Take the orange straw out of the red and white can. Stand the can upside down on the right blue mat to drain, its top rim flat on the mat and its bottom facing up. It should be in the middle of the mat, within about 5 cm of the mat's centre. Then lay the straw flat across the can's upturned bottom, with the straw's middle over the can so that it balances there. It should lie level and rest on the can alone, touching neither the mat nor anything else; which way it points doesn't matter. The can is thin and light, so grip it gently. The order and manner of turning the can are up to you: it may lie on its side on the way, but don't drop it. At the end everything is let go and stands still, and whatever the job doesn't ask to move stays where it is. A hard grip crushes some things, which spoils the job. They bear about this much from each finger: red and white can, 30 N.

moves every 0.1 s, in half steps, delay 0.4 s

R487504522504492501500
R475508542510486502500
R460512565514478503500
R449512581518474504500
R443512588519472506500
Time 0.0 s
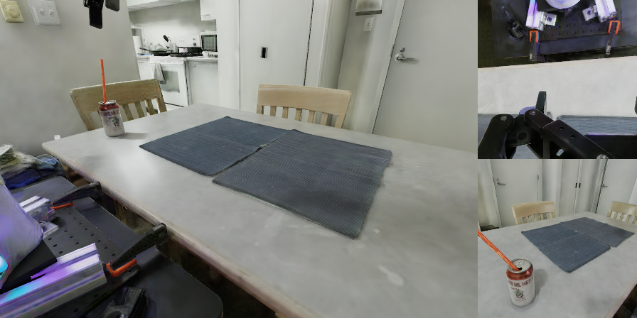C527 R438492375497592461428525565087e393401295

R443510590519470506500
R442510592519470508500
R442510592519470508500
R457506569515478507500
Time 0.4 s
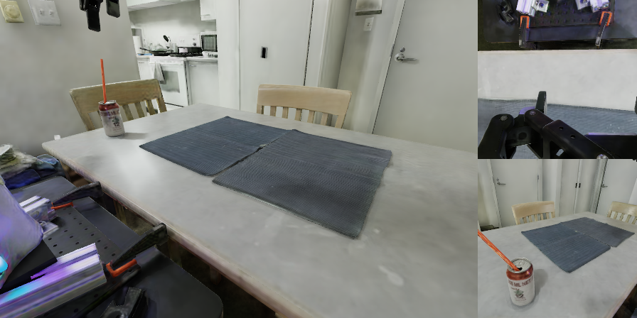C527 R432494385502595468421521558087e394401296

R457506569513478507500
R454506574515476507500
R446508585517472508500
R456506566513478509500
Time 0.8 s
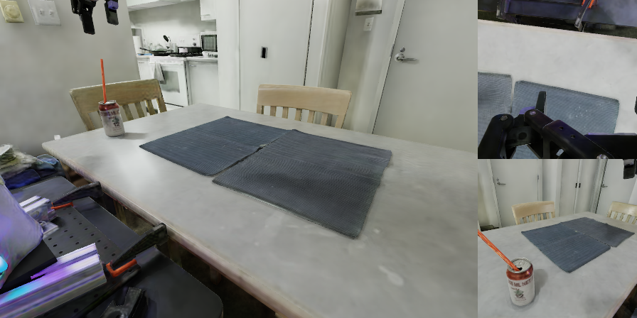C527 R425496397505597477414516548087e396400298

R453506568513476509500
R452506574515474507500
R445506587519472508500
R454506566513478507500
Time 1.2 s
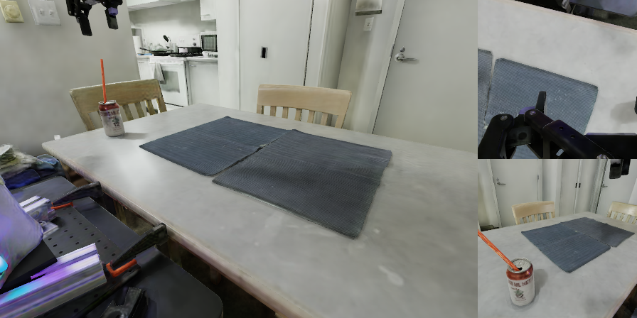C527 R419497407506599485408512539087e397399301

R453506568513478507500
R452506574515476507500
R448508585517472508500
R456506566513478507500
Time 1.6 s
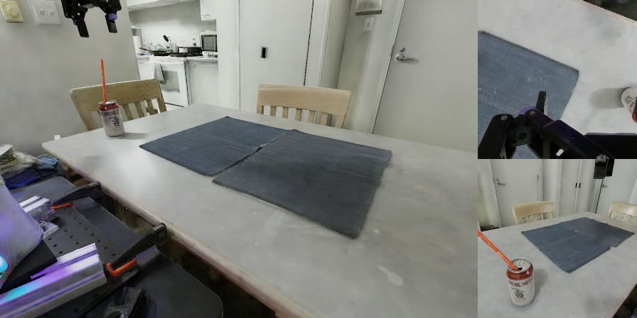C527 R413498417506600493404508528087e399399305

R455508568513476507500
R454508574513474507500
R448510585517470506500
R460508567511476504500
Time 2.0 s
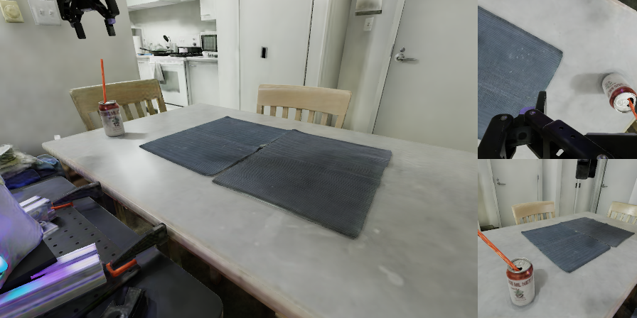C527 R406499427505600501402505518087e400399310

R459512569513476505500
R460512576514474503500
R454514586518470504500
R466512568512476500500
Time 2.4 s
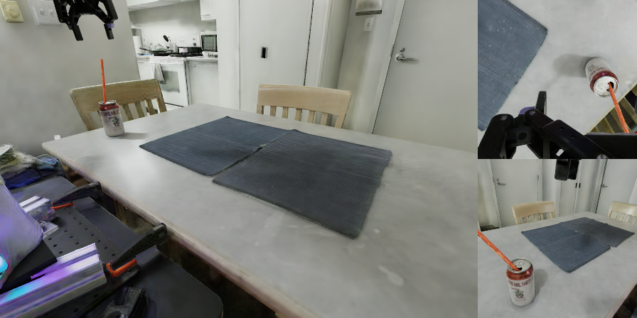C527 R400500436502600509400501507087e402399315

R466518567512476500500
R470518565512478500500
R470520565512478500500
R472518558512480500500
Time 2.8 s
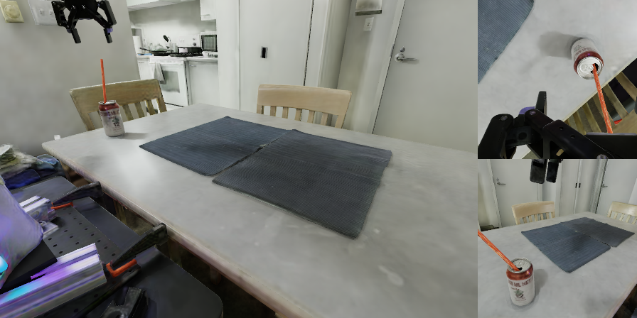C527 R393502446499599516400499495087e404400322

R477516550510482500500
R481516541508484500500
R487514534506486499500
R490514529506488499500
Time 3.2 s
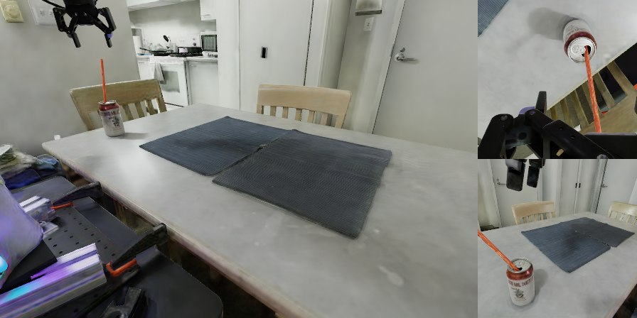C527 R389505454496598522401499486087e406401328

R493512525506488499500
R493512523506488499500
R494512521506490499500
R494510519506490499500
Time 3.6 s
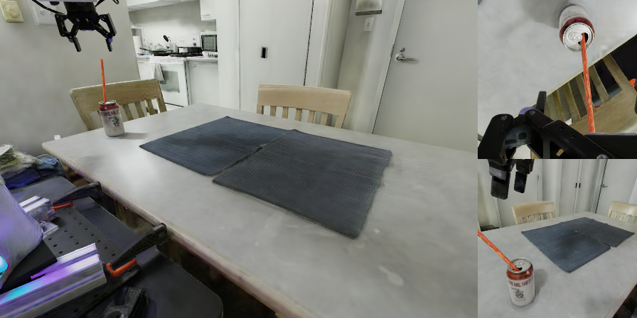C527 R386508458494597525402499481087e408402333

R495506515504492499500
R498502512502494498500
R498500508
R500498508
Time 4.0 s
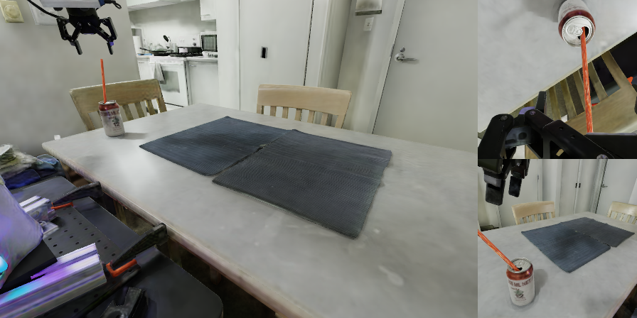C527 R386510461493596527403499478087e408403335

R500498508
R500498508
R499498506
R499500504
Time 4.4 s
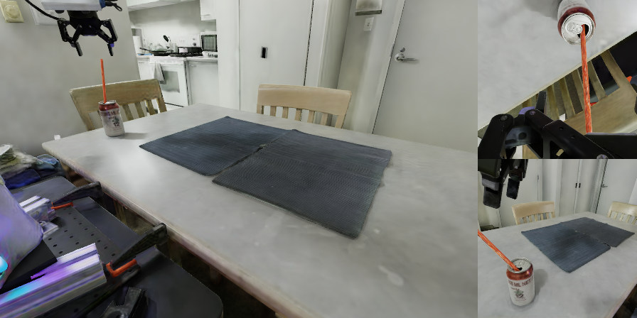C527 R385510461493596527403499477087e409403336

hold
hold
hold
hold
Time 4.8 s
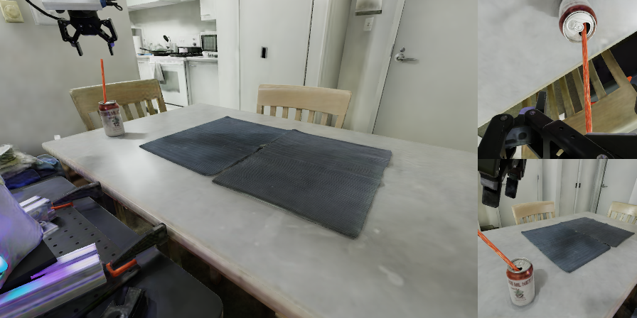C527 R385510462493596527403500475087e409403336

R495518505500500500486
R490536508500500500486
R485562515500500500464
R482576519500504502473
R482576519500506502476
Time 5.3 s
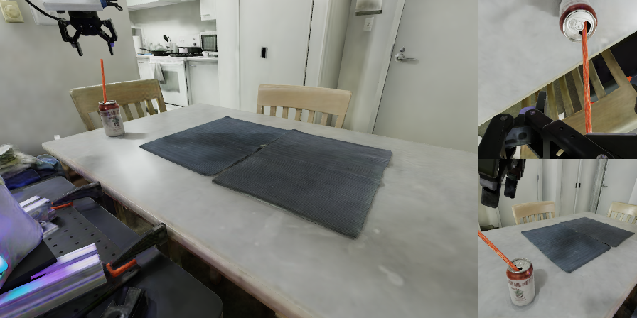C527 R385510462493596527403500475085e409403337

R488566518500506502469
R494554519500506502478
R498540518500506502487
R499530514500506500500
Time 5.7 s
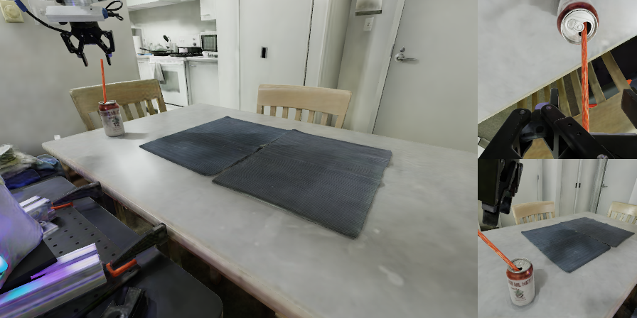C527 R383520464493596528404501473057e410406342

R500524512500506500492
R500520510500508500492
R502520509500508500494
R502518509500508500500
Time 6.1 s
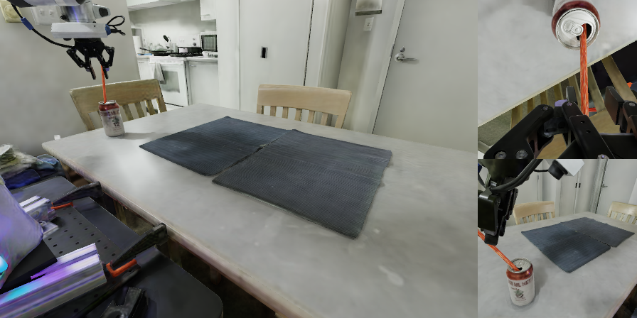C527 R381527466492596527404500472035e412409348

R503520507500506500500
R503516507500506500500
R505510505500506500500
R505504503500506500500
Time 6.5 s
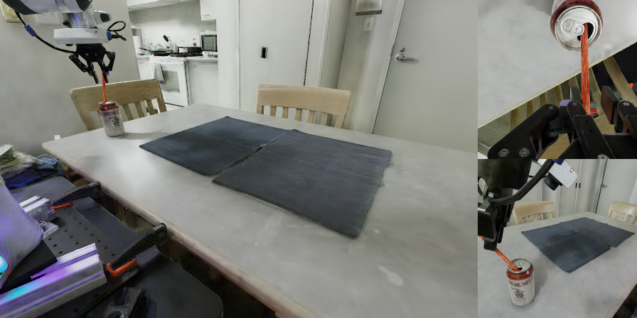C527 R381530467492596527404500473027e412410351

R505500503500508500500
R506498501500506500500
R504500501500506500500
R504500499
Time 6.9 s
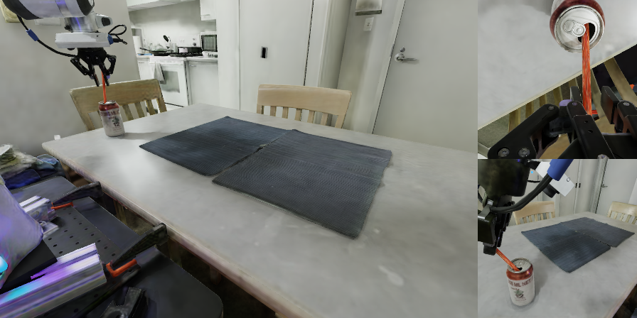C527 R381532468492596527404500472027e412411353

hold
hold
hold
hold
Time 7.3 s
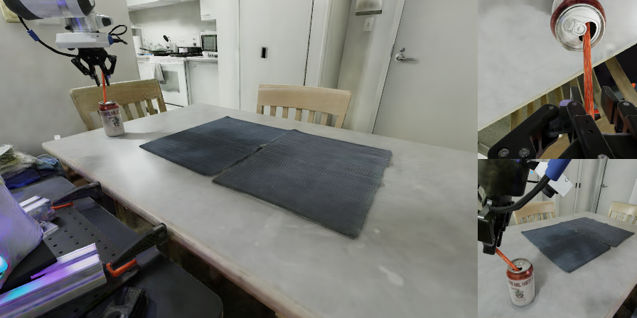C527 R381532468492596527403500474027e412411353

R500498498500500500473
R500498498500500500473
R500498498500500500476
R500498498500500500486
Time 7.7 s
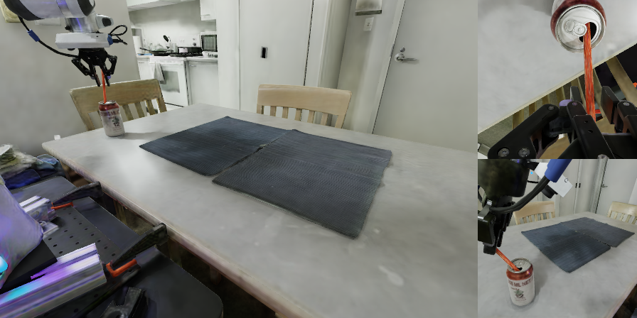C527 R381532468493596527403500475027e412411353

R500498498500500500493
R500498498500500500493
R500498498500500500493
hold
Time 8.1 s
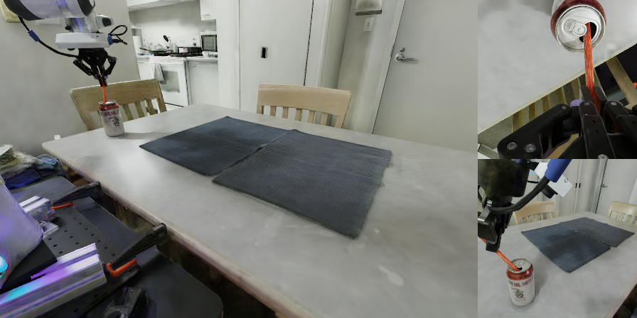C527 R381532468493596527403500475008e412411353

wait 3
R499480506
R497462514
R492438529
R488422538
R483414545
R480412549
R508434520492512509493
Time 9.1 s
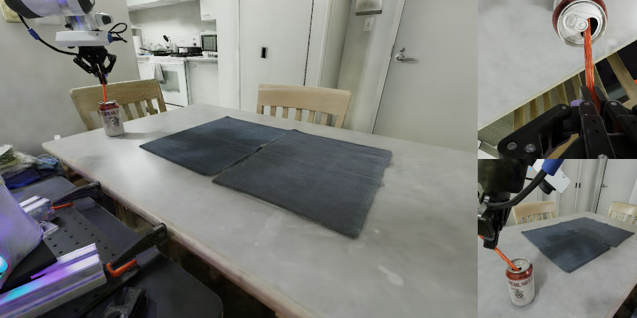C527 R381529470493595529403501475008e412411352

R537458491489524516493
R561486461486532520493
R577502442485536522493
R568508438488532520493
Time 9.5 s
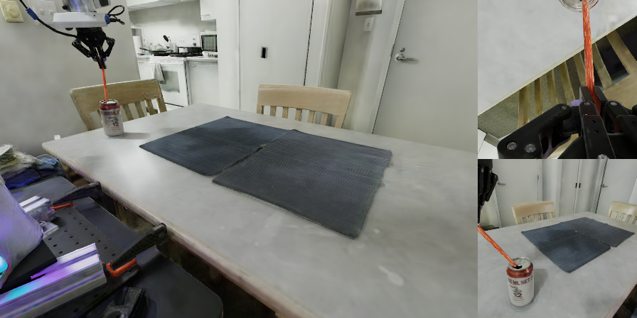C527 R380515477494595530403501477008e412410351

R566514428488532520493
R562514425490534520493
R553512429490530518493
R558512428492530519493
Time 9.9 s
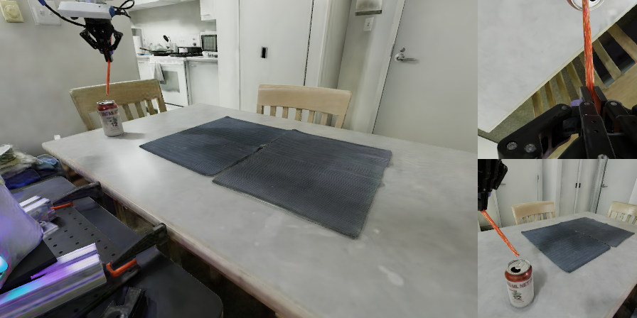C527 R390513474490596527401491495008e413408347

R562514429492532519493
R556512434494528517493
R561514433494530517493
R563516433494532519493
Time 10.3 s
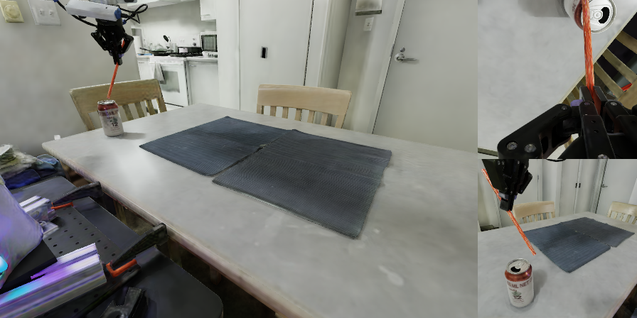C527 R400515466486596524402482513008e414405342

R558514438496528518493
R560514437494530517493
R562516435494532517493
R555514440495528515493
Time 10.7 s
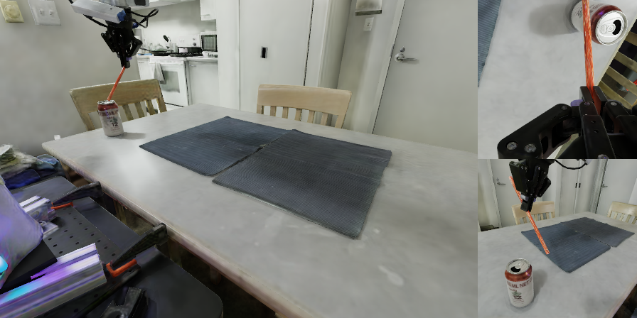C527 R409517458481595523408474531008e414403337

R558514436494530517493
R558514434494532519493
R551514439494528519493
R554514436494528519493
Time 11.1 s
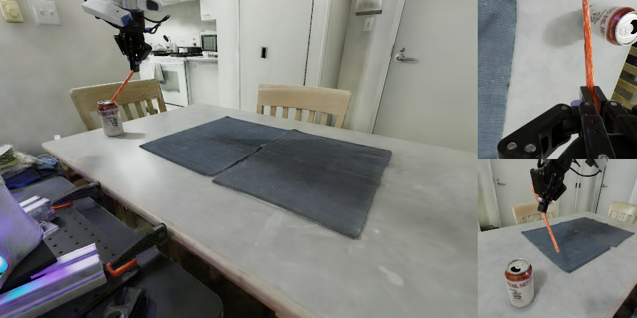C527 R420520451478594524417469547007e414402333

R554514434494530521493
R547512440494526519493
R550514437494528521493
R552514437495530524493
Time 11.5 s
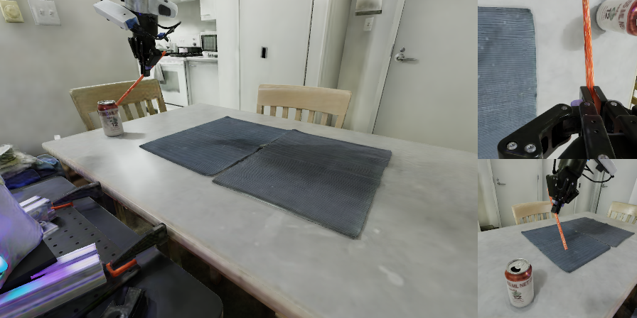C527 R430522444475593526429464561007e415401330

R545512442496528522493
R549514441496530522493
R549514441496530522493
R542512445496528522493
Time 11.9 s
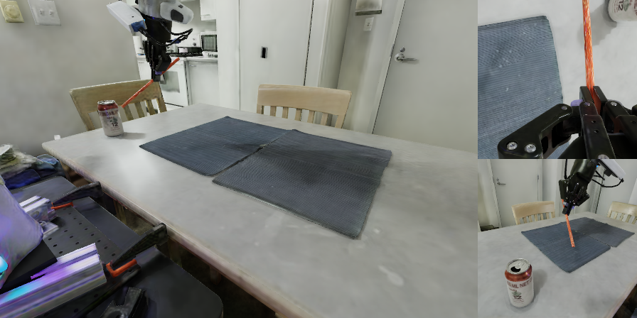C527 R439525436472592527444461573007e416401328

R546512444496530522493
R548514445495534524493
R543512452496532522493
R545514450495534524493
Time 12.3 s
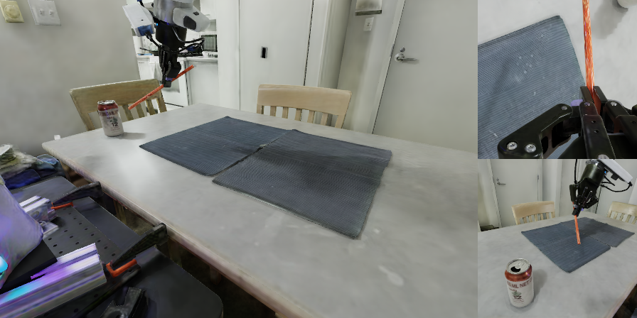C527 R449528427469590529460460582007e418401326

R549518449493536523493
R544518456495532524493
R548522455495534524493
R552526456495536525493
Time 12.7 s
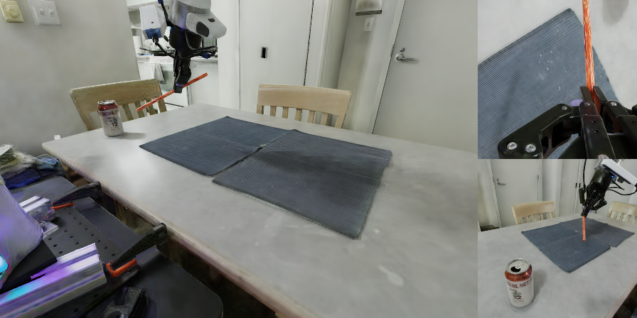C527 R459530419467589532477459589007e420401325

R545526460495532524493
R549528459495534525493
R555528460495536525493
R550524467495534524493
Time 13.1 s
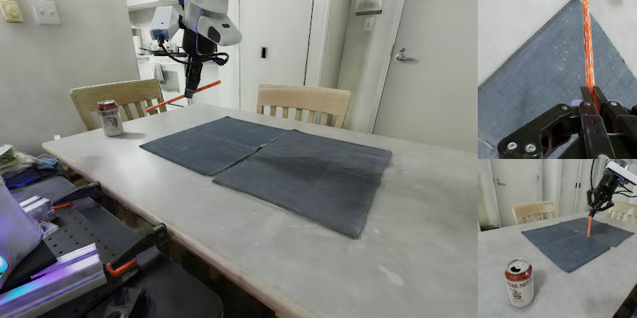C527 R468532411465587535496461592007e423401324

R557524469497534524493
R561526470497536526493
R556524475497534524493
R561528472497536526493
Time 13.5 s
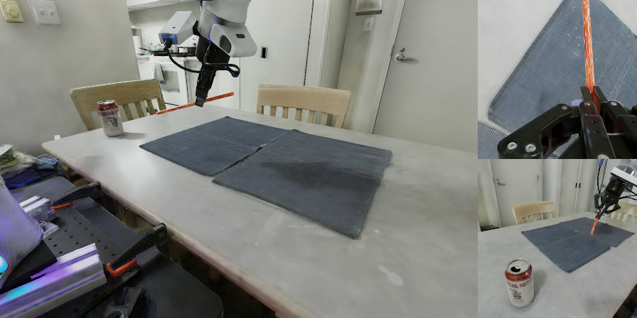C527 R476536403464585538516465593007e427402324

R566530469497536526493
R559528473497534524493
R563532472499534524493
R565534471499536524493
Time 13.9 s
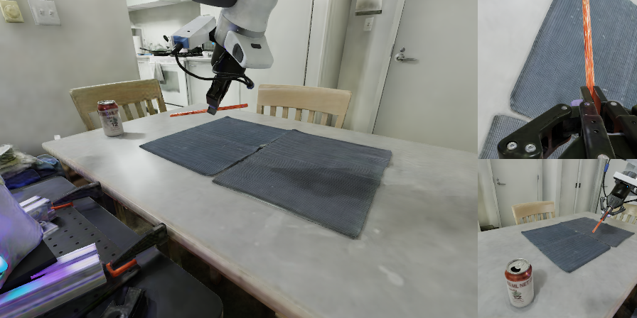C527 R485539395464584541534470589007e432403325

R560532476499534522493
R565534472497536524493
R568536469497538526493
R562534474499534524493
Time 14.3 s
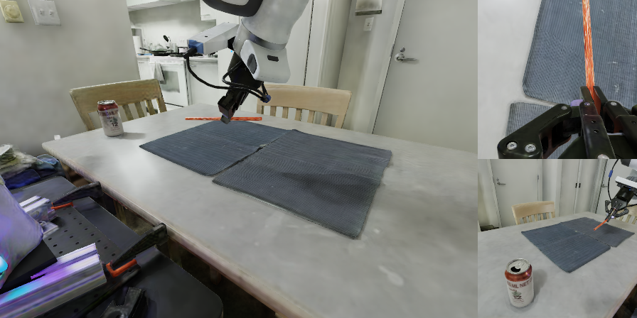C527 R494543388465582545551477583007e438406326

R565538472499534524493
R568542469499536524493
R562540476499534522493
R564546474500532520493
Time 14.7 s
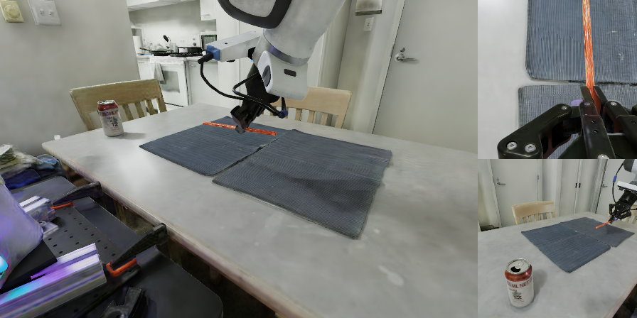C527 R503547381466581548567485573007e445409326

R565552472500528520493
R568556469500528518493
R551544482503520515493
R543548488503514513493
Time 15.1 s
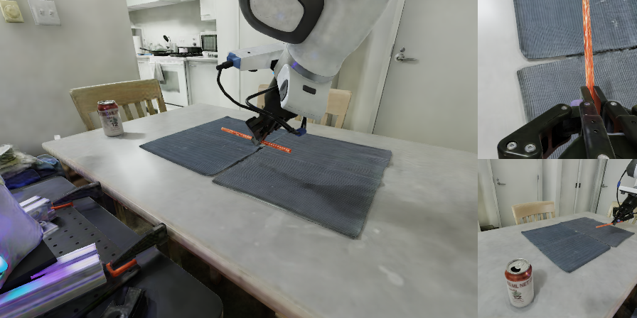C527 R512552374468579552579492561007e452413326

R536550495504508509493
R533550499505506507493
R531548500505504507493
R527544499507504507493
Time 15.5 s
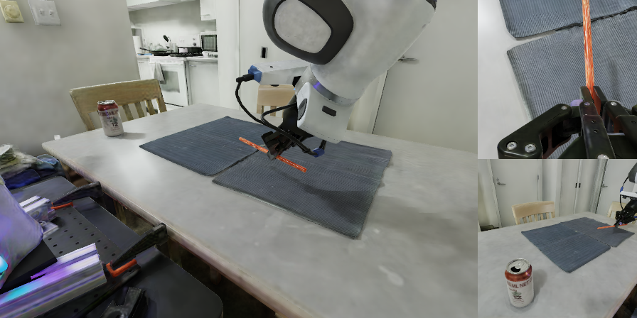C527 R519558368469579553585498552007e459418327

R520532504507502506493
R515530507507502506493
R510526510507500504493
R508526512507500504493
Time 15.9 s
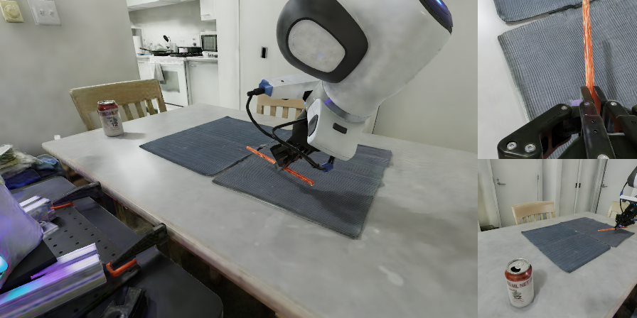C527 R523564366469579553586500551007e463422327

R506528511509500504493
R506530511509500504493
R504530511510500502493
R503524513510500502493
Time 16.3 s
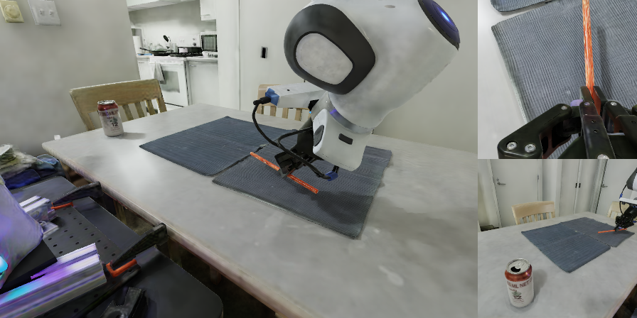C527 R524567365469579553587501550007e466424328

R503518513510500502493
R505514513508500502493
R505510513508500502493
R503510513508500502493
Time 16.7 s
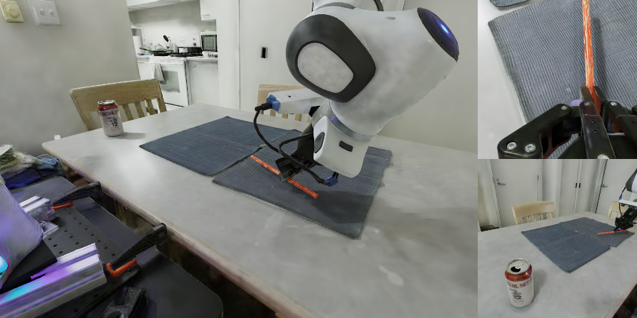C527 R524569365468579553587502550007e467426328

R502510513508500502493
R500510510508500502493
R500508508506500501493
R501504504
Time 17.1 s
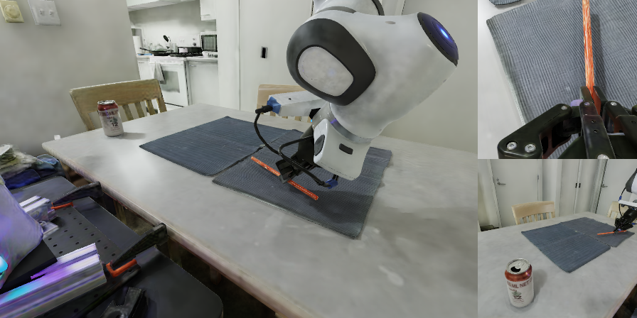C527 R525570365468579553587501550007e468427329

hold
hold
R500496502
hold
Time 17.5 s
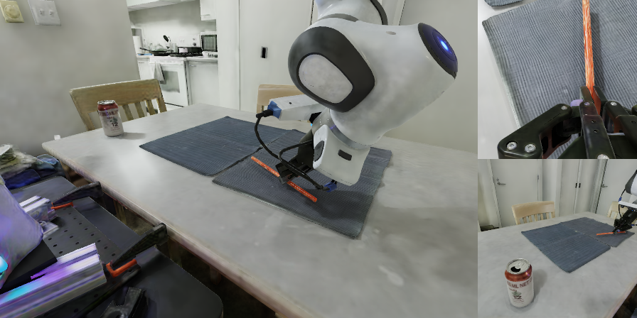C527 R525571366468577555587501549007e469428329

hold
hold
hold
hold
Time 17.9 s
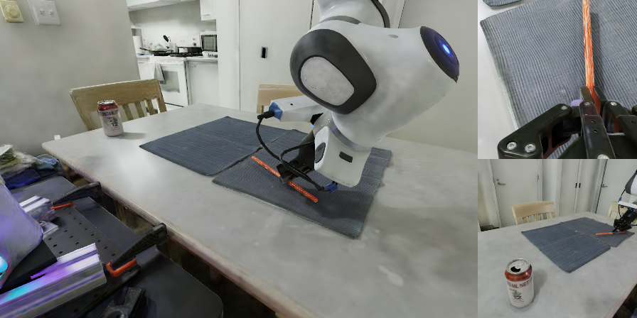C527 R525571367468577556587500550007e470429328

hold
hold
R498498500500500500523
R498498500500500500523
R498498500500500500522
R498498500500500500513
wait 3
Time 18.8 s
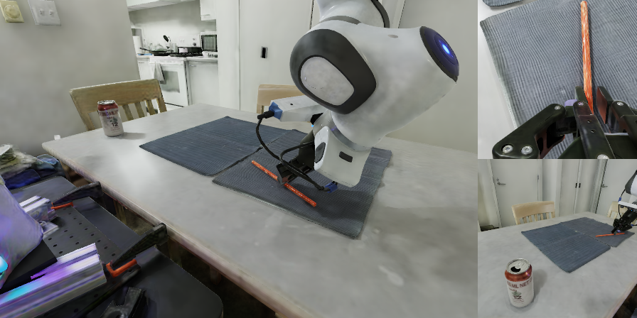C527 R525571367468577556587500550026e470429328

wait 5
R489478504
R480456508502498500500
R458448524502496502500
R439446537502494502500
R422452543501492504500
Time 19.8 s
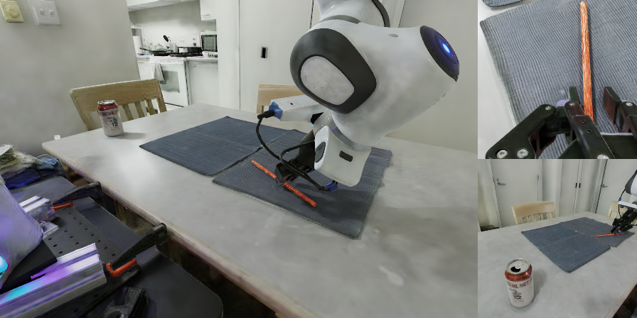C527 R525571367468576556587500550031e469428328

R434468535499494504500
R432476535499496504510
R431480537501496504510
R426480542501496504508
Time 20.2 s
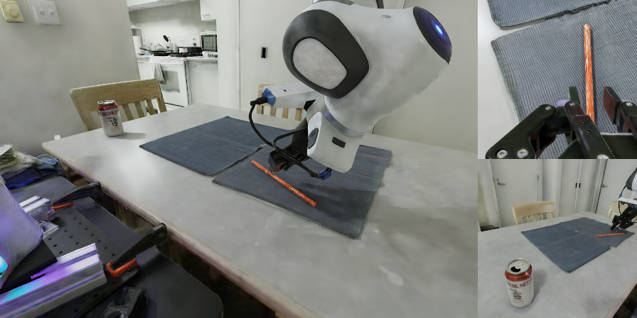C527 R519564371466575557585499552031e465423328

R440484535
R439484537500498502500
R437486540500498502500
R430486545500498502500
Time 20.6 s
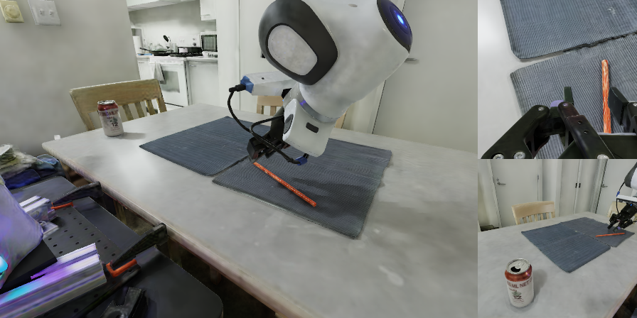C527 R508560378461572557583500556041e460419329

R444490535
R443490537498498498509
R441490539500498498509
R432488545500496500507
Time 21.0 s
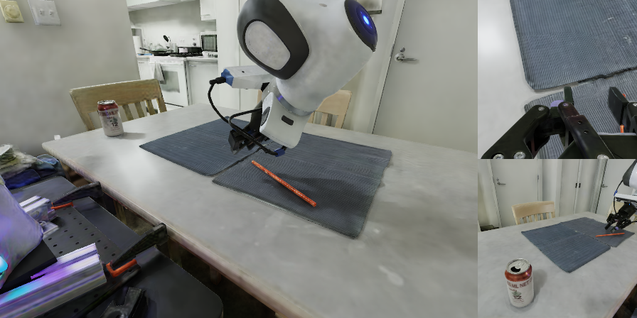C527 R498557384457570558581502558041e455416329

R446492536
R445492538500496498500
R443490539500496498500
R433490546500496498500
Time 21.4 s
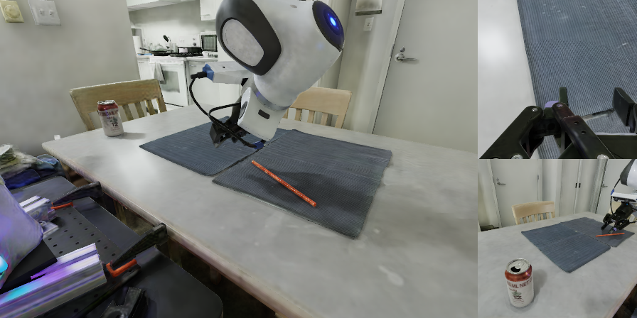C527 R487555390454568558580502560050e451413330

R448494536
R445494538501496496509
R443492541502496498509
R435490546502496498507
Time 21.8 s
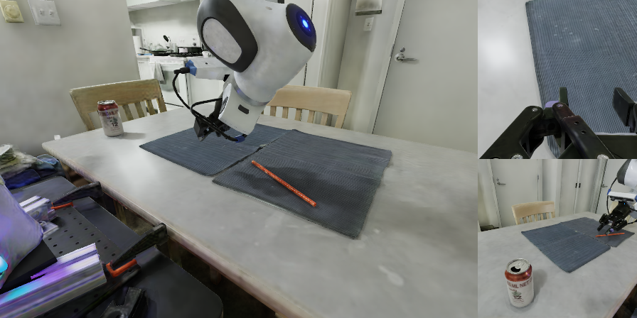C527 R477553397451565558578503563050e448412331

R450494537
R445494540501496496500
R442492543503496496500
R433492548502494498500
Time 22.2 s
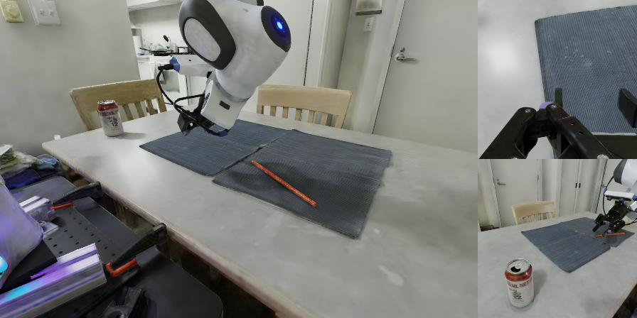C527 R467552403448563557576503565059e444410333

R447494538
R447496540503496496509
R444494544503496496509
R435492550502496498507
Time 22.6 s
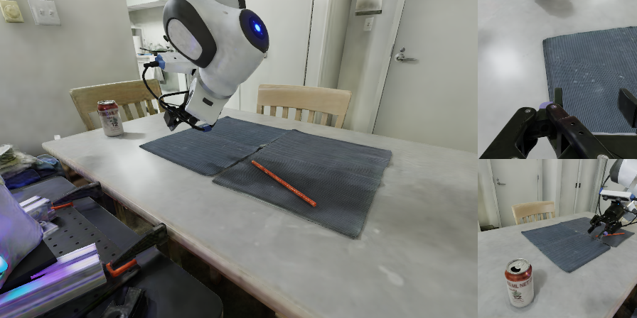C527 R456550409446561557574503567059e441409334

R449494541
R444494544503494496500
R442494545502496498500
R434494552504494499500
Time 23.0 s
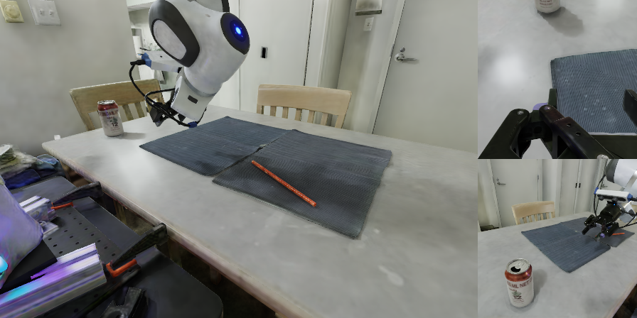C527 R446549415443559557572503569068e438409336

R448496543
R446498546503496496509
R443498550502496498509
R433498556504494499507
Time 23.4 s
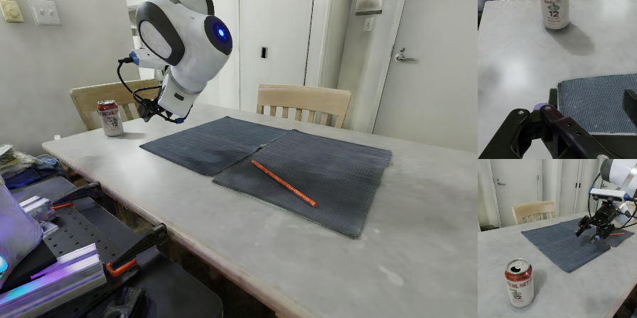C527 R436548422440557556570503572068e436408338

R447500548
R446502554502496498500
R445502560504496499500
R437502569504496501500
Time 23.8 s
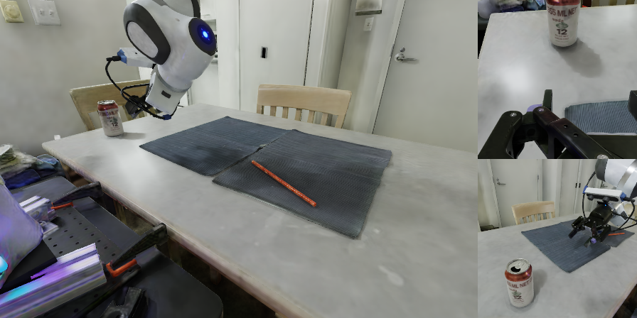C527 R426546427438555555567503574077e433408340

R449506561
R446510562504496501511
R451514561504496501511
R453514562504496501509
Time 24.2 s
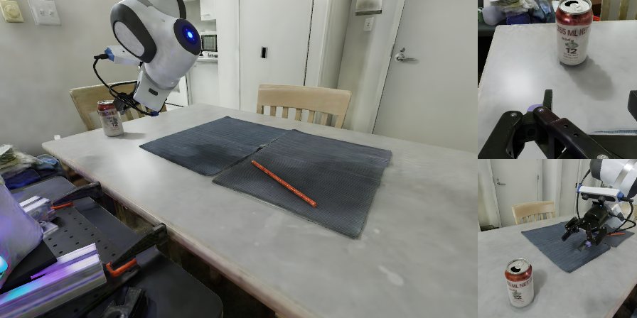C527 R416545432435554554565502576077e431408342

R457516559
R464516554502498500500
R472516549
R479516545502498500500
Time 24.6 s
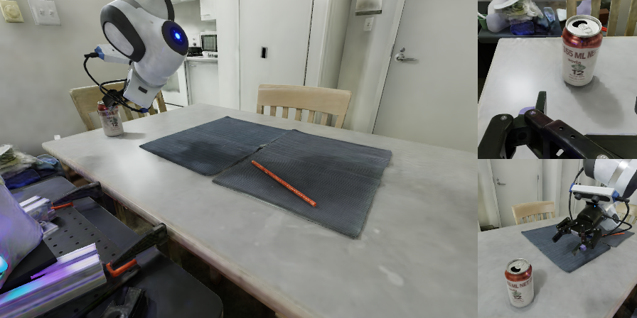C527 R407544438433552553563501578088e429409344

R483516541
R486516540
R488516538
R486516536502500500500
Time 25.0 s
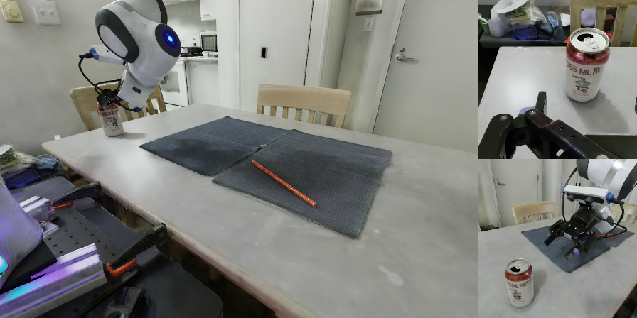C527 R401544442432551552561501579088e429411347

R486516536
R491516533
R496516532
R498514528
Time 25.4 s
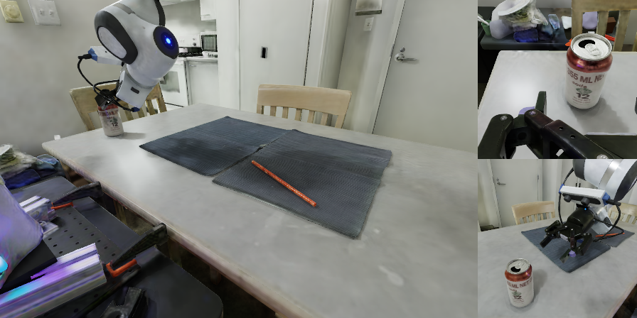C527 R399544444431550552561501580088e429412349

R501514527
R501514525
R501514525
R499512522
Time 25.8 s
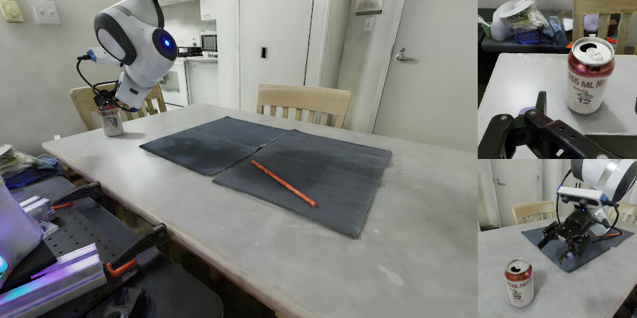C527 R397545445430550552560501580088e430412350

R501510516
R500506508
hold
hold
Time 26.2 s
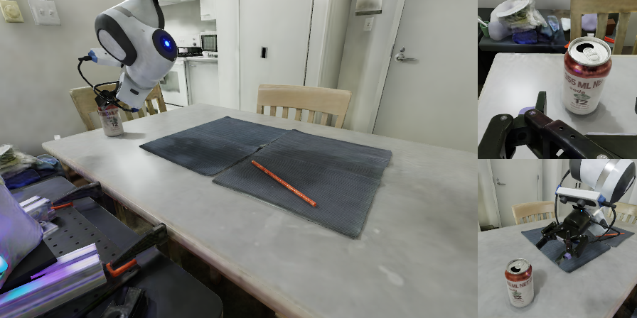C527 R397546447431550552561501580088e430413351

R501496496
R501496496
R503496496
R501496496
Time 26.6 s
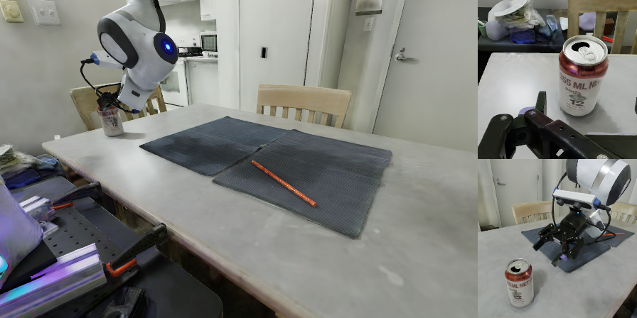C527 R397547448431550552561501579088e431415353

R501496496
R501496496
R501496496
R501496496
R490502508500494498500
R477510522500486498500
R458522536500476500500
R446536544500470500500
R446546544496470501500
R451552539495476503500
R461550533493482503500
R468546526493486503500
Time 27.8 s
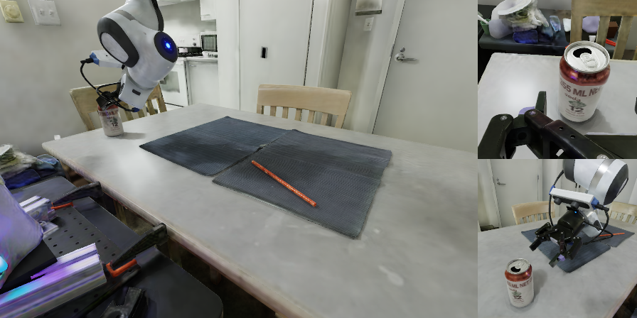C527 R393546451428550548554497584088e431416355

R475540521493488503500
R480534518494490501500
R485532515494494501500
R485530513494496501500
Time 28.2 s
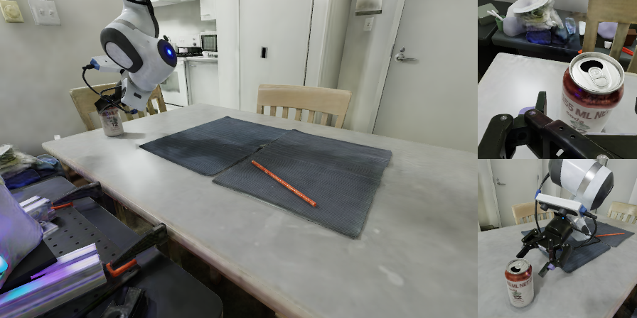C527 R386551455423549541546497589088e432421361

R483530511492496500500
R483530511492498500500
R486528509494498501500
R491524506494498501500
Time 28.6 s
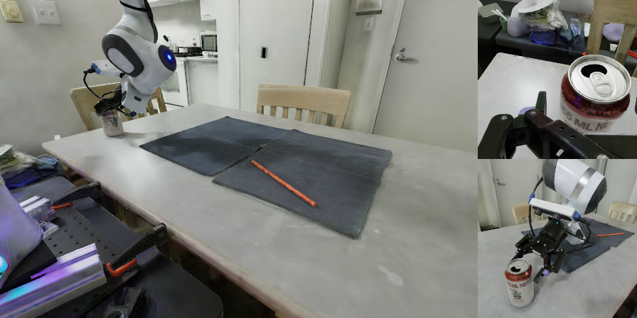C527 R384553457422549539543497590088e432424364

R495520505494498501500
R497518505494498501500
R497518505494498501500
R497518504494498501500
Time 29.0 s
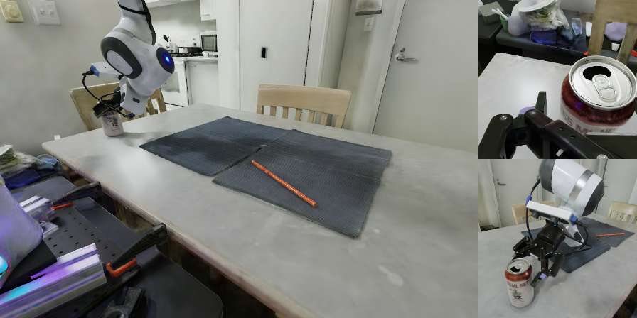C527 R382554458422549538543498590088e432426365

R498516502
R498514502
R500508502
hold
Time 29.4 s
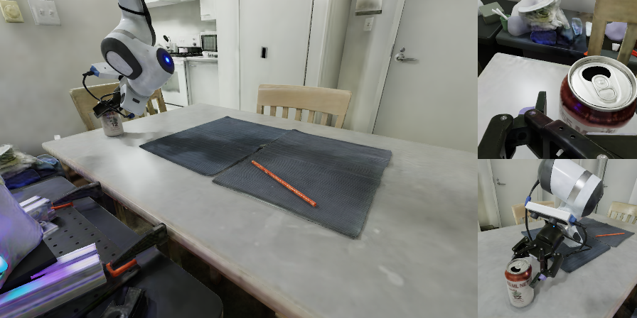C527 R382555459422550538543498590088e432426366

hold
R502496498
R503496496
R501498496
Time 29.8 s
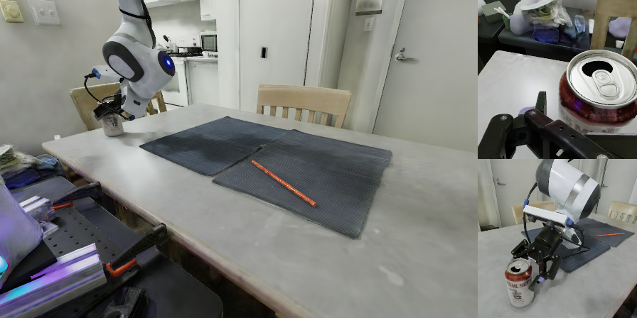C527 R381557459421550536542500591088e432428367

R501498496
R501498496
R501498496
R501498496
R501496496
R501496496500500500477
R501496496500500500477
R501496496500500500480
R499496496500500500489
R499496496
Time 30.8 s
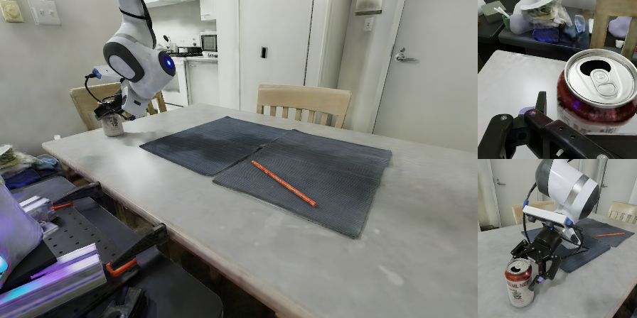C527 R381557459421550536542500591085e432428368

R499496496
R501498496
R500498498
hold
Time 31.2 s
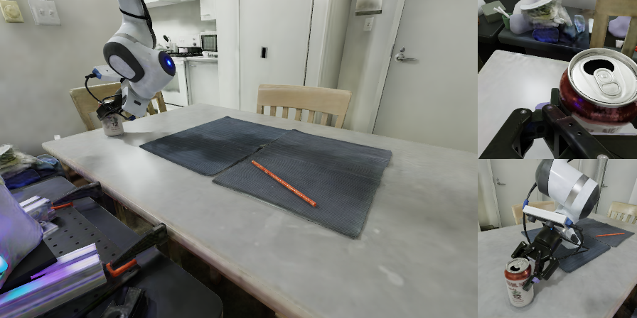C527 R381557459421550536542500591065e432428367

hold
hold
hold
R506476499498502498500
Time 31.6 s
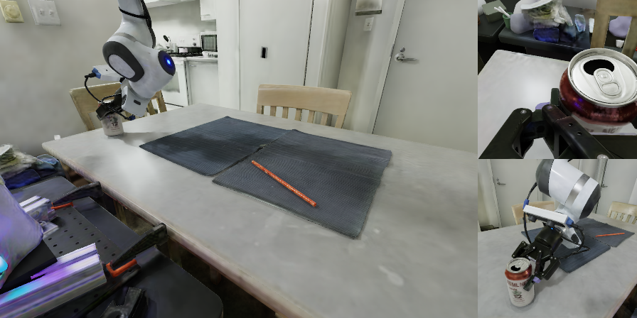C527 R382557459422550536542500591065e432427367

R513454497497502495500
R538444485488506487500
R561442474482508480500
R572450466479508475500
R579460461479508475500
R584470458479508475500
R589478455479510475500
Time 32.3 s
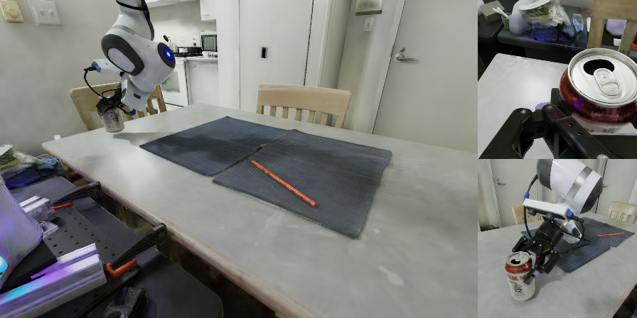C527 R385551458424554536544502590065e430423363

R566488465484508480500
R566492467484506480500
R570496465484506480500
R581496464482506478500
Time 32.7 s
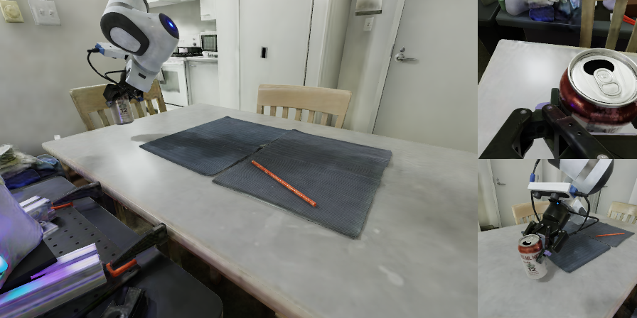C527 R398545454432566533549506587065e426415355

R565498472487504483500
R567498471487504483500
R572500468485504483500
R583500464484506480500
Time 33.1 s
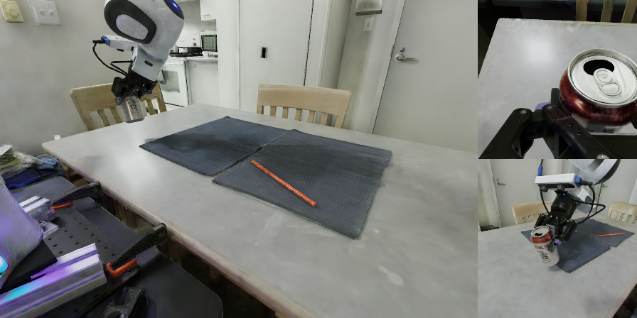C527 R409543449440574529552509585065e425411350

R565500472489504485500
R565498472489504485500
R568500469487504485500
R581502464485504485500
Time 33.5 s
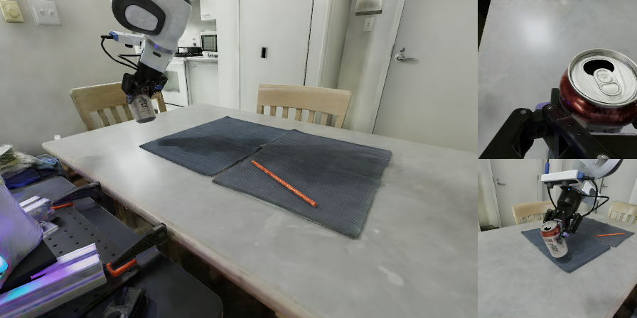C527 R420542444447581526556511582065e424409347

R563502472488502487500
R565502471488502487500
R568502469486502487500
R579502463484502487500
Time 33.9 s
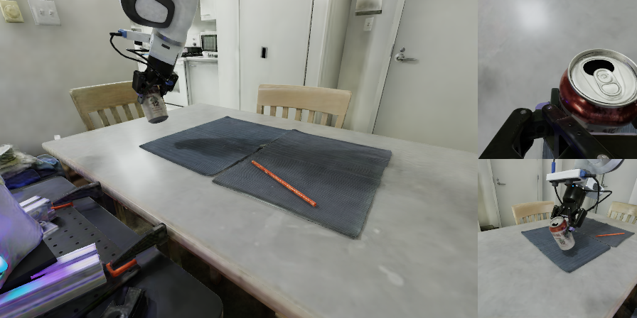C527 R431542440454586522560511579065e425408344

R563502472487502491500
R567502473487502491500
R573504472488502489500
R586504471486502487500
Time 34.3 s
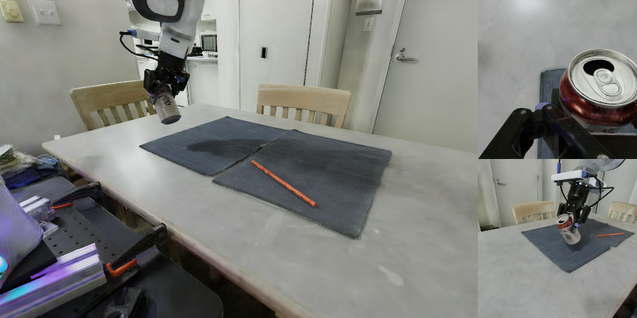C527 R442542435461590518563511577065e425407342

R570504480490500490500
R571504480488500489500
R576506479486500489500
R587510475484502489500
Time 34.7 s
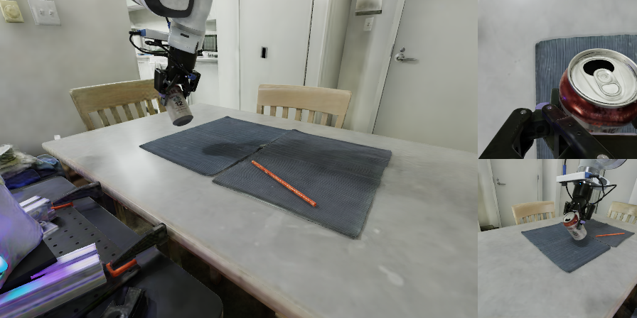C527 R453542430467594514566512574065e426407341

R571510484487502491500
R577514485487502491500
R581520484486500489500
R592526480484500487500
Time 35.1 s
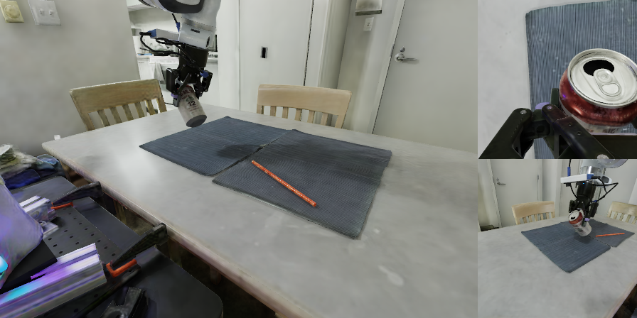C527 R463542425474596509568512572065e427407340

R576526487487500491500
R580528486486500491500
R585530483484502489500
R596532479482502486500
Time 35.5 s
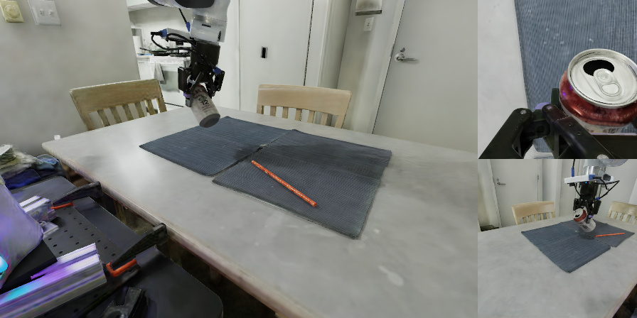C527 R474542420480598505571511570065e429407340

R578530487486500491500
R580532486486500491500
R587532485484500489500
R596534479482502486500
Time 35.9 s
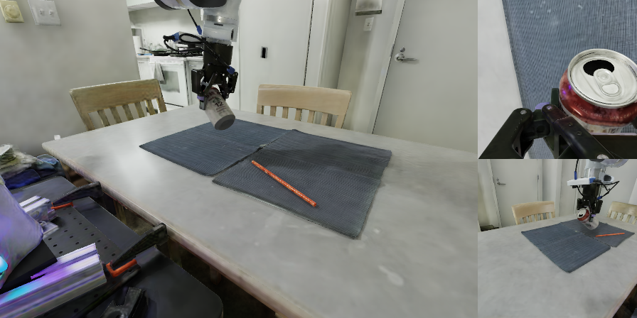C527 R484543416486599500574510567065e431409342

R579532485484500491500
R580536486484500489500
R587538485482500488500
R598540479480502486500
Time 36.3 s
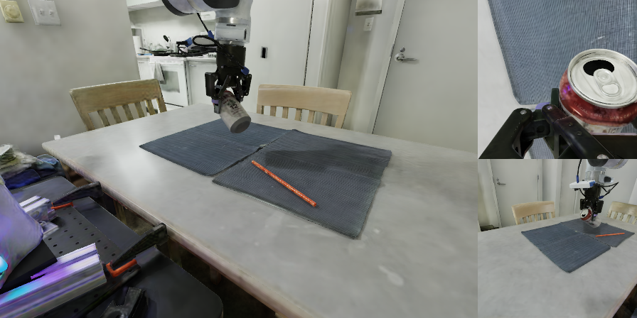C527 R495545411492600495576509564065e434410344

R580536486484500489500
R583540484482500488500
R585542483482500486500
R596544479479502483500
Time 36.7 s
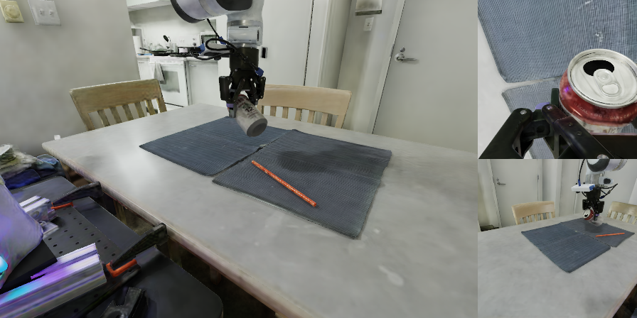C527 R506547407498599489579509561065e437413347

R578540487482500488500
R580544488480500486500
R584546487478500485500
R594550480477502483500
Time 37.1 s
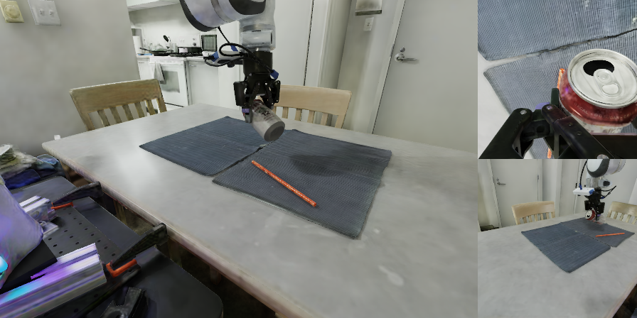C527 R516550402504598482581507558065e440417350

R576546487480500486500
R576550487478500485500
R571548490478500485500
R569548490478500485500
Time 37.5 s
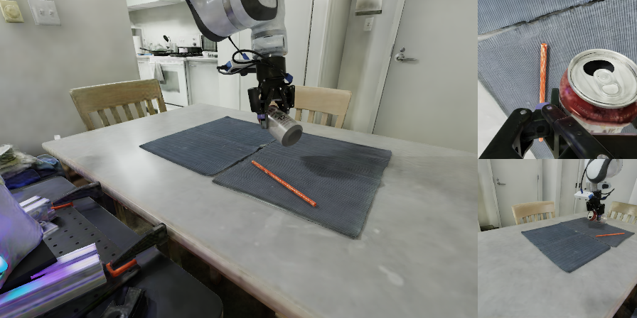C527 R527552398511596475584505555065e443421354

R563546492480500486500
R554544495482498488500
R539538500485496493500
R535536501485496493500
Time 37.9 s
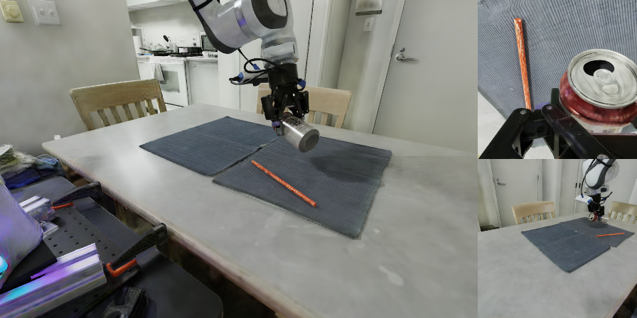C527 R536556394516593468586502551065e445426359

R531534500487496495500
R531532500487496495500
R529534500487496495500
R529534500487496495500
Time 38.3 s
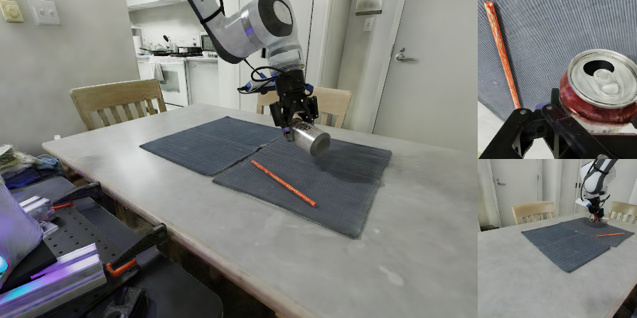C527 R542558393520591464587500550065e447431362

R527536499487496495500
R522534501487496495500
R518532504488496498500
R513528505490494498500
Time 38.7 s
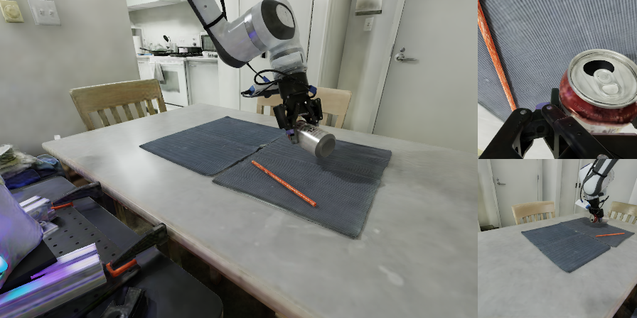C527 R545559392522589461588499548065e447433364

R511526506492494500500
R509524506492494500500
R509526506492494500500
R507524506494494501500
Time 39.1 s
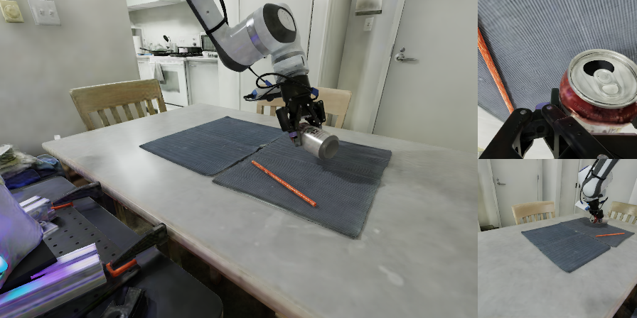C527 R546561391524588459588498547065e448435365

R505520505496496501500
R503512505
R502502502
hold
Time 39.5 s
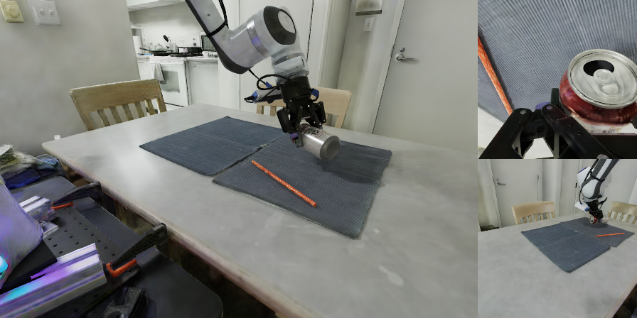C527 R547562391525587457587499549065e448437367

R498496500
R496496499
R495498497
R495498497
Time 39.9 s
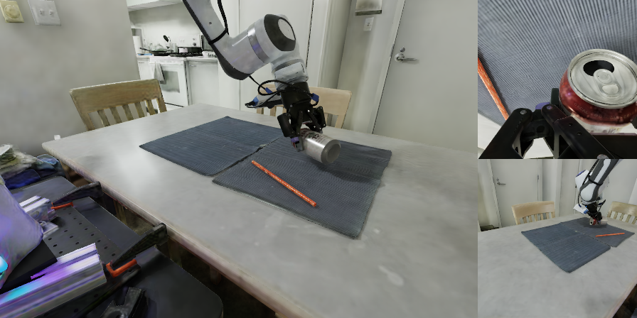C527 R548564392525586456587500550065e449440368

R496496497
R496496499
R496494499
R496496499
R494496499
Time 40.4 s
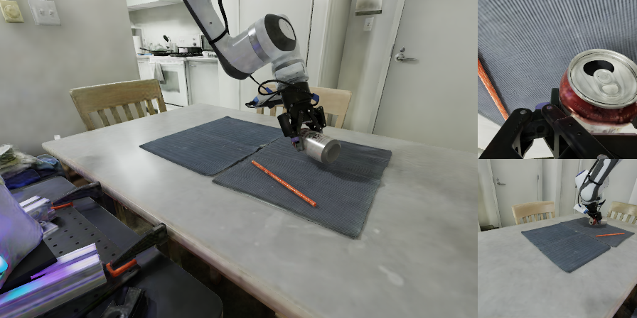C527 R548564392525586456587500549065e449440368

R495500497
R495500497
R495502495
R496502497
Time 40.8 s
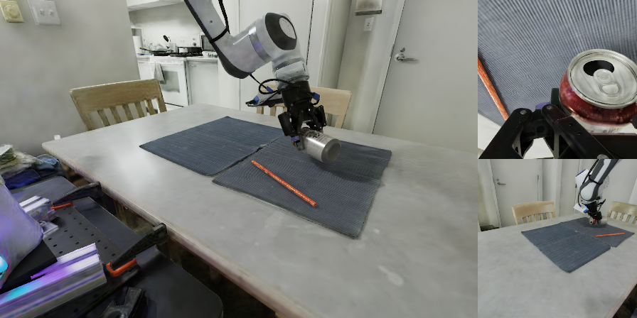C527 R548564392525586456587500550065e449439367

hold
hold
hold
hold
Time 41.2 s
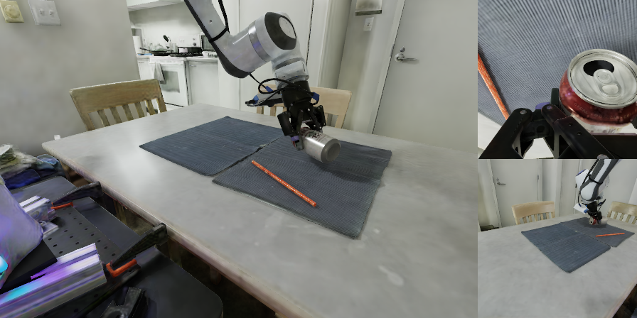C527 R547564392525587456587500550065e449439367

R502508500
R502516500
R502520500
R504524503
R505528503
R509530504
R511530504
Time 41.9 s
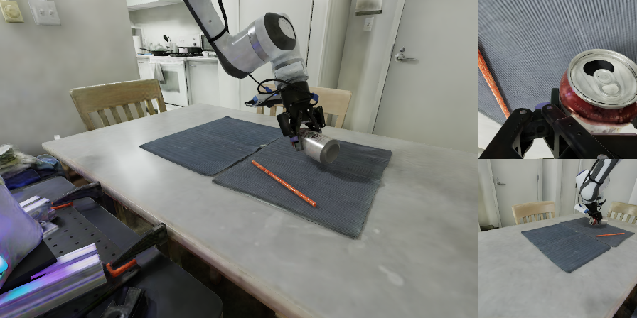C527 R547564391524587456587501550065e449439367

R513532505
R515528505
R515524505
R515520507
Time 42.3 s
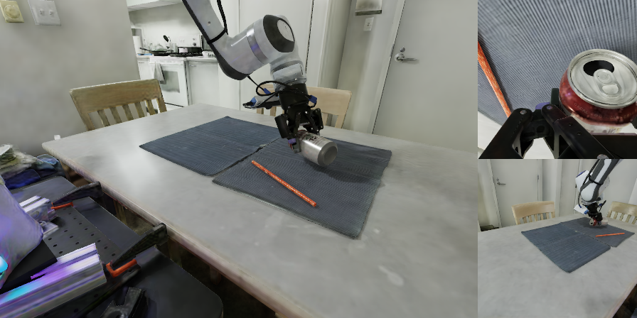C527 R546566391523587456587502550065e449439367

R515518507
R515518507
R515518507
R515516507
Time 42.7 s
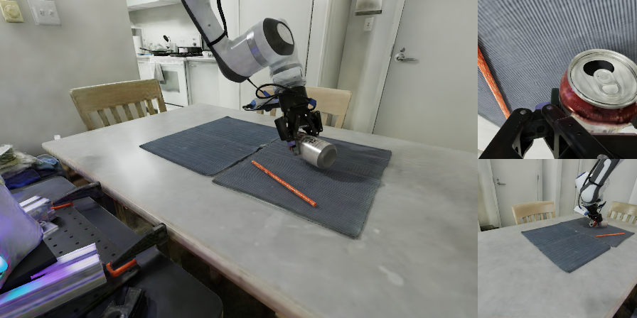C527 R545567391523586456587502550065e449440368

R513512507
R511506506
R507502506
R503500505
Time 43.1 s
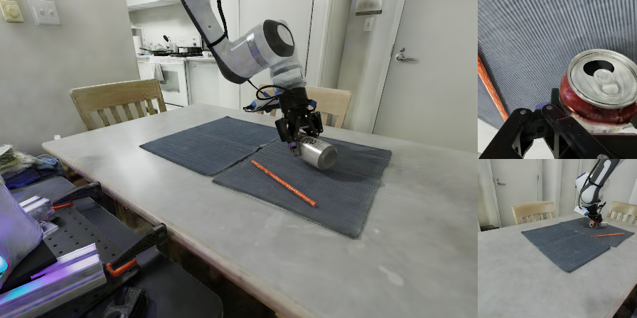C527 R546568391524587456586501550065e450441368

hold
hold
hold
R496498497
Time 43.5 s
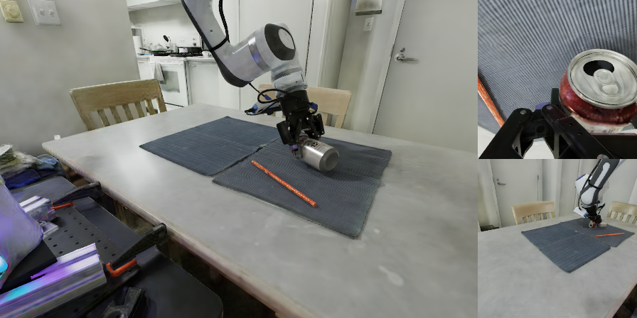C527 R548569392525586456587500550065e450442369

R496498497
R496498497
R496498497
R496498497
R496498497
R496498497500500502523
R496498497500500500523
R498498498500500500520
R498498498500500500512
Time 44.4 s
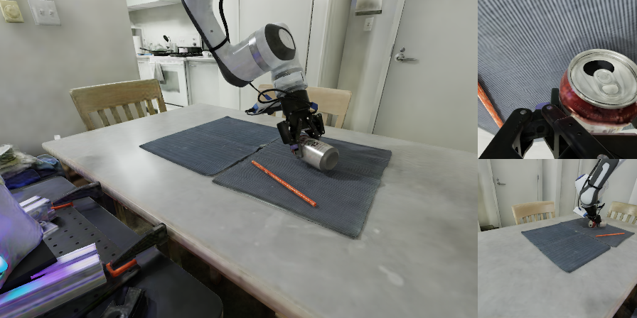C527 R548569392525587457587500550065e450442369

R496498497
R496498497
R496498499
R496498499
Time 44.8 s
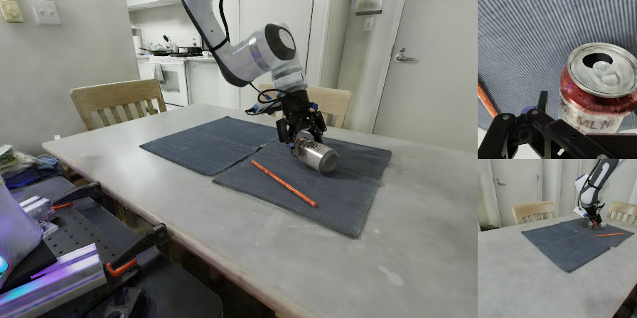C527 R548569392525587457587500550087e450442369

R496498499
R496498499
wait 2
R498498500507498506500
R498498498513498509500
R503498496525498515500
R505498495537498520500
R507498495544496525500
R507494495548496526500
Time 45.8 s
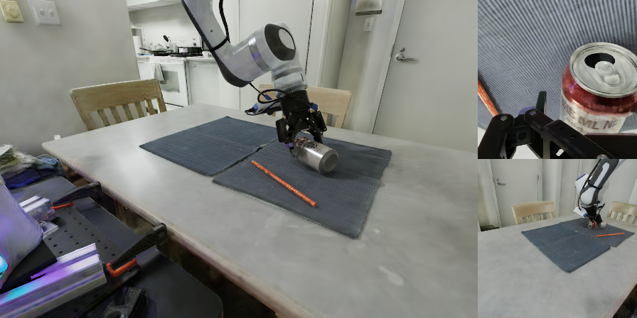C527 R547570392524587457587500549087e451441367

R505492497550496527500
R502492500550496525500
R502494500550496525500
R502496500550496525500
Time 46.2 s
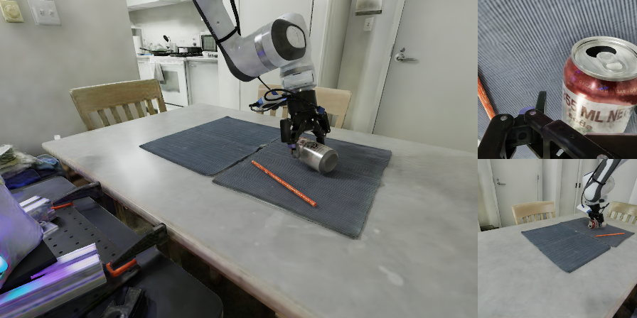C527 R548570390514595473588501548087e456438361

R504498501550496523500
R508498500549496522500
R508500500549498522500
R509500498549498522500
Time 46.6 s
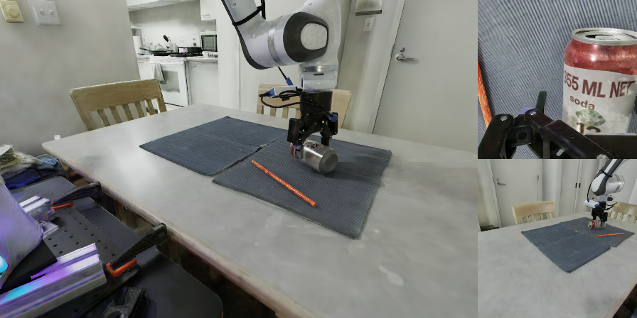C527 R548570389499600496587502549087e463434349

R508502500546498524500
R513506498546498524500
R518508502539498520500
R524510505534500515500
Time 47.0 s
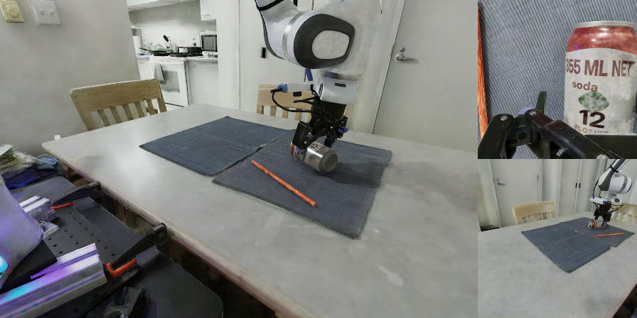C527 R547569389487597520587501549087e470434338

R525512509523500509500
R524510513515500505500
R522508513510500502500
R520506512508500502500
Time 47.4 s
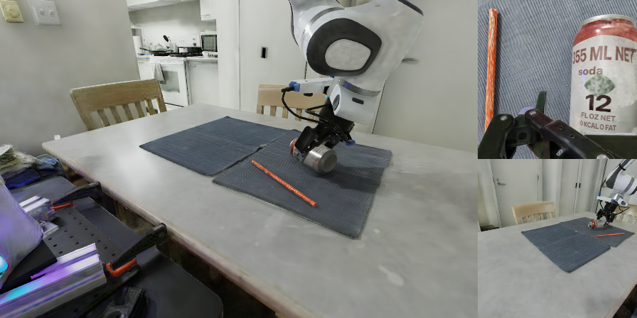C527 R546569387477590537587502550087e474435329

R521506506
R522506502
R520508500
R515506499
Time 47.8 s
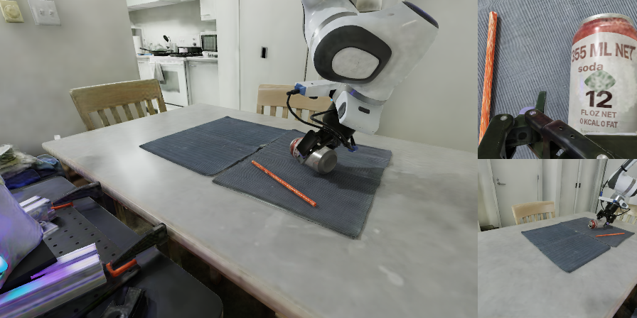C527 R546569388475588541587501550087e477437327

R508504502
hold
R499498504
R498498502
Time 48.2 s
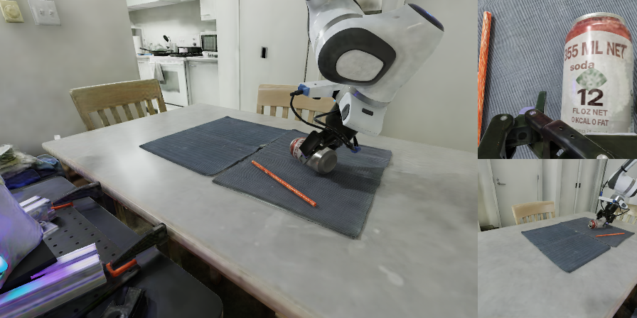C527 R549570388475587543587500550087e478439326

R496498499
R496498497
R496498497
R496498497
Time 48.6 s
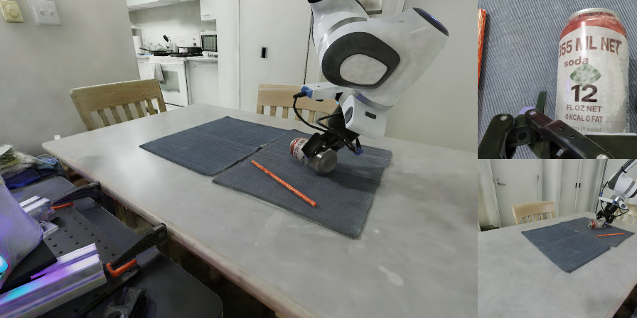C527 R550570389475586544587500550087e479440326

R496498497
R496498497
R496498497
R496498497498500500477
R496498497498500500477
R496498497498500500480
R497498495498500500489
R497498495
R497498495
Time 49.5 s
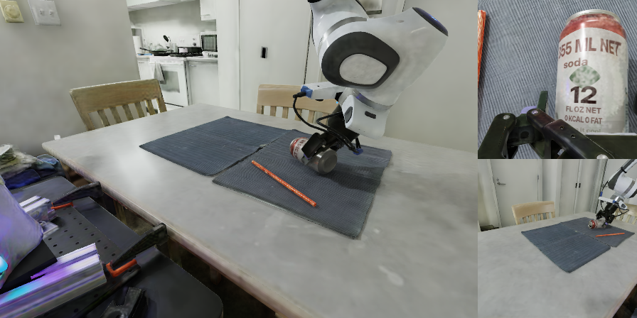C527 R549570389475586544587500550075e478440326

R497498495
hold
hold
hold
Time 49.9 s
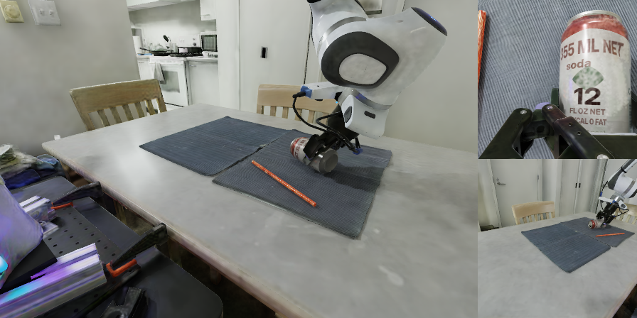C527 R549570389475586544586500550065e478440326

hold
hold
R502478500495502497500
R504456499491502494500
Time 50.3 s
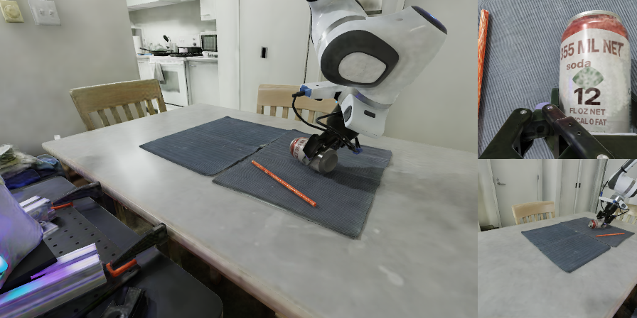C527 R549570388475586543586500550065e478439326

R504438499478500487500
R503430495465500481500
R499438494454500474500
R497448493449500471500
R495460493449500469500
R498470489449500469500
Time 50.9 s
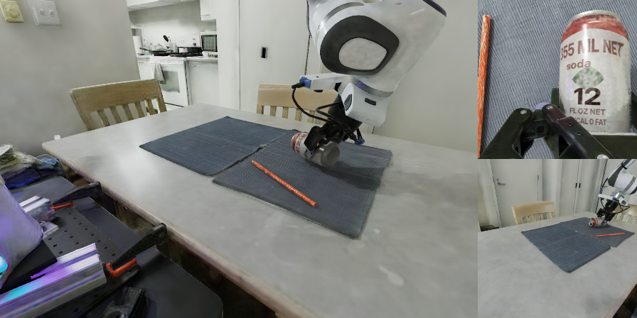C527 R550563388478590537587500550065e474434329

R502476488449500469500
R506478489449500469500
R508480491452498468500
R507482495452498468500
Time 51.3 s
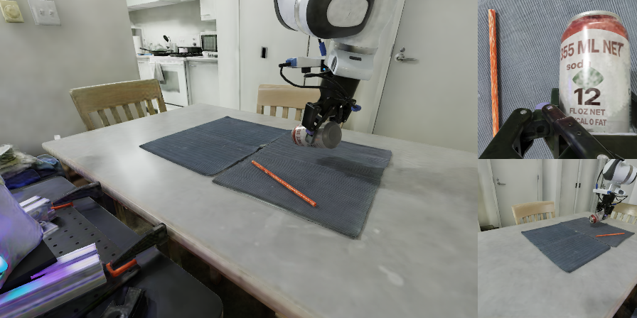C527 R549555388491599513587501550065e464427337

R505486495451498470500
R505488495449498471500
R507494497449498471500
R512500500447498471500
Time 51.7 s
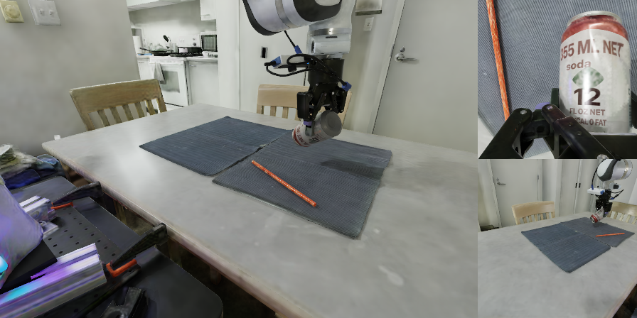C527 R550551387507599488587500549065e457424345

R518508504447498469500
R525512509445498468500
R528514512445496468500
R530516514443496468500
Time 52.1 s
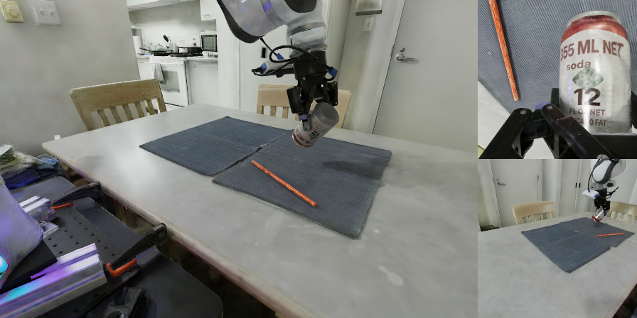C527 R548548385519592465587500549065e450425353

R531518519444494466500
R530520521446494466500
R530520523453494470500
R530520523458494475500
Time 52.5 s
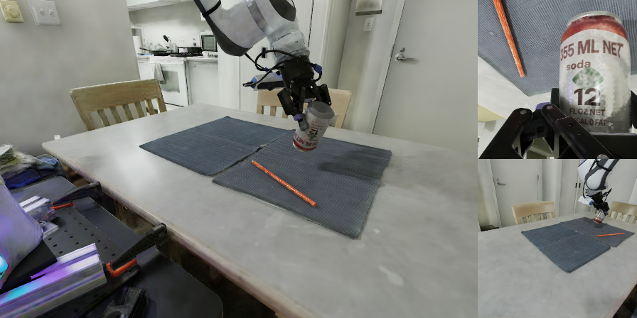C527 R547547384530577443588501548065e446431363

R530516521471494482500
R530514521482494488500
R529512518489494494500
R525508517493494496500
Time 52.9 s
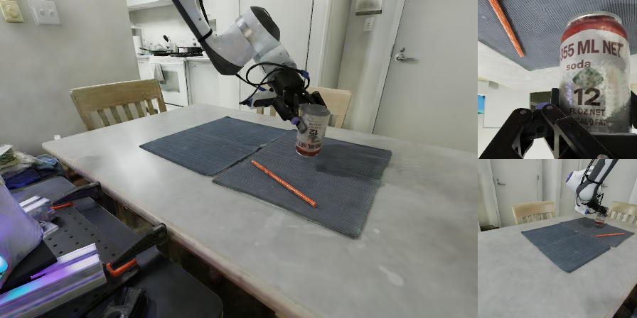C527 R547549384539558428588501548065e443440372

R521508517493494496500
R517512518493494496500
R513514515494494499500
R508514512
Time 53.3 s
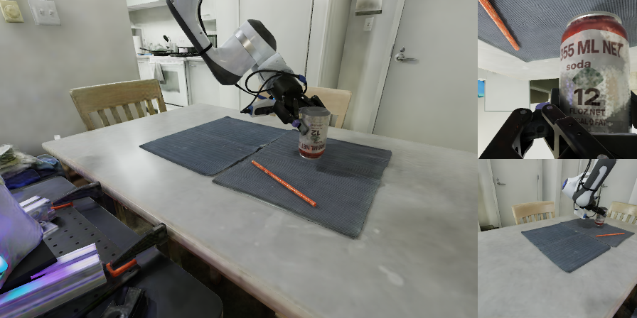C527 R548549384541553425588500548065e443446375

R504510509
R501504504
hold
hold
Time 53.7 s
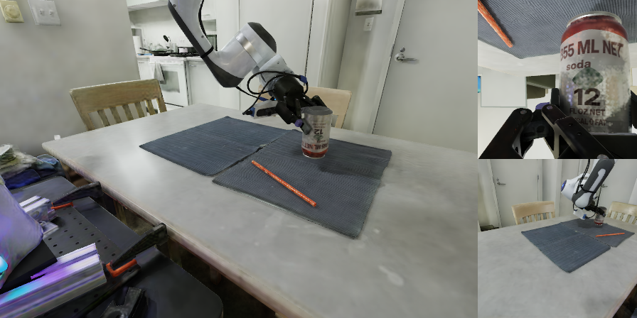C527 R550550386543550425587500550065e443448376

R498496498
R496496499
R494498499
R494498499
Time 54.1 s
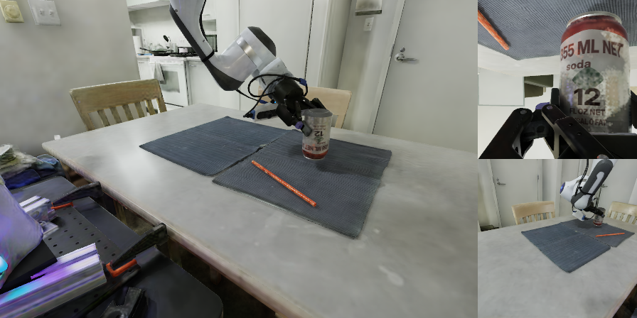C527 R551551387544549425586500550065e444450376

R494496499
R496496497
R496496497
R496498497
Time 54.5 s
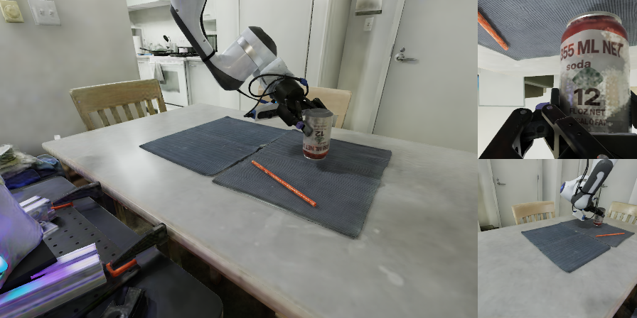C527 R551551387544550425586500550065e444450376

R496498497
R495500495
R495502495
R496502497
hold
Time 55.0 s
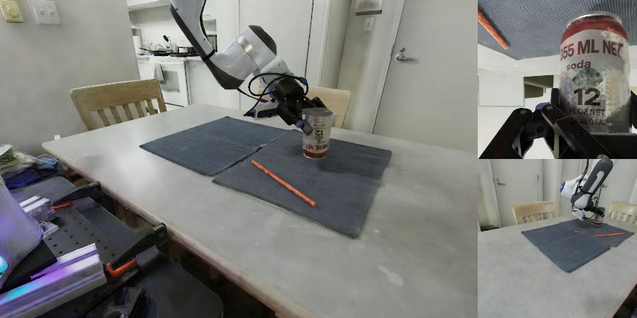C527 R551550387544550425586500550065e444449376

hold
hold
hold
R502510500
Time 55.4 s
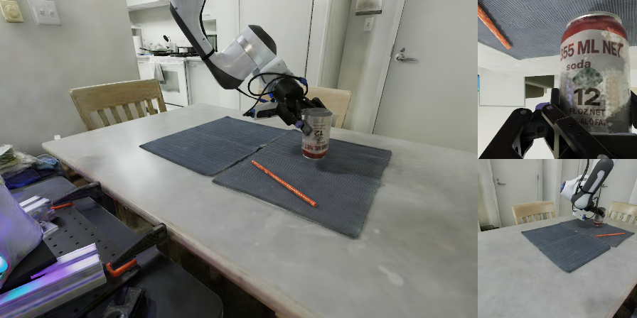C527 R550550386543550425587501550065e444449376

R502520500
R502524502
R504528503
R507530504
R510532502
R512532502
R514532503
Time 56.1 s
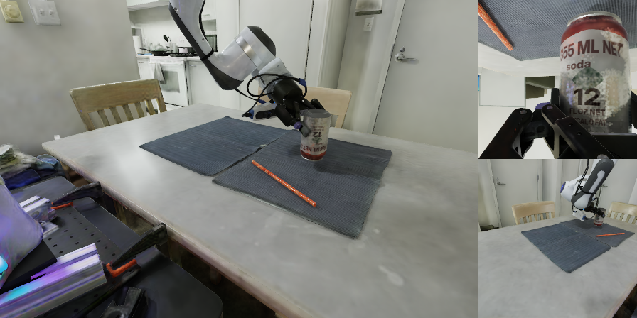C527 R549551386543550425587502550065e444449376

R513532505
R513528507
R513524507
R513522509503502495500
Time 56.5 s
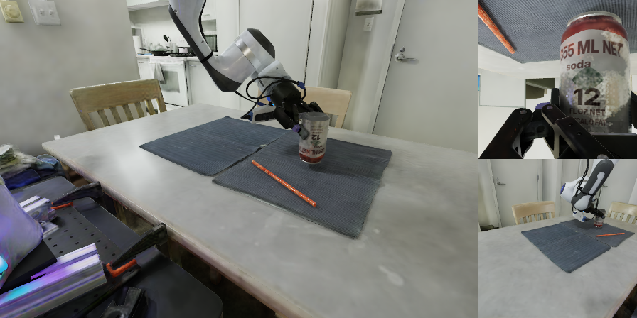C527 R549553386542550425586503550065e444450376

R514520509503502495500
R514518509503502495500
R515518507503502495500
R513518507
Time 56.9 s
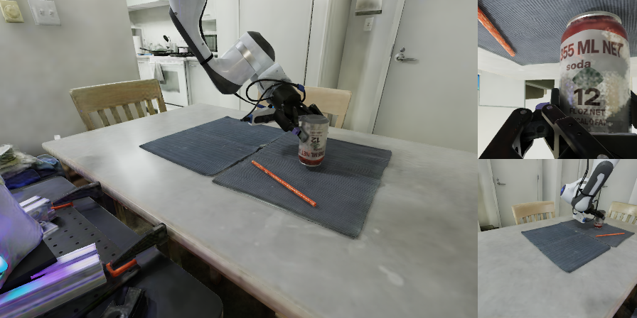C527 R549554385542550425586503551065e444450376

R511514506
R507508506
R503502505
hold
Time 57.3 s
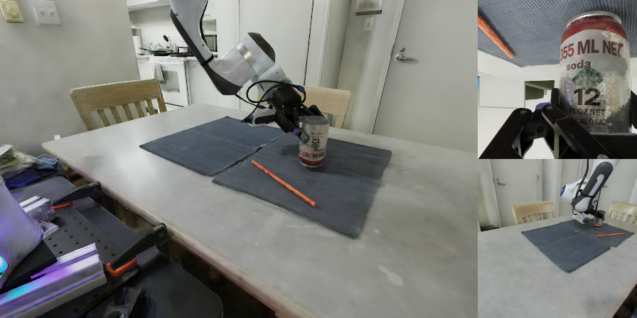C527 R550556386543550425586501550065e445451377

R496496499
R496496497
R497496495
R497496495
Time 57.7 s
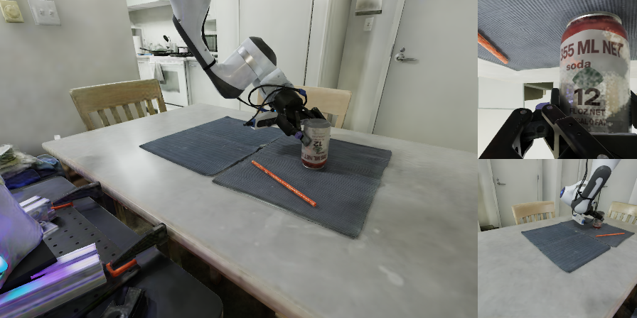C527 R551557387544550425586500550065e445453377

R497496495
R496496497
R496496497
R496496497
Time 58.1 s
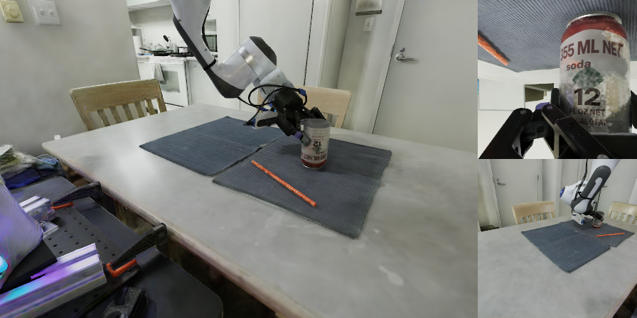C527 R551557387543550425587500550065e445454377

R496496499498500502523
R496498499498500502523
R496498499498500502520
R496498499498500502512
R496498499
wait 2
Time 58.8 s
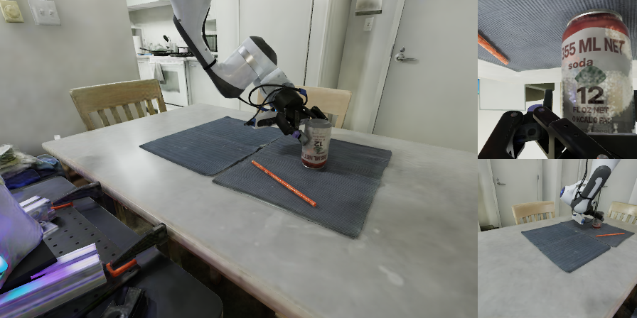C527 R551557386543550425587500550085e445454377

hold
hold
hold
hold
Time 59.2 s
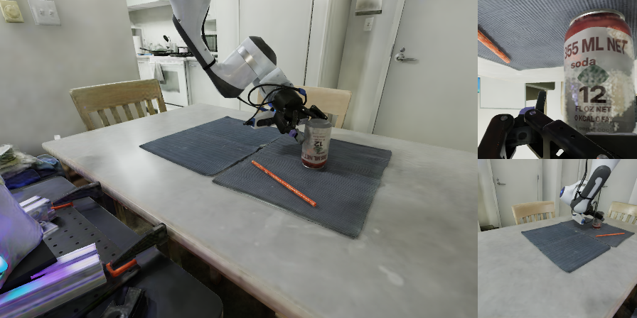C527 R550557386543550424587501550087e444453377

hold
R490488518
R480476537
R465454562506498501500
R454434583509498504500
R451414561522500511494
R452402535533500519494
R455406483544502525495
R453414439549502530500
R453440413551500531490
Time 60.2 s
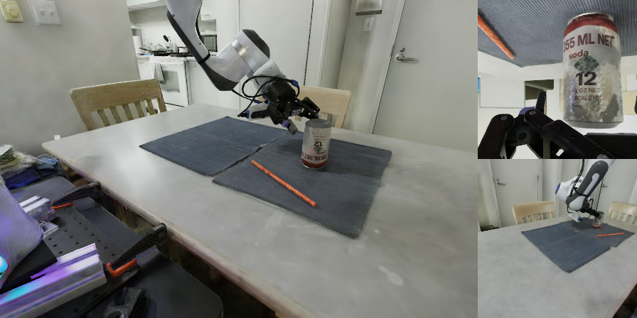C527 R545550396543552426586500551086e442449376

R449462402551498529490
R449482418542498523492
R449496422542496523500
R450506424543496521500
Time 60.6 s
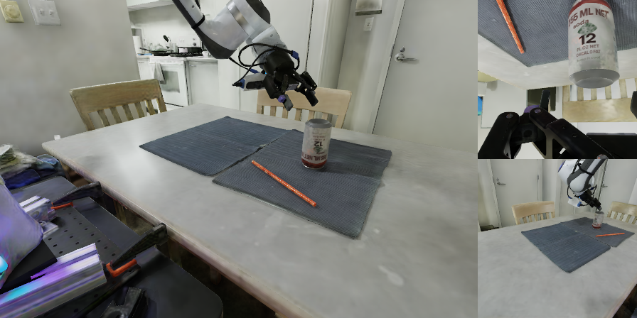C527 R542536393535569436587500549079e439433367

R458508436537496518500
R463514431539498518490
R467520430541498519490
R473518443538498516492
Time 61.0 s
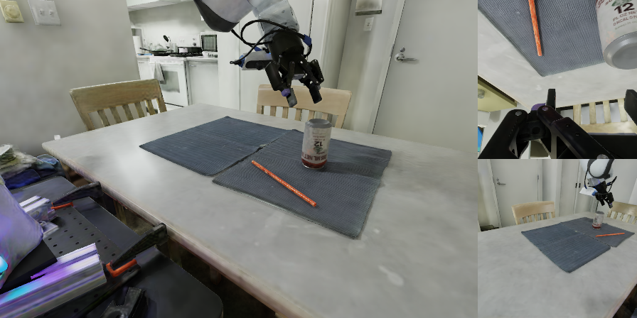C527 R538534380526583450587502549071e439417352

R475530444538498516500
R478540449540498516500
R479540461536498514500
R486544469533498511487
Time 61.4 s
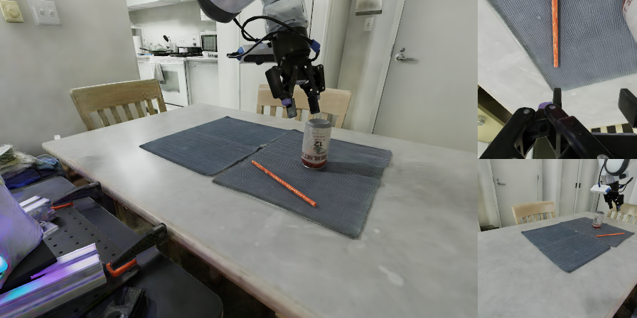C527 R535537368517592465587503549061e439411341

R489542482529498510487
R493540493525498507490
R499536496521498506500
R503532496518498504500
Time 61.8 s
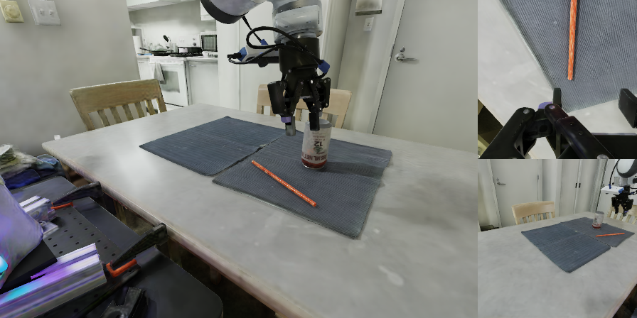C527 R532544360508598480587503549058e440409335

R506530499514500503500
R508528502512500500500
R509526504512500500500
R509526504510500500500
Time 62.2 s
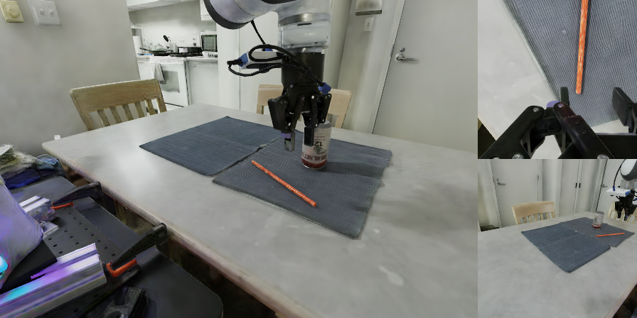C527 R530549358502600491587502550048e443409333

R510526502510500500500
R512522500508500500500
R512516502506500499500
R512510502
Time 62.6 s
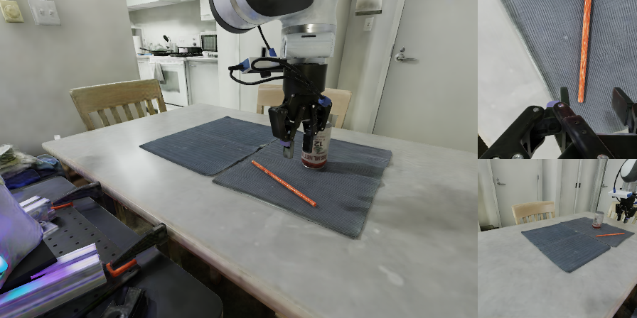C527 R529553358500600496587502550048e445410333

R513506505
R513504505
R515504505
R514504503
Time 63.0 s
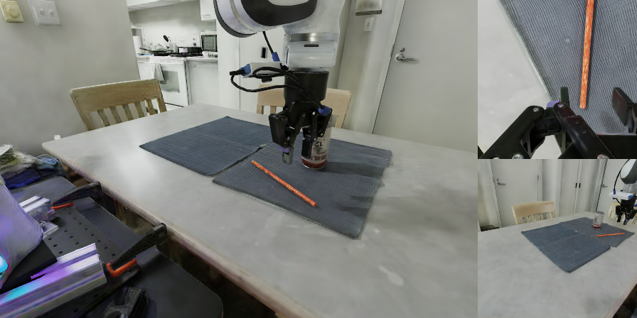C527 R529555358498600499587502550048e446411333

R510504500
R508502502
R505502503
R504500503
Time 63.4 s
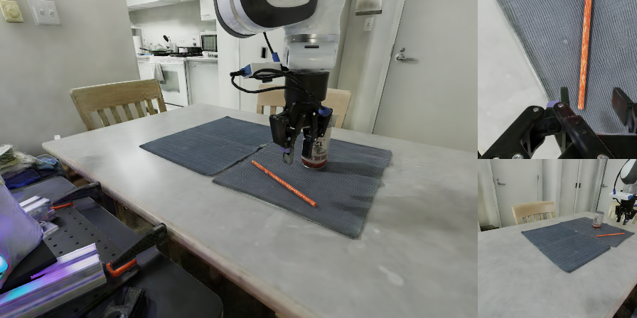C527 R530555358499600500587501550048e447411332

hold
hold
hold
hold
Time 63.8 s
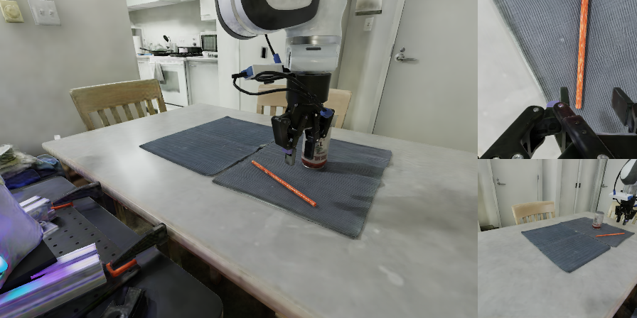C527 R531556358500600500587500550048e447412332

R498518498500500500493
R498538498500500500493
R498558498500500500480
R499568496500500500485
R499566496498500500487
R500548498498500500495
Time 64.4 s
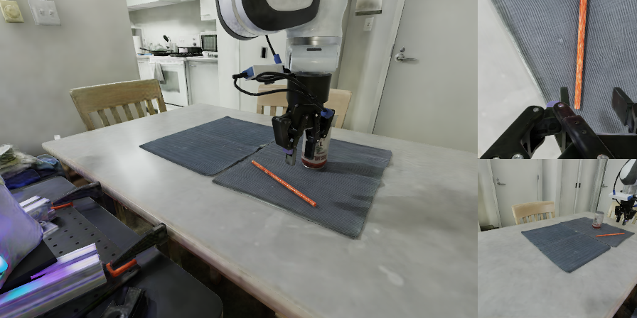C527 R531557358500600500587500550043e449413333

R504538501
R505528503
R505524503
R504520501
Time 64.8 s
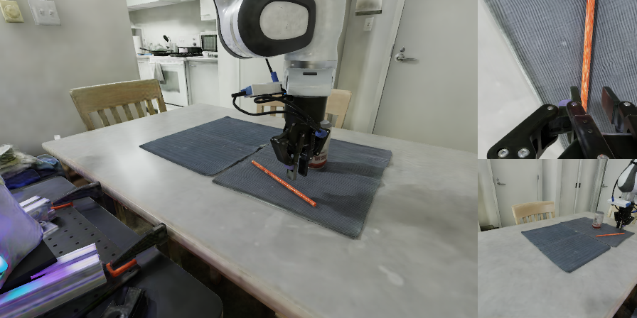C527 R530566358499600500587501549028e453416336

R504518501
R502518500
R502518500
R502520500
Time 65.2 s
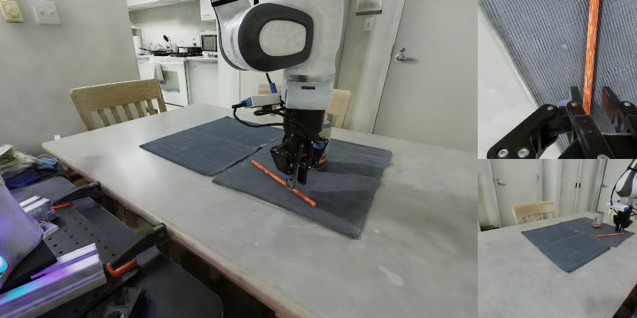C527 R530570358499600499587501549028e455419338

R502516500
R502510500
R502504502
hold
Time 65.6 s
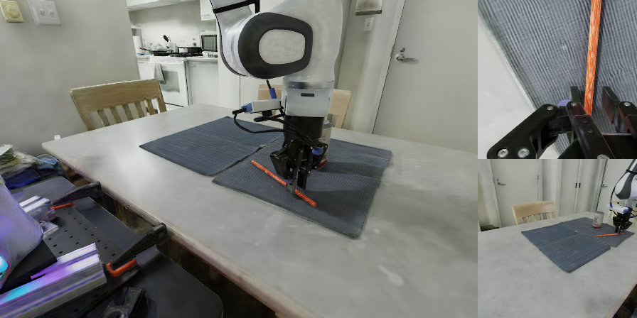C527 R530573358499600499587501549028e457420339

hold
hold
hold
hold
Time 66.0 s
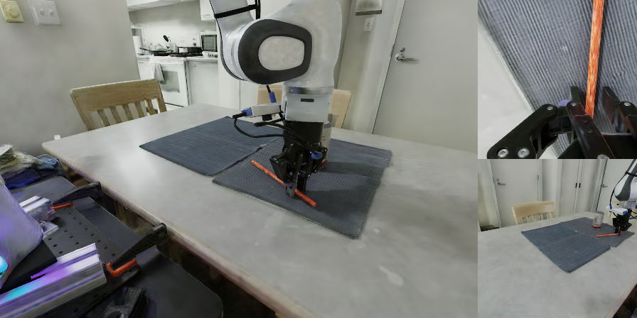C527 R530574358499600499587501549028e458421339

hold
R500500500500500500472
R500500500500500500472
R500500500500500500475
R500500500500500500485
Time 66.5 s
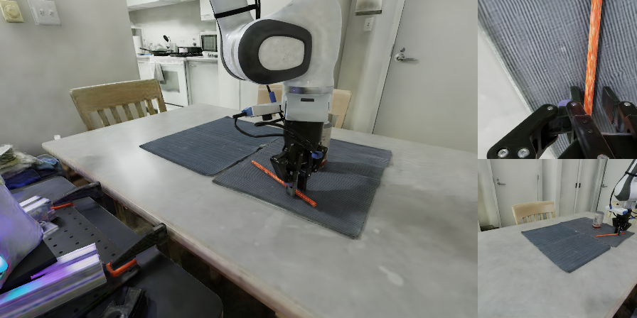C527 R531574358500600500587500549028e458421339

R500500500500500500493
R500500500500500500493
R500500500500500500493
hold
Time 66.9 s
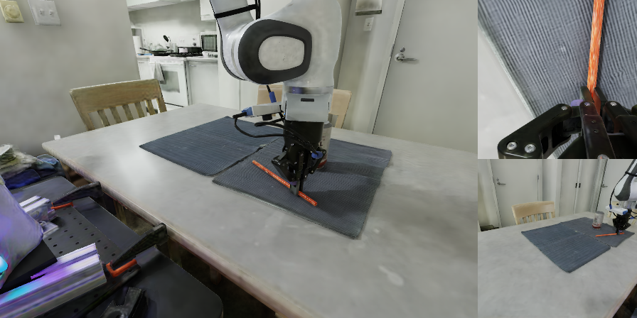C527 R531574358500600500587500549007e457421339

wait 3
R500476500
R500452500
R505408503
R509370508
R519346518
R529336528
R546350542
R563368552493504503493
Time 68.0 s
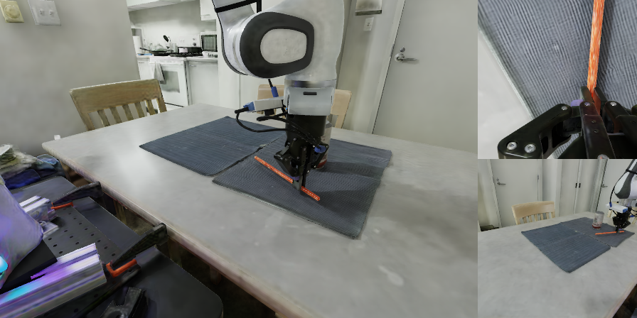C527 R533568359501600501587499550007e455418337

R567408551493504503493
R565442542491504502493
R557472532489504502493
R548490524489504502493
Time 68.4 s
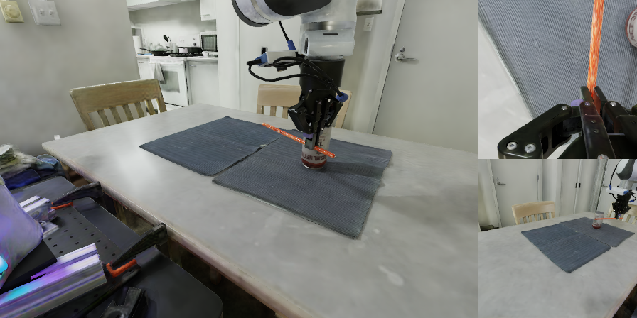C527 R540545367501600504586497551007e449413334

R541498521489504502493
R533502517489506502493
R525504515491506502493
R520504512491506502493
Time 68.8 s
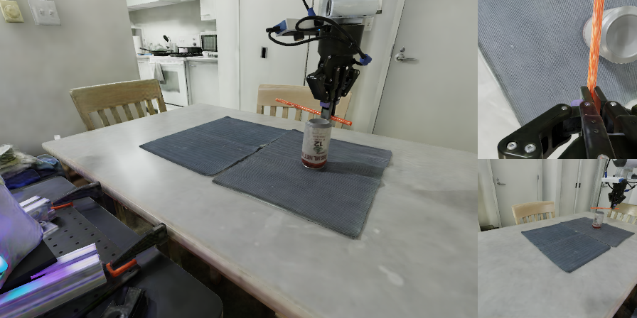C527 R549536374501600504586497551007e450414335

R516504509491506502493
R516502509491506502493
R514502509493506503493
R514502509493506503493
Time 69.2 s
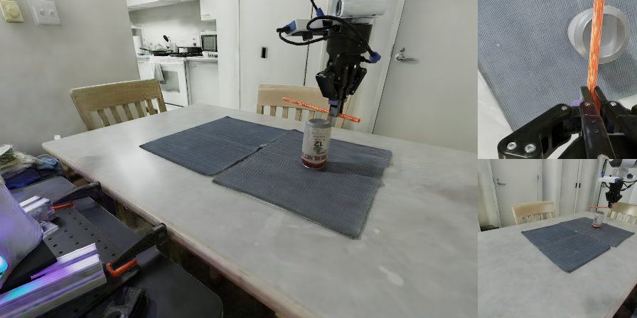C527 R554537377501600503586497552007e453417337

R509502506493506503493
R504502501493506505493
R500500498493506505493
R498500498493506503493
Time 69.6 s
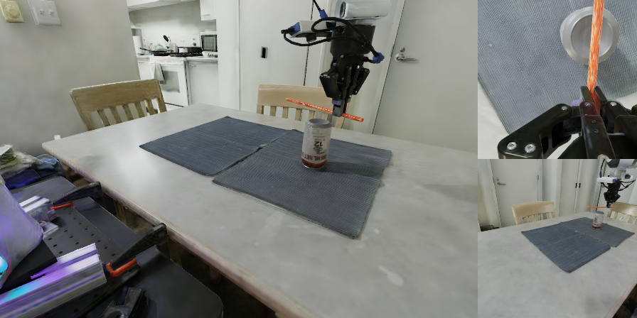C527 R556537379502600503586497552007e455419339

R499500496493506503493
R497500495495506503493
R497500495495504503493
R499500496
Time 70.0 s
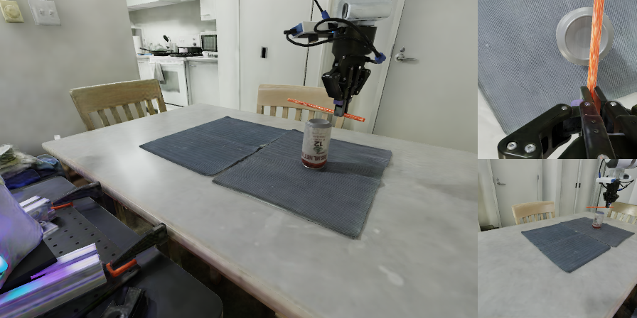C527 R557537380501600502585498552007e455420340

R501500494
R501500494
R501500496
hold
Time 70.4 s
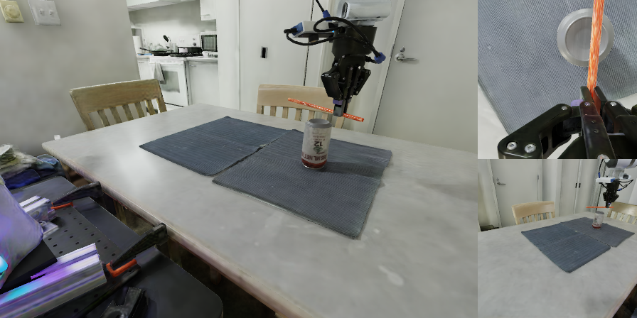C527 R556537380499600502587500550007e456420340

hold
hold
R500508498
R498514498
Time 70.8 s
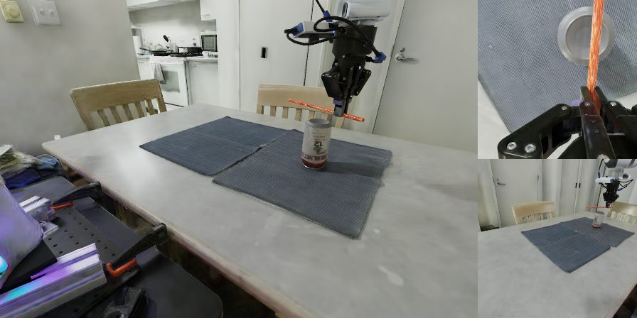C527 R557537379499600500587500550007e456421340

R498520498
R500518498
R502518498
R504518501
R504520501
R506518501
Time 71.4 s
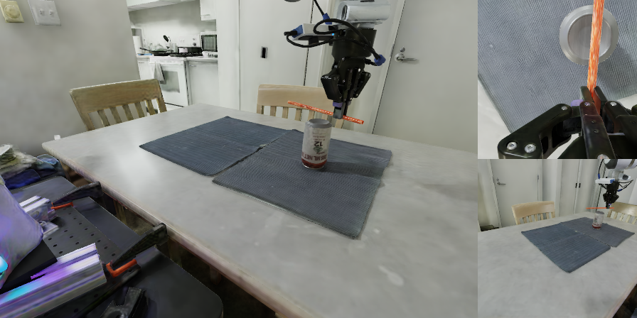C527 R556539379499600499587502550007e456421340

R505514503
R505510503
R505506503
R505502505
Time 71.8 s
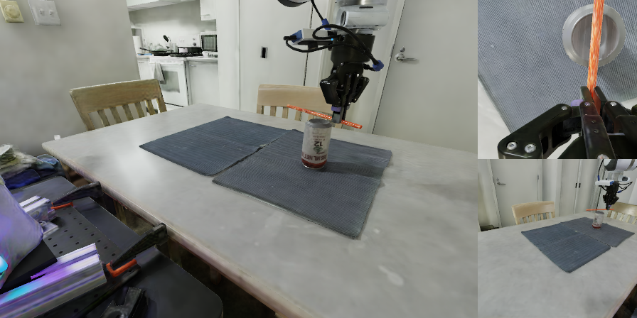C527 R556541378498600499587503550007e457422341

R505502505
R504502503
R500504502
R496504501
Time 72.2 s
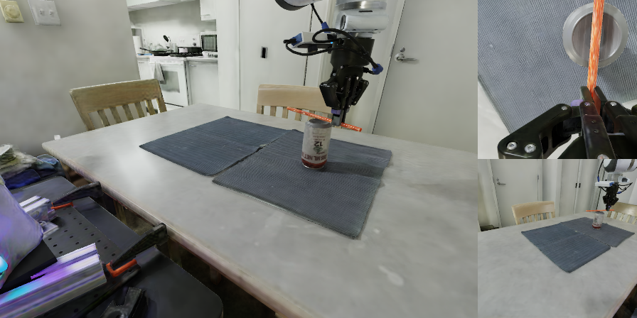C527 R556542378498600499587502550007e457422341

R496502501
R496500501
R495498503
R495498503
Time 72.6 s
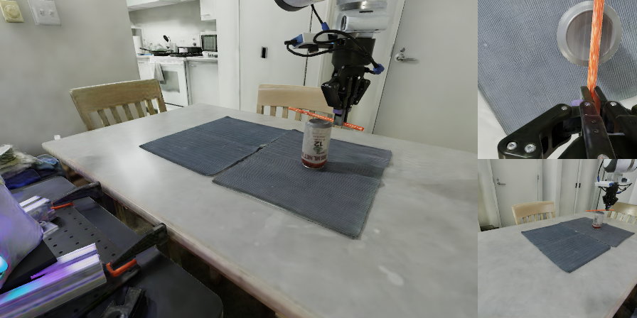C527 R557543378500600499587500550007e458423341

R496498501
R498498502
hold
R498496500500500500519
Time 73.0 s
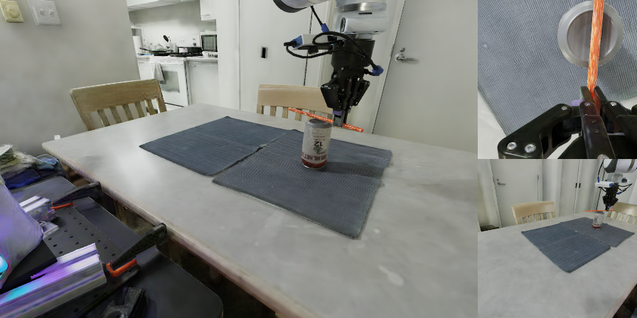C527 R557543378500600500587500549007e458423341

R498496500500500500519
R498496500500500500519
R498496500500500500510
hold
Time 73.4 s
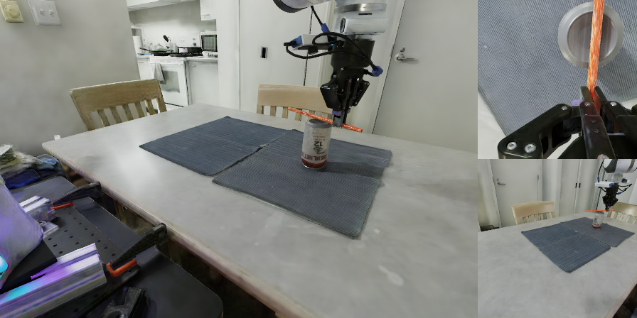C527 R557543379500600500587500550008e458423341

hold
hold
hold
hold
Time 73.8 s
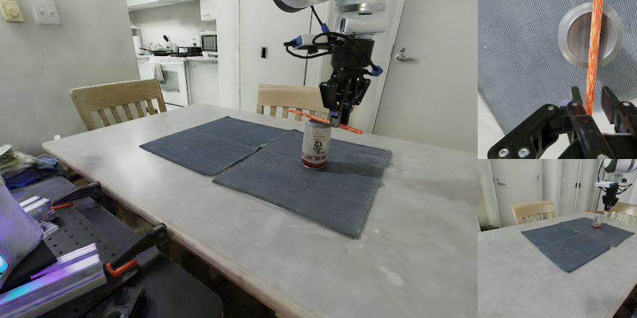C527 R557543379500600500587500550027e457422341

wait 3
R500476500500500500520
R500452500500500500520
R500412500500500500540
R496382497498500502535
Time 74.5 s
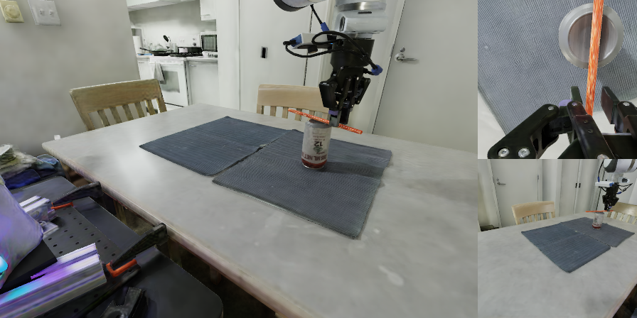C527 R557543379500600500587500550027e457422341

R497378493496500501540
R500388490494500501532
R502428488494502501523
R506466489492502500514
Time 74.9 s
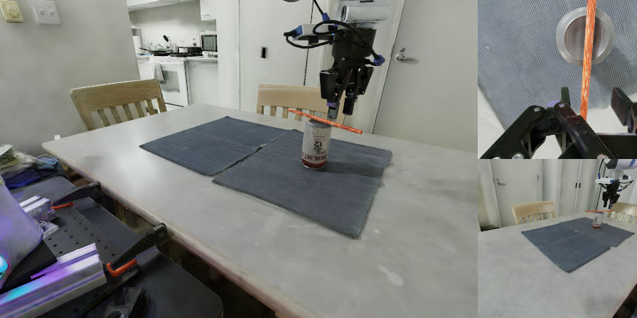C527 R556534380500600502587499550056e455419339

R508492489492502500506
R508504489490502500500
R510504490490502500500
R510504490490502500500
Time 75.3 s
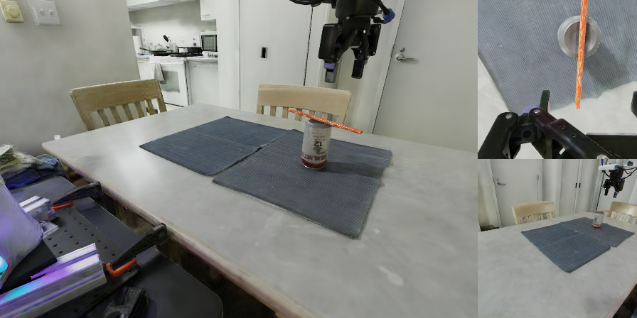C527 R555520380500600504586498550088e450415335

R509504494492504500500
R510504500494504501500
R510504502
R509502504
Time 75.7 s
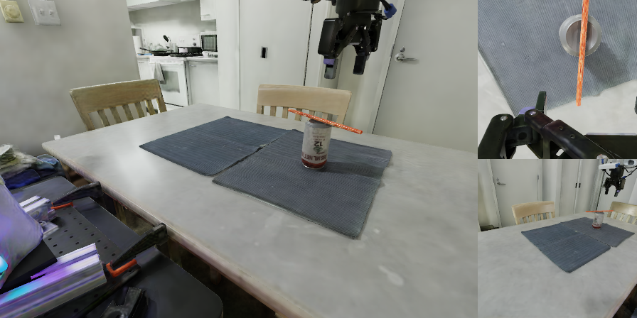C527 R555520379500600502586499551087e450414335

R506502501
hold
hold
hold
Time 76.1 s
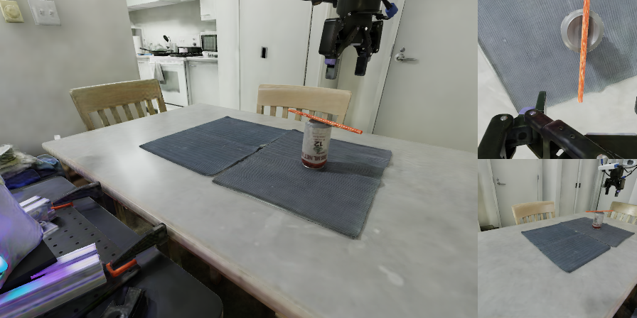C527 R556520379500600499587500550087e451415336

hold
hold
hold
hold
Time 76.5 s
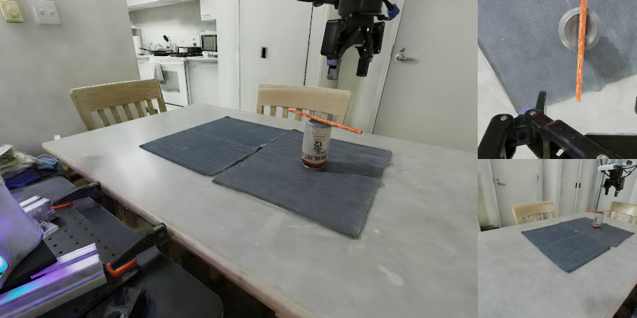C527 R557520379500600499587501549087e451416337

hold
hold
hold
hold
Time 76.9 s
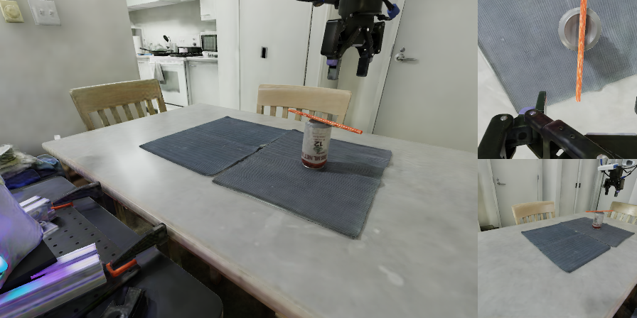C527 R557520379500600499587501549087e451416337

hold
hold
hold
hold
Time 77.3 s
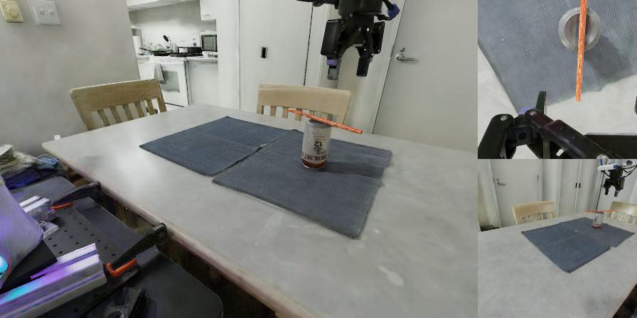C527 R557520379500600499587501549087e451416337

hold
hold
hold
hold
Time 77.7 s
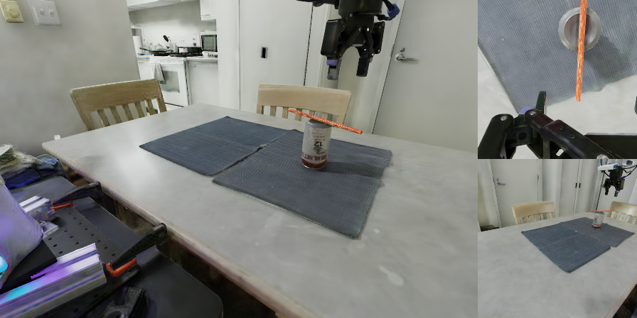C527 R557520379500600499587501549087e451416337

done
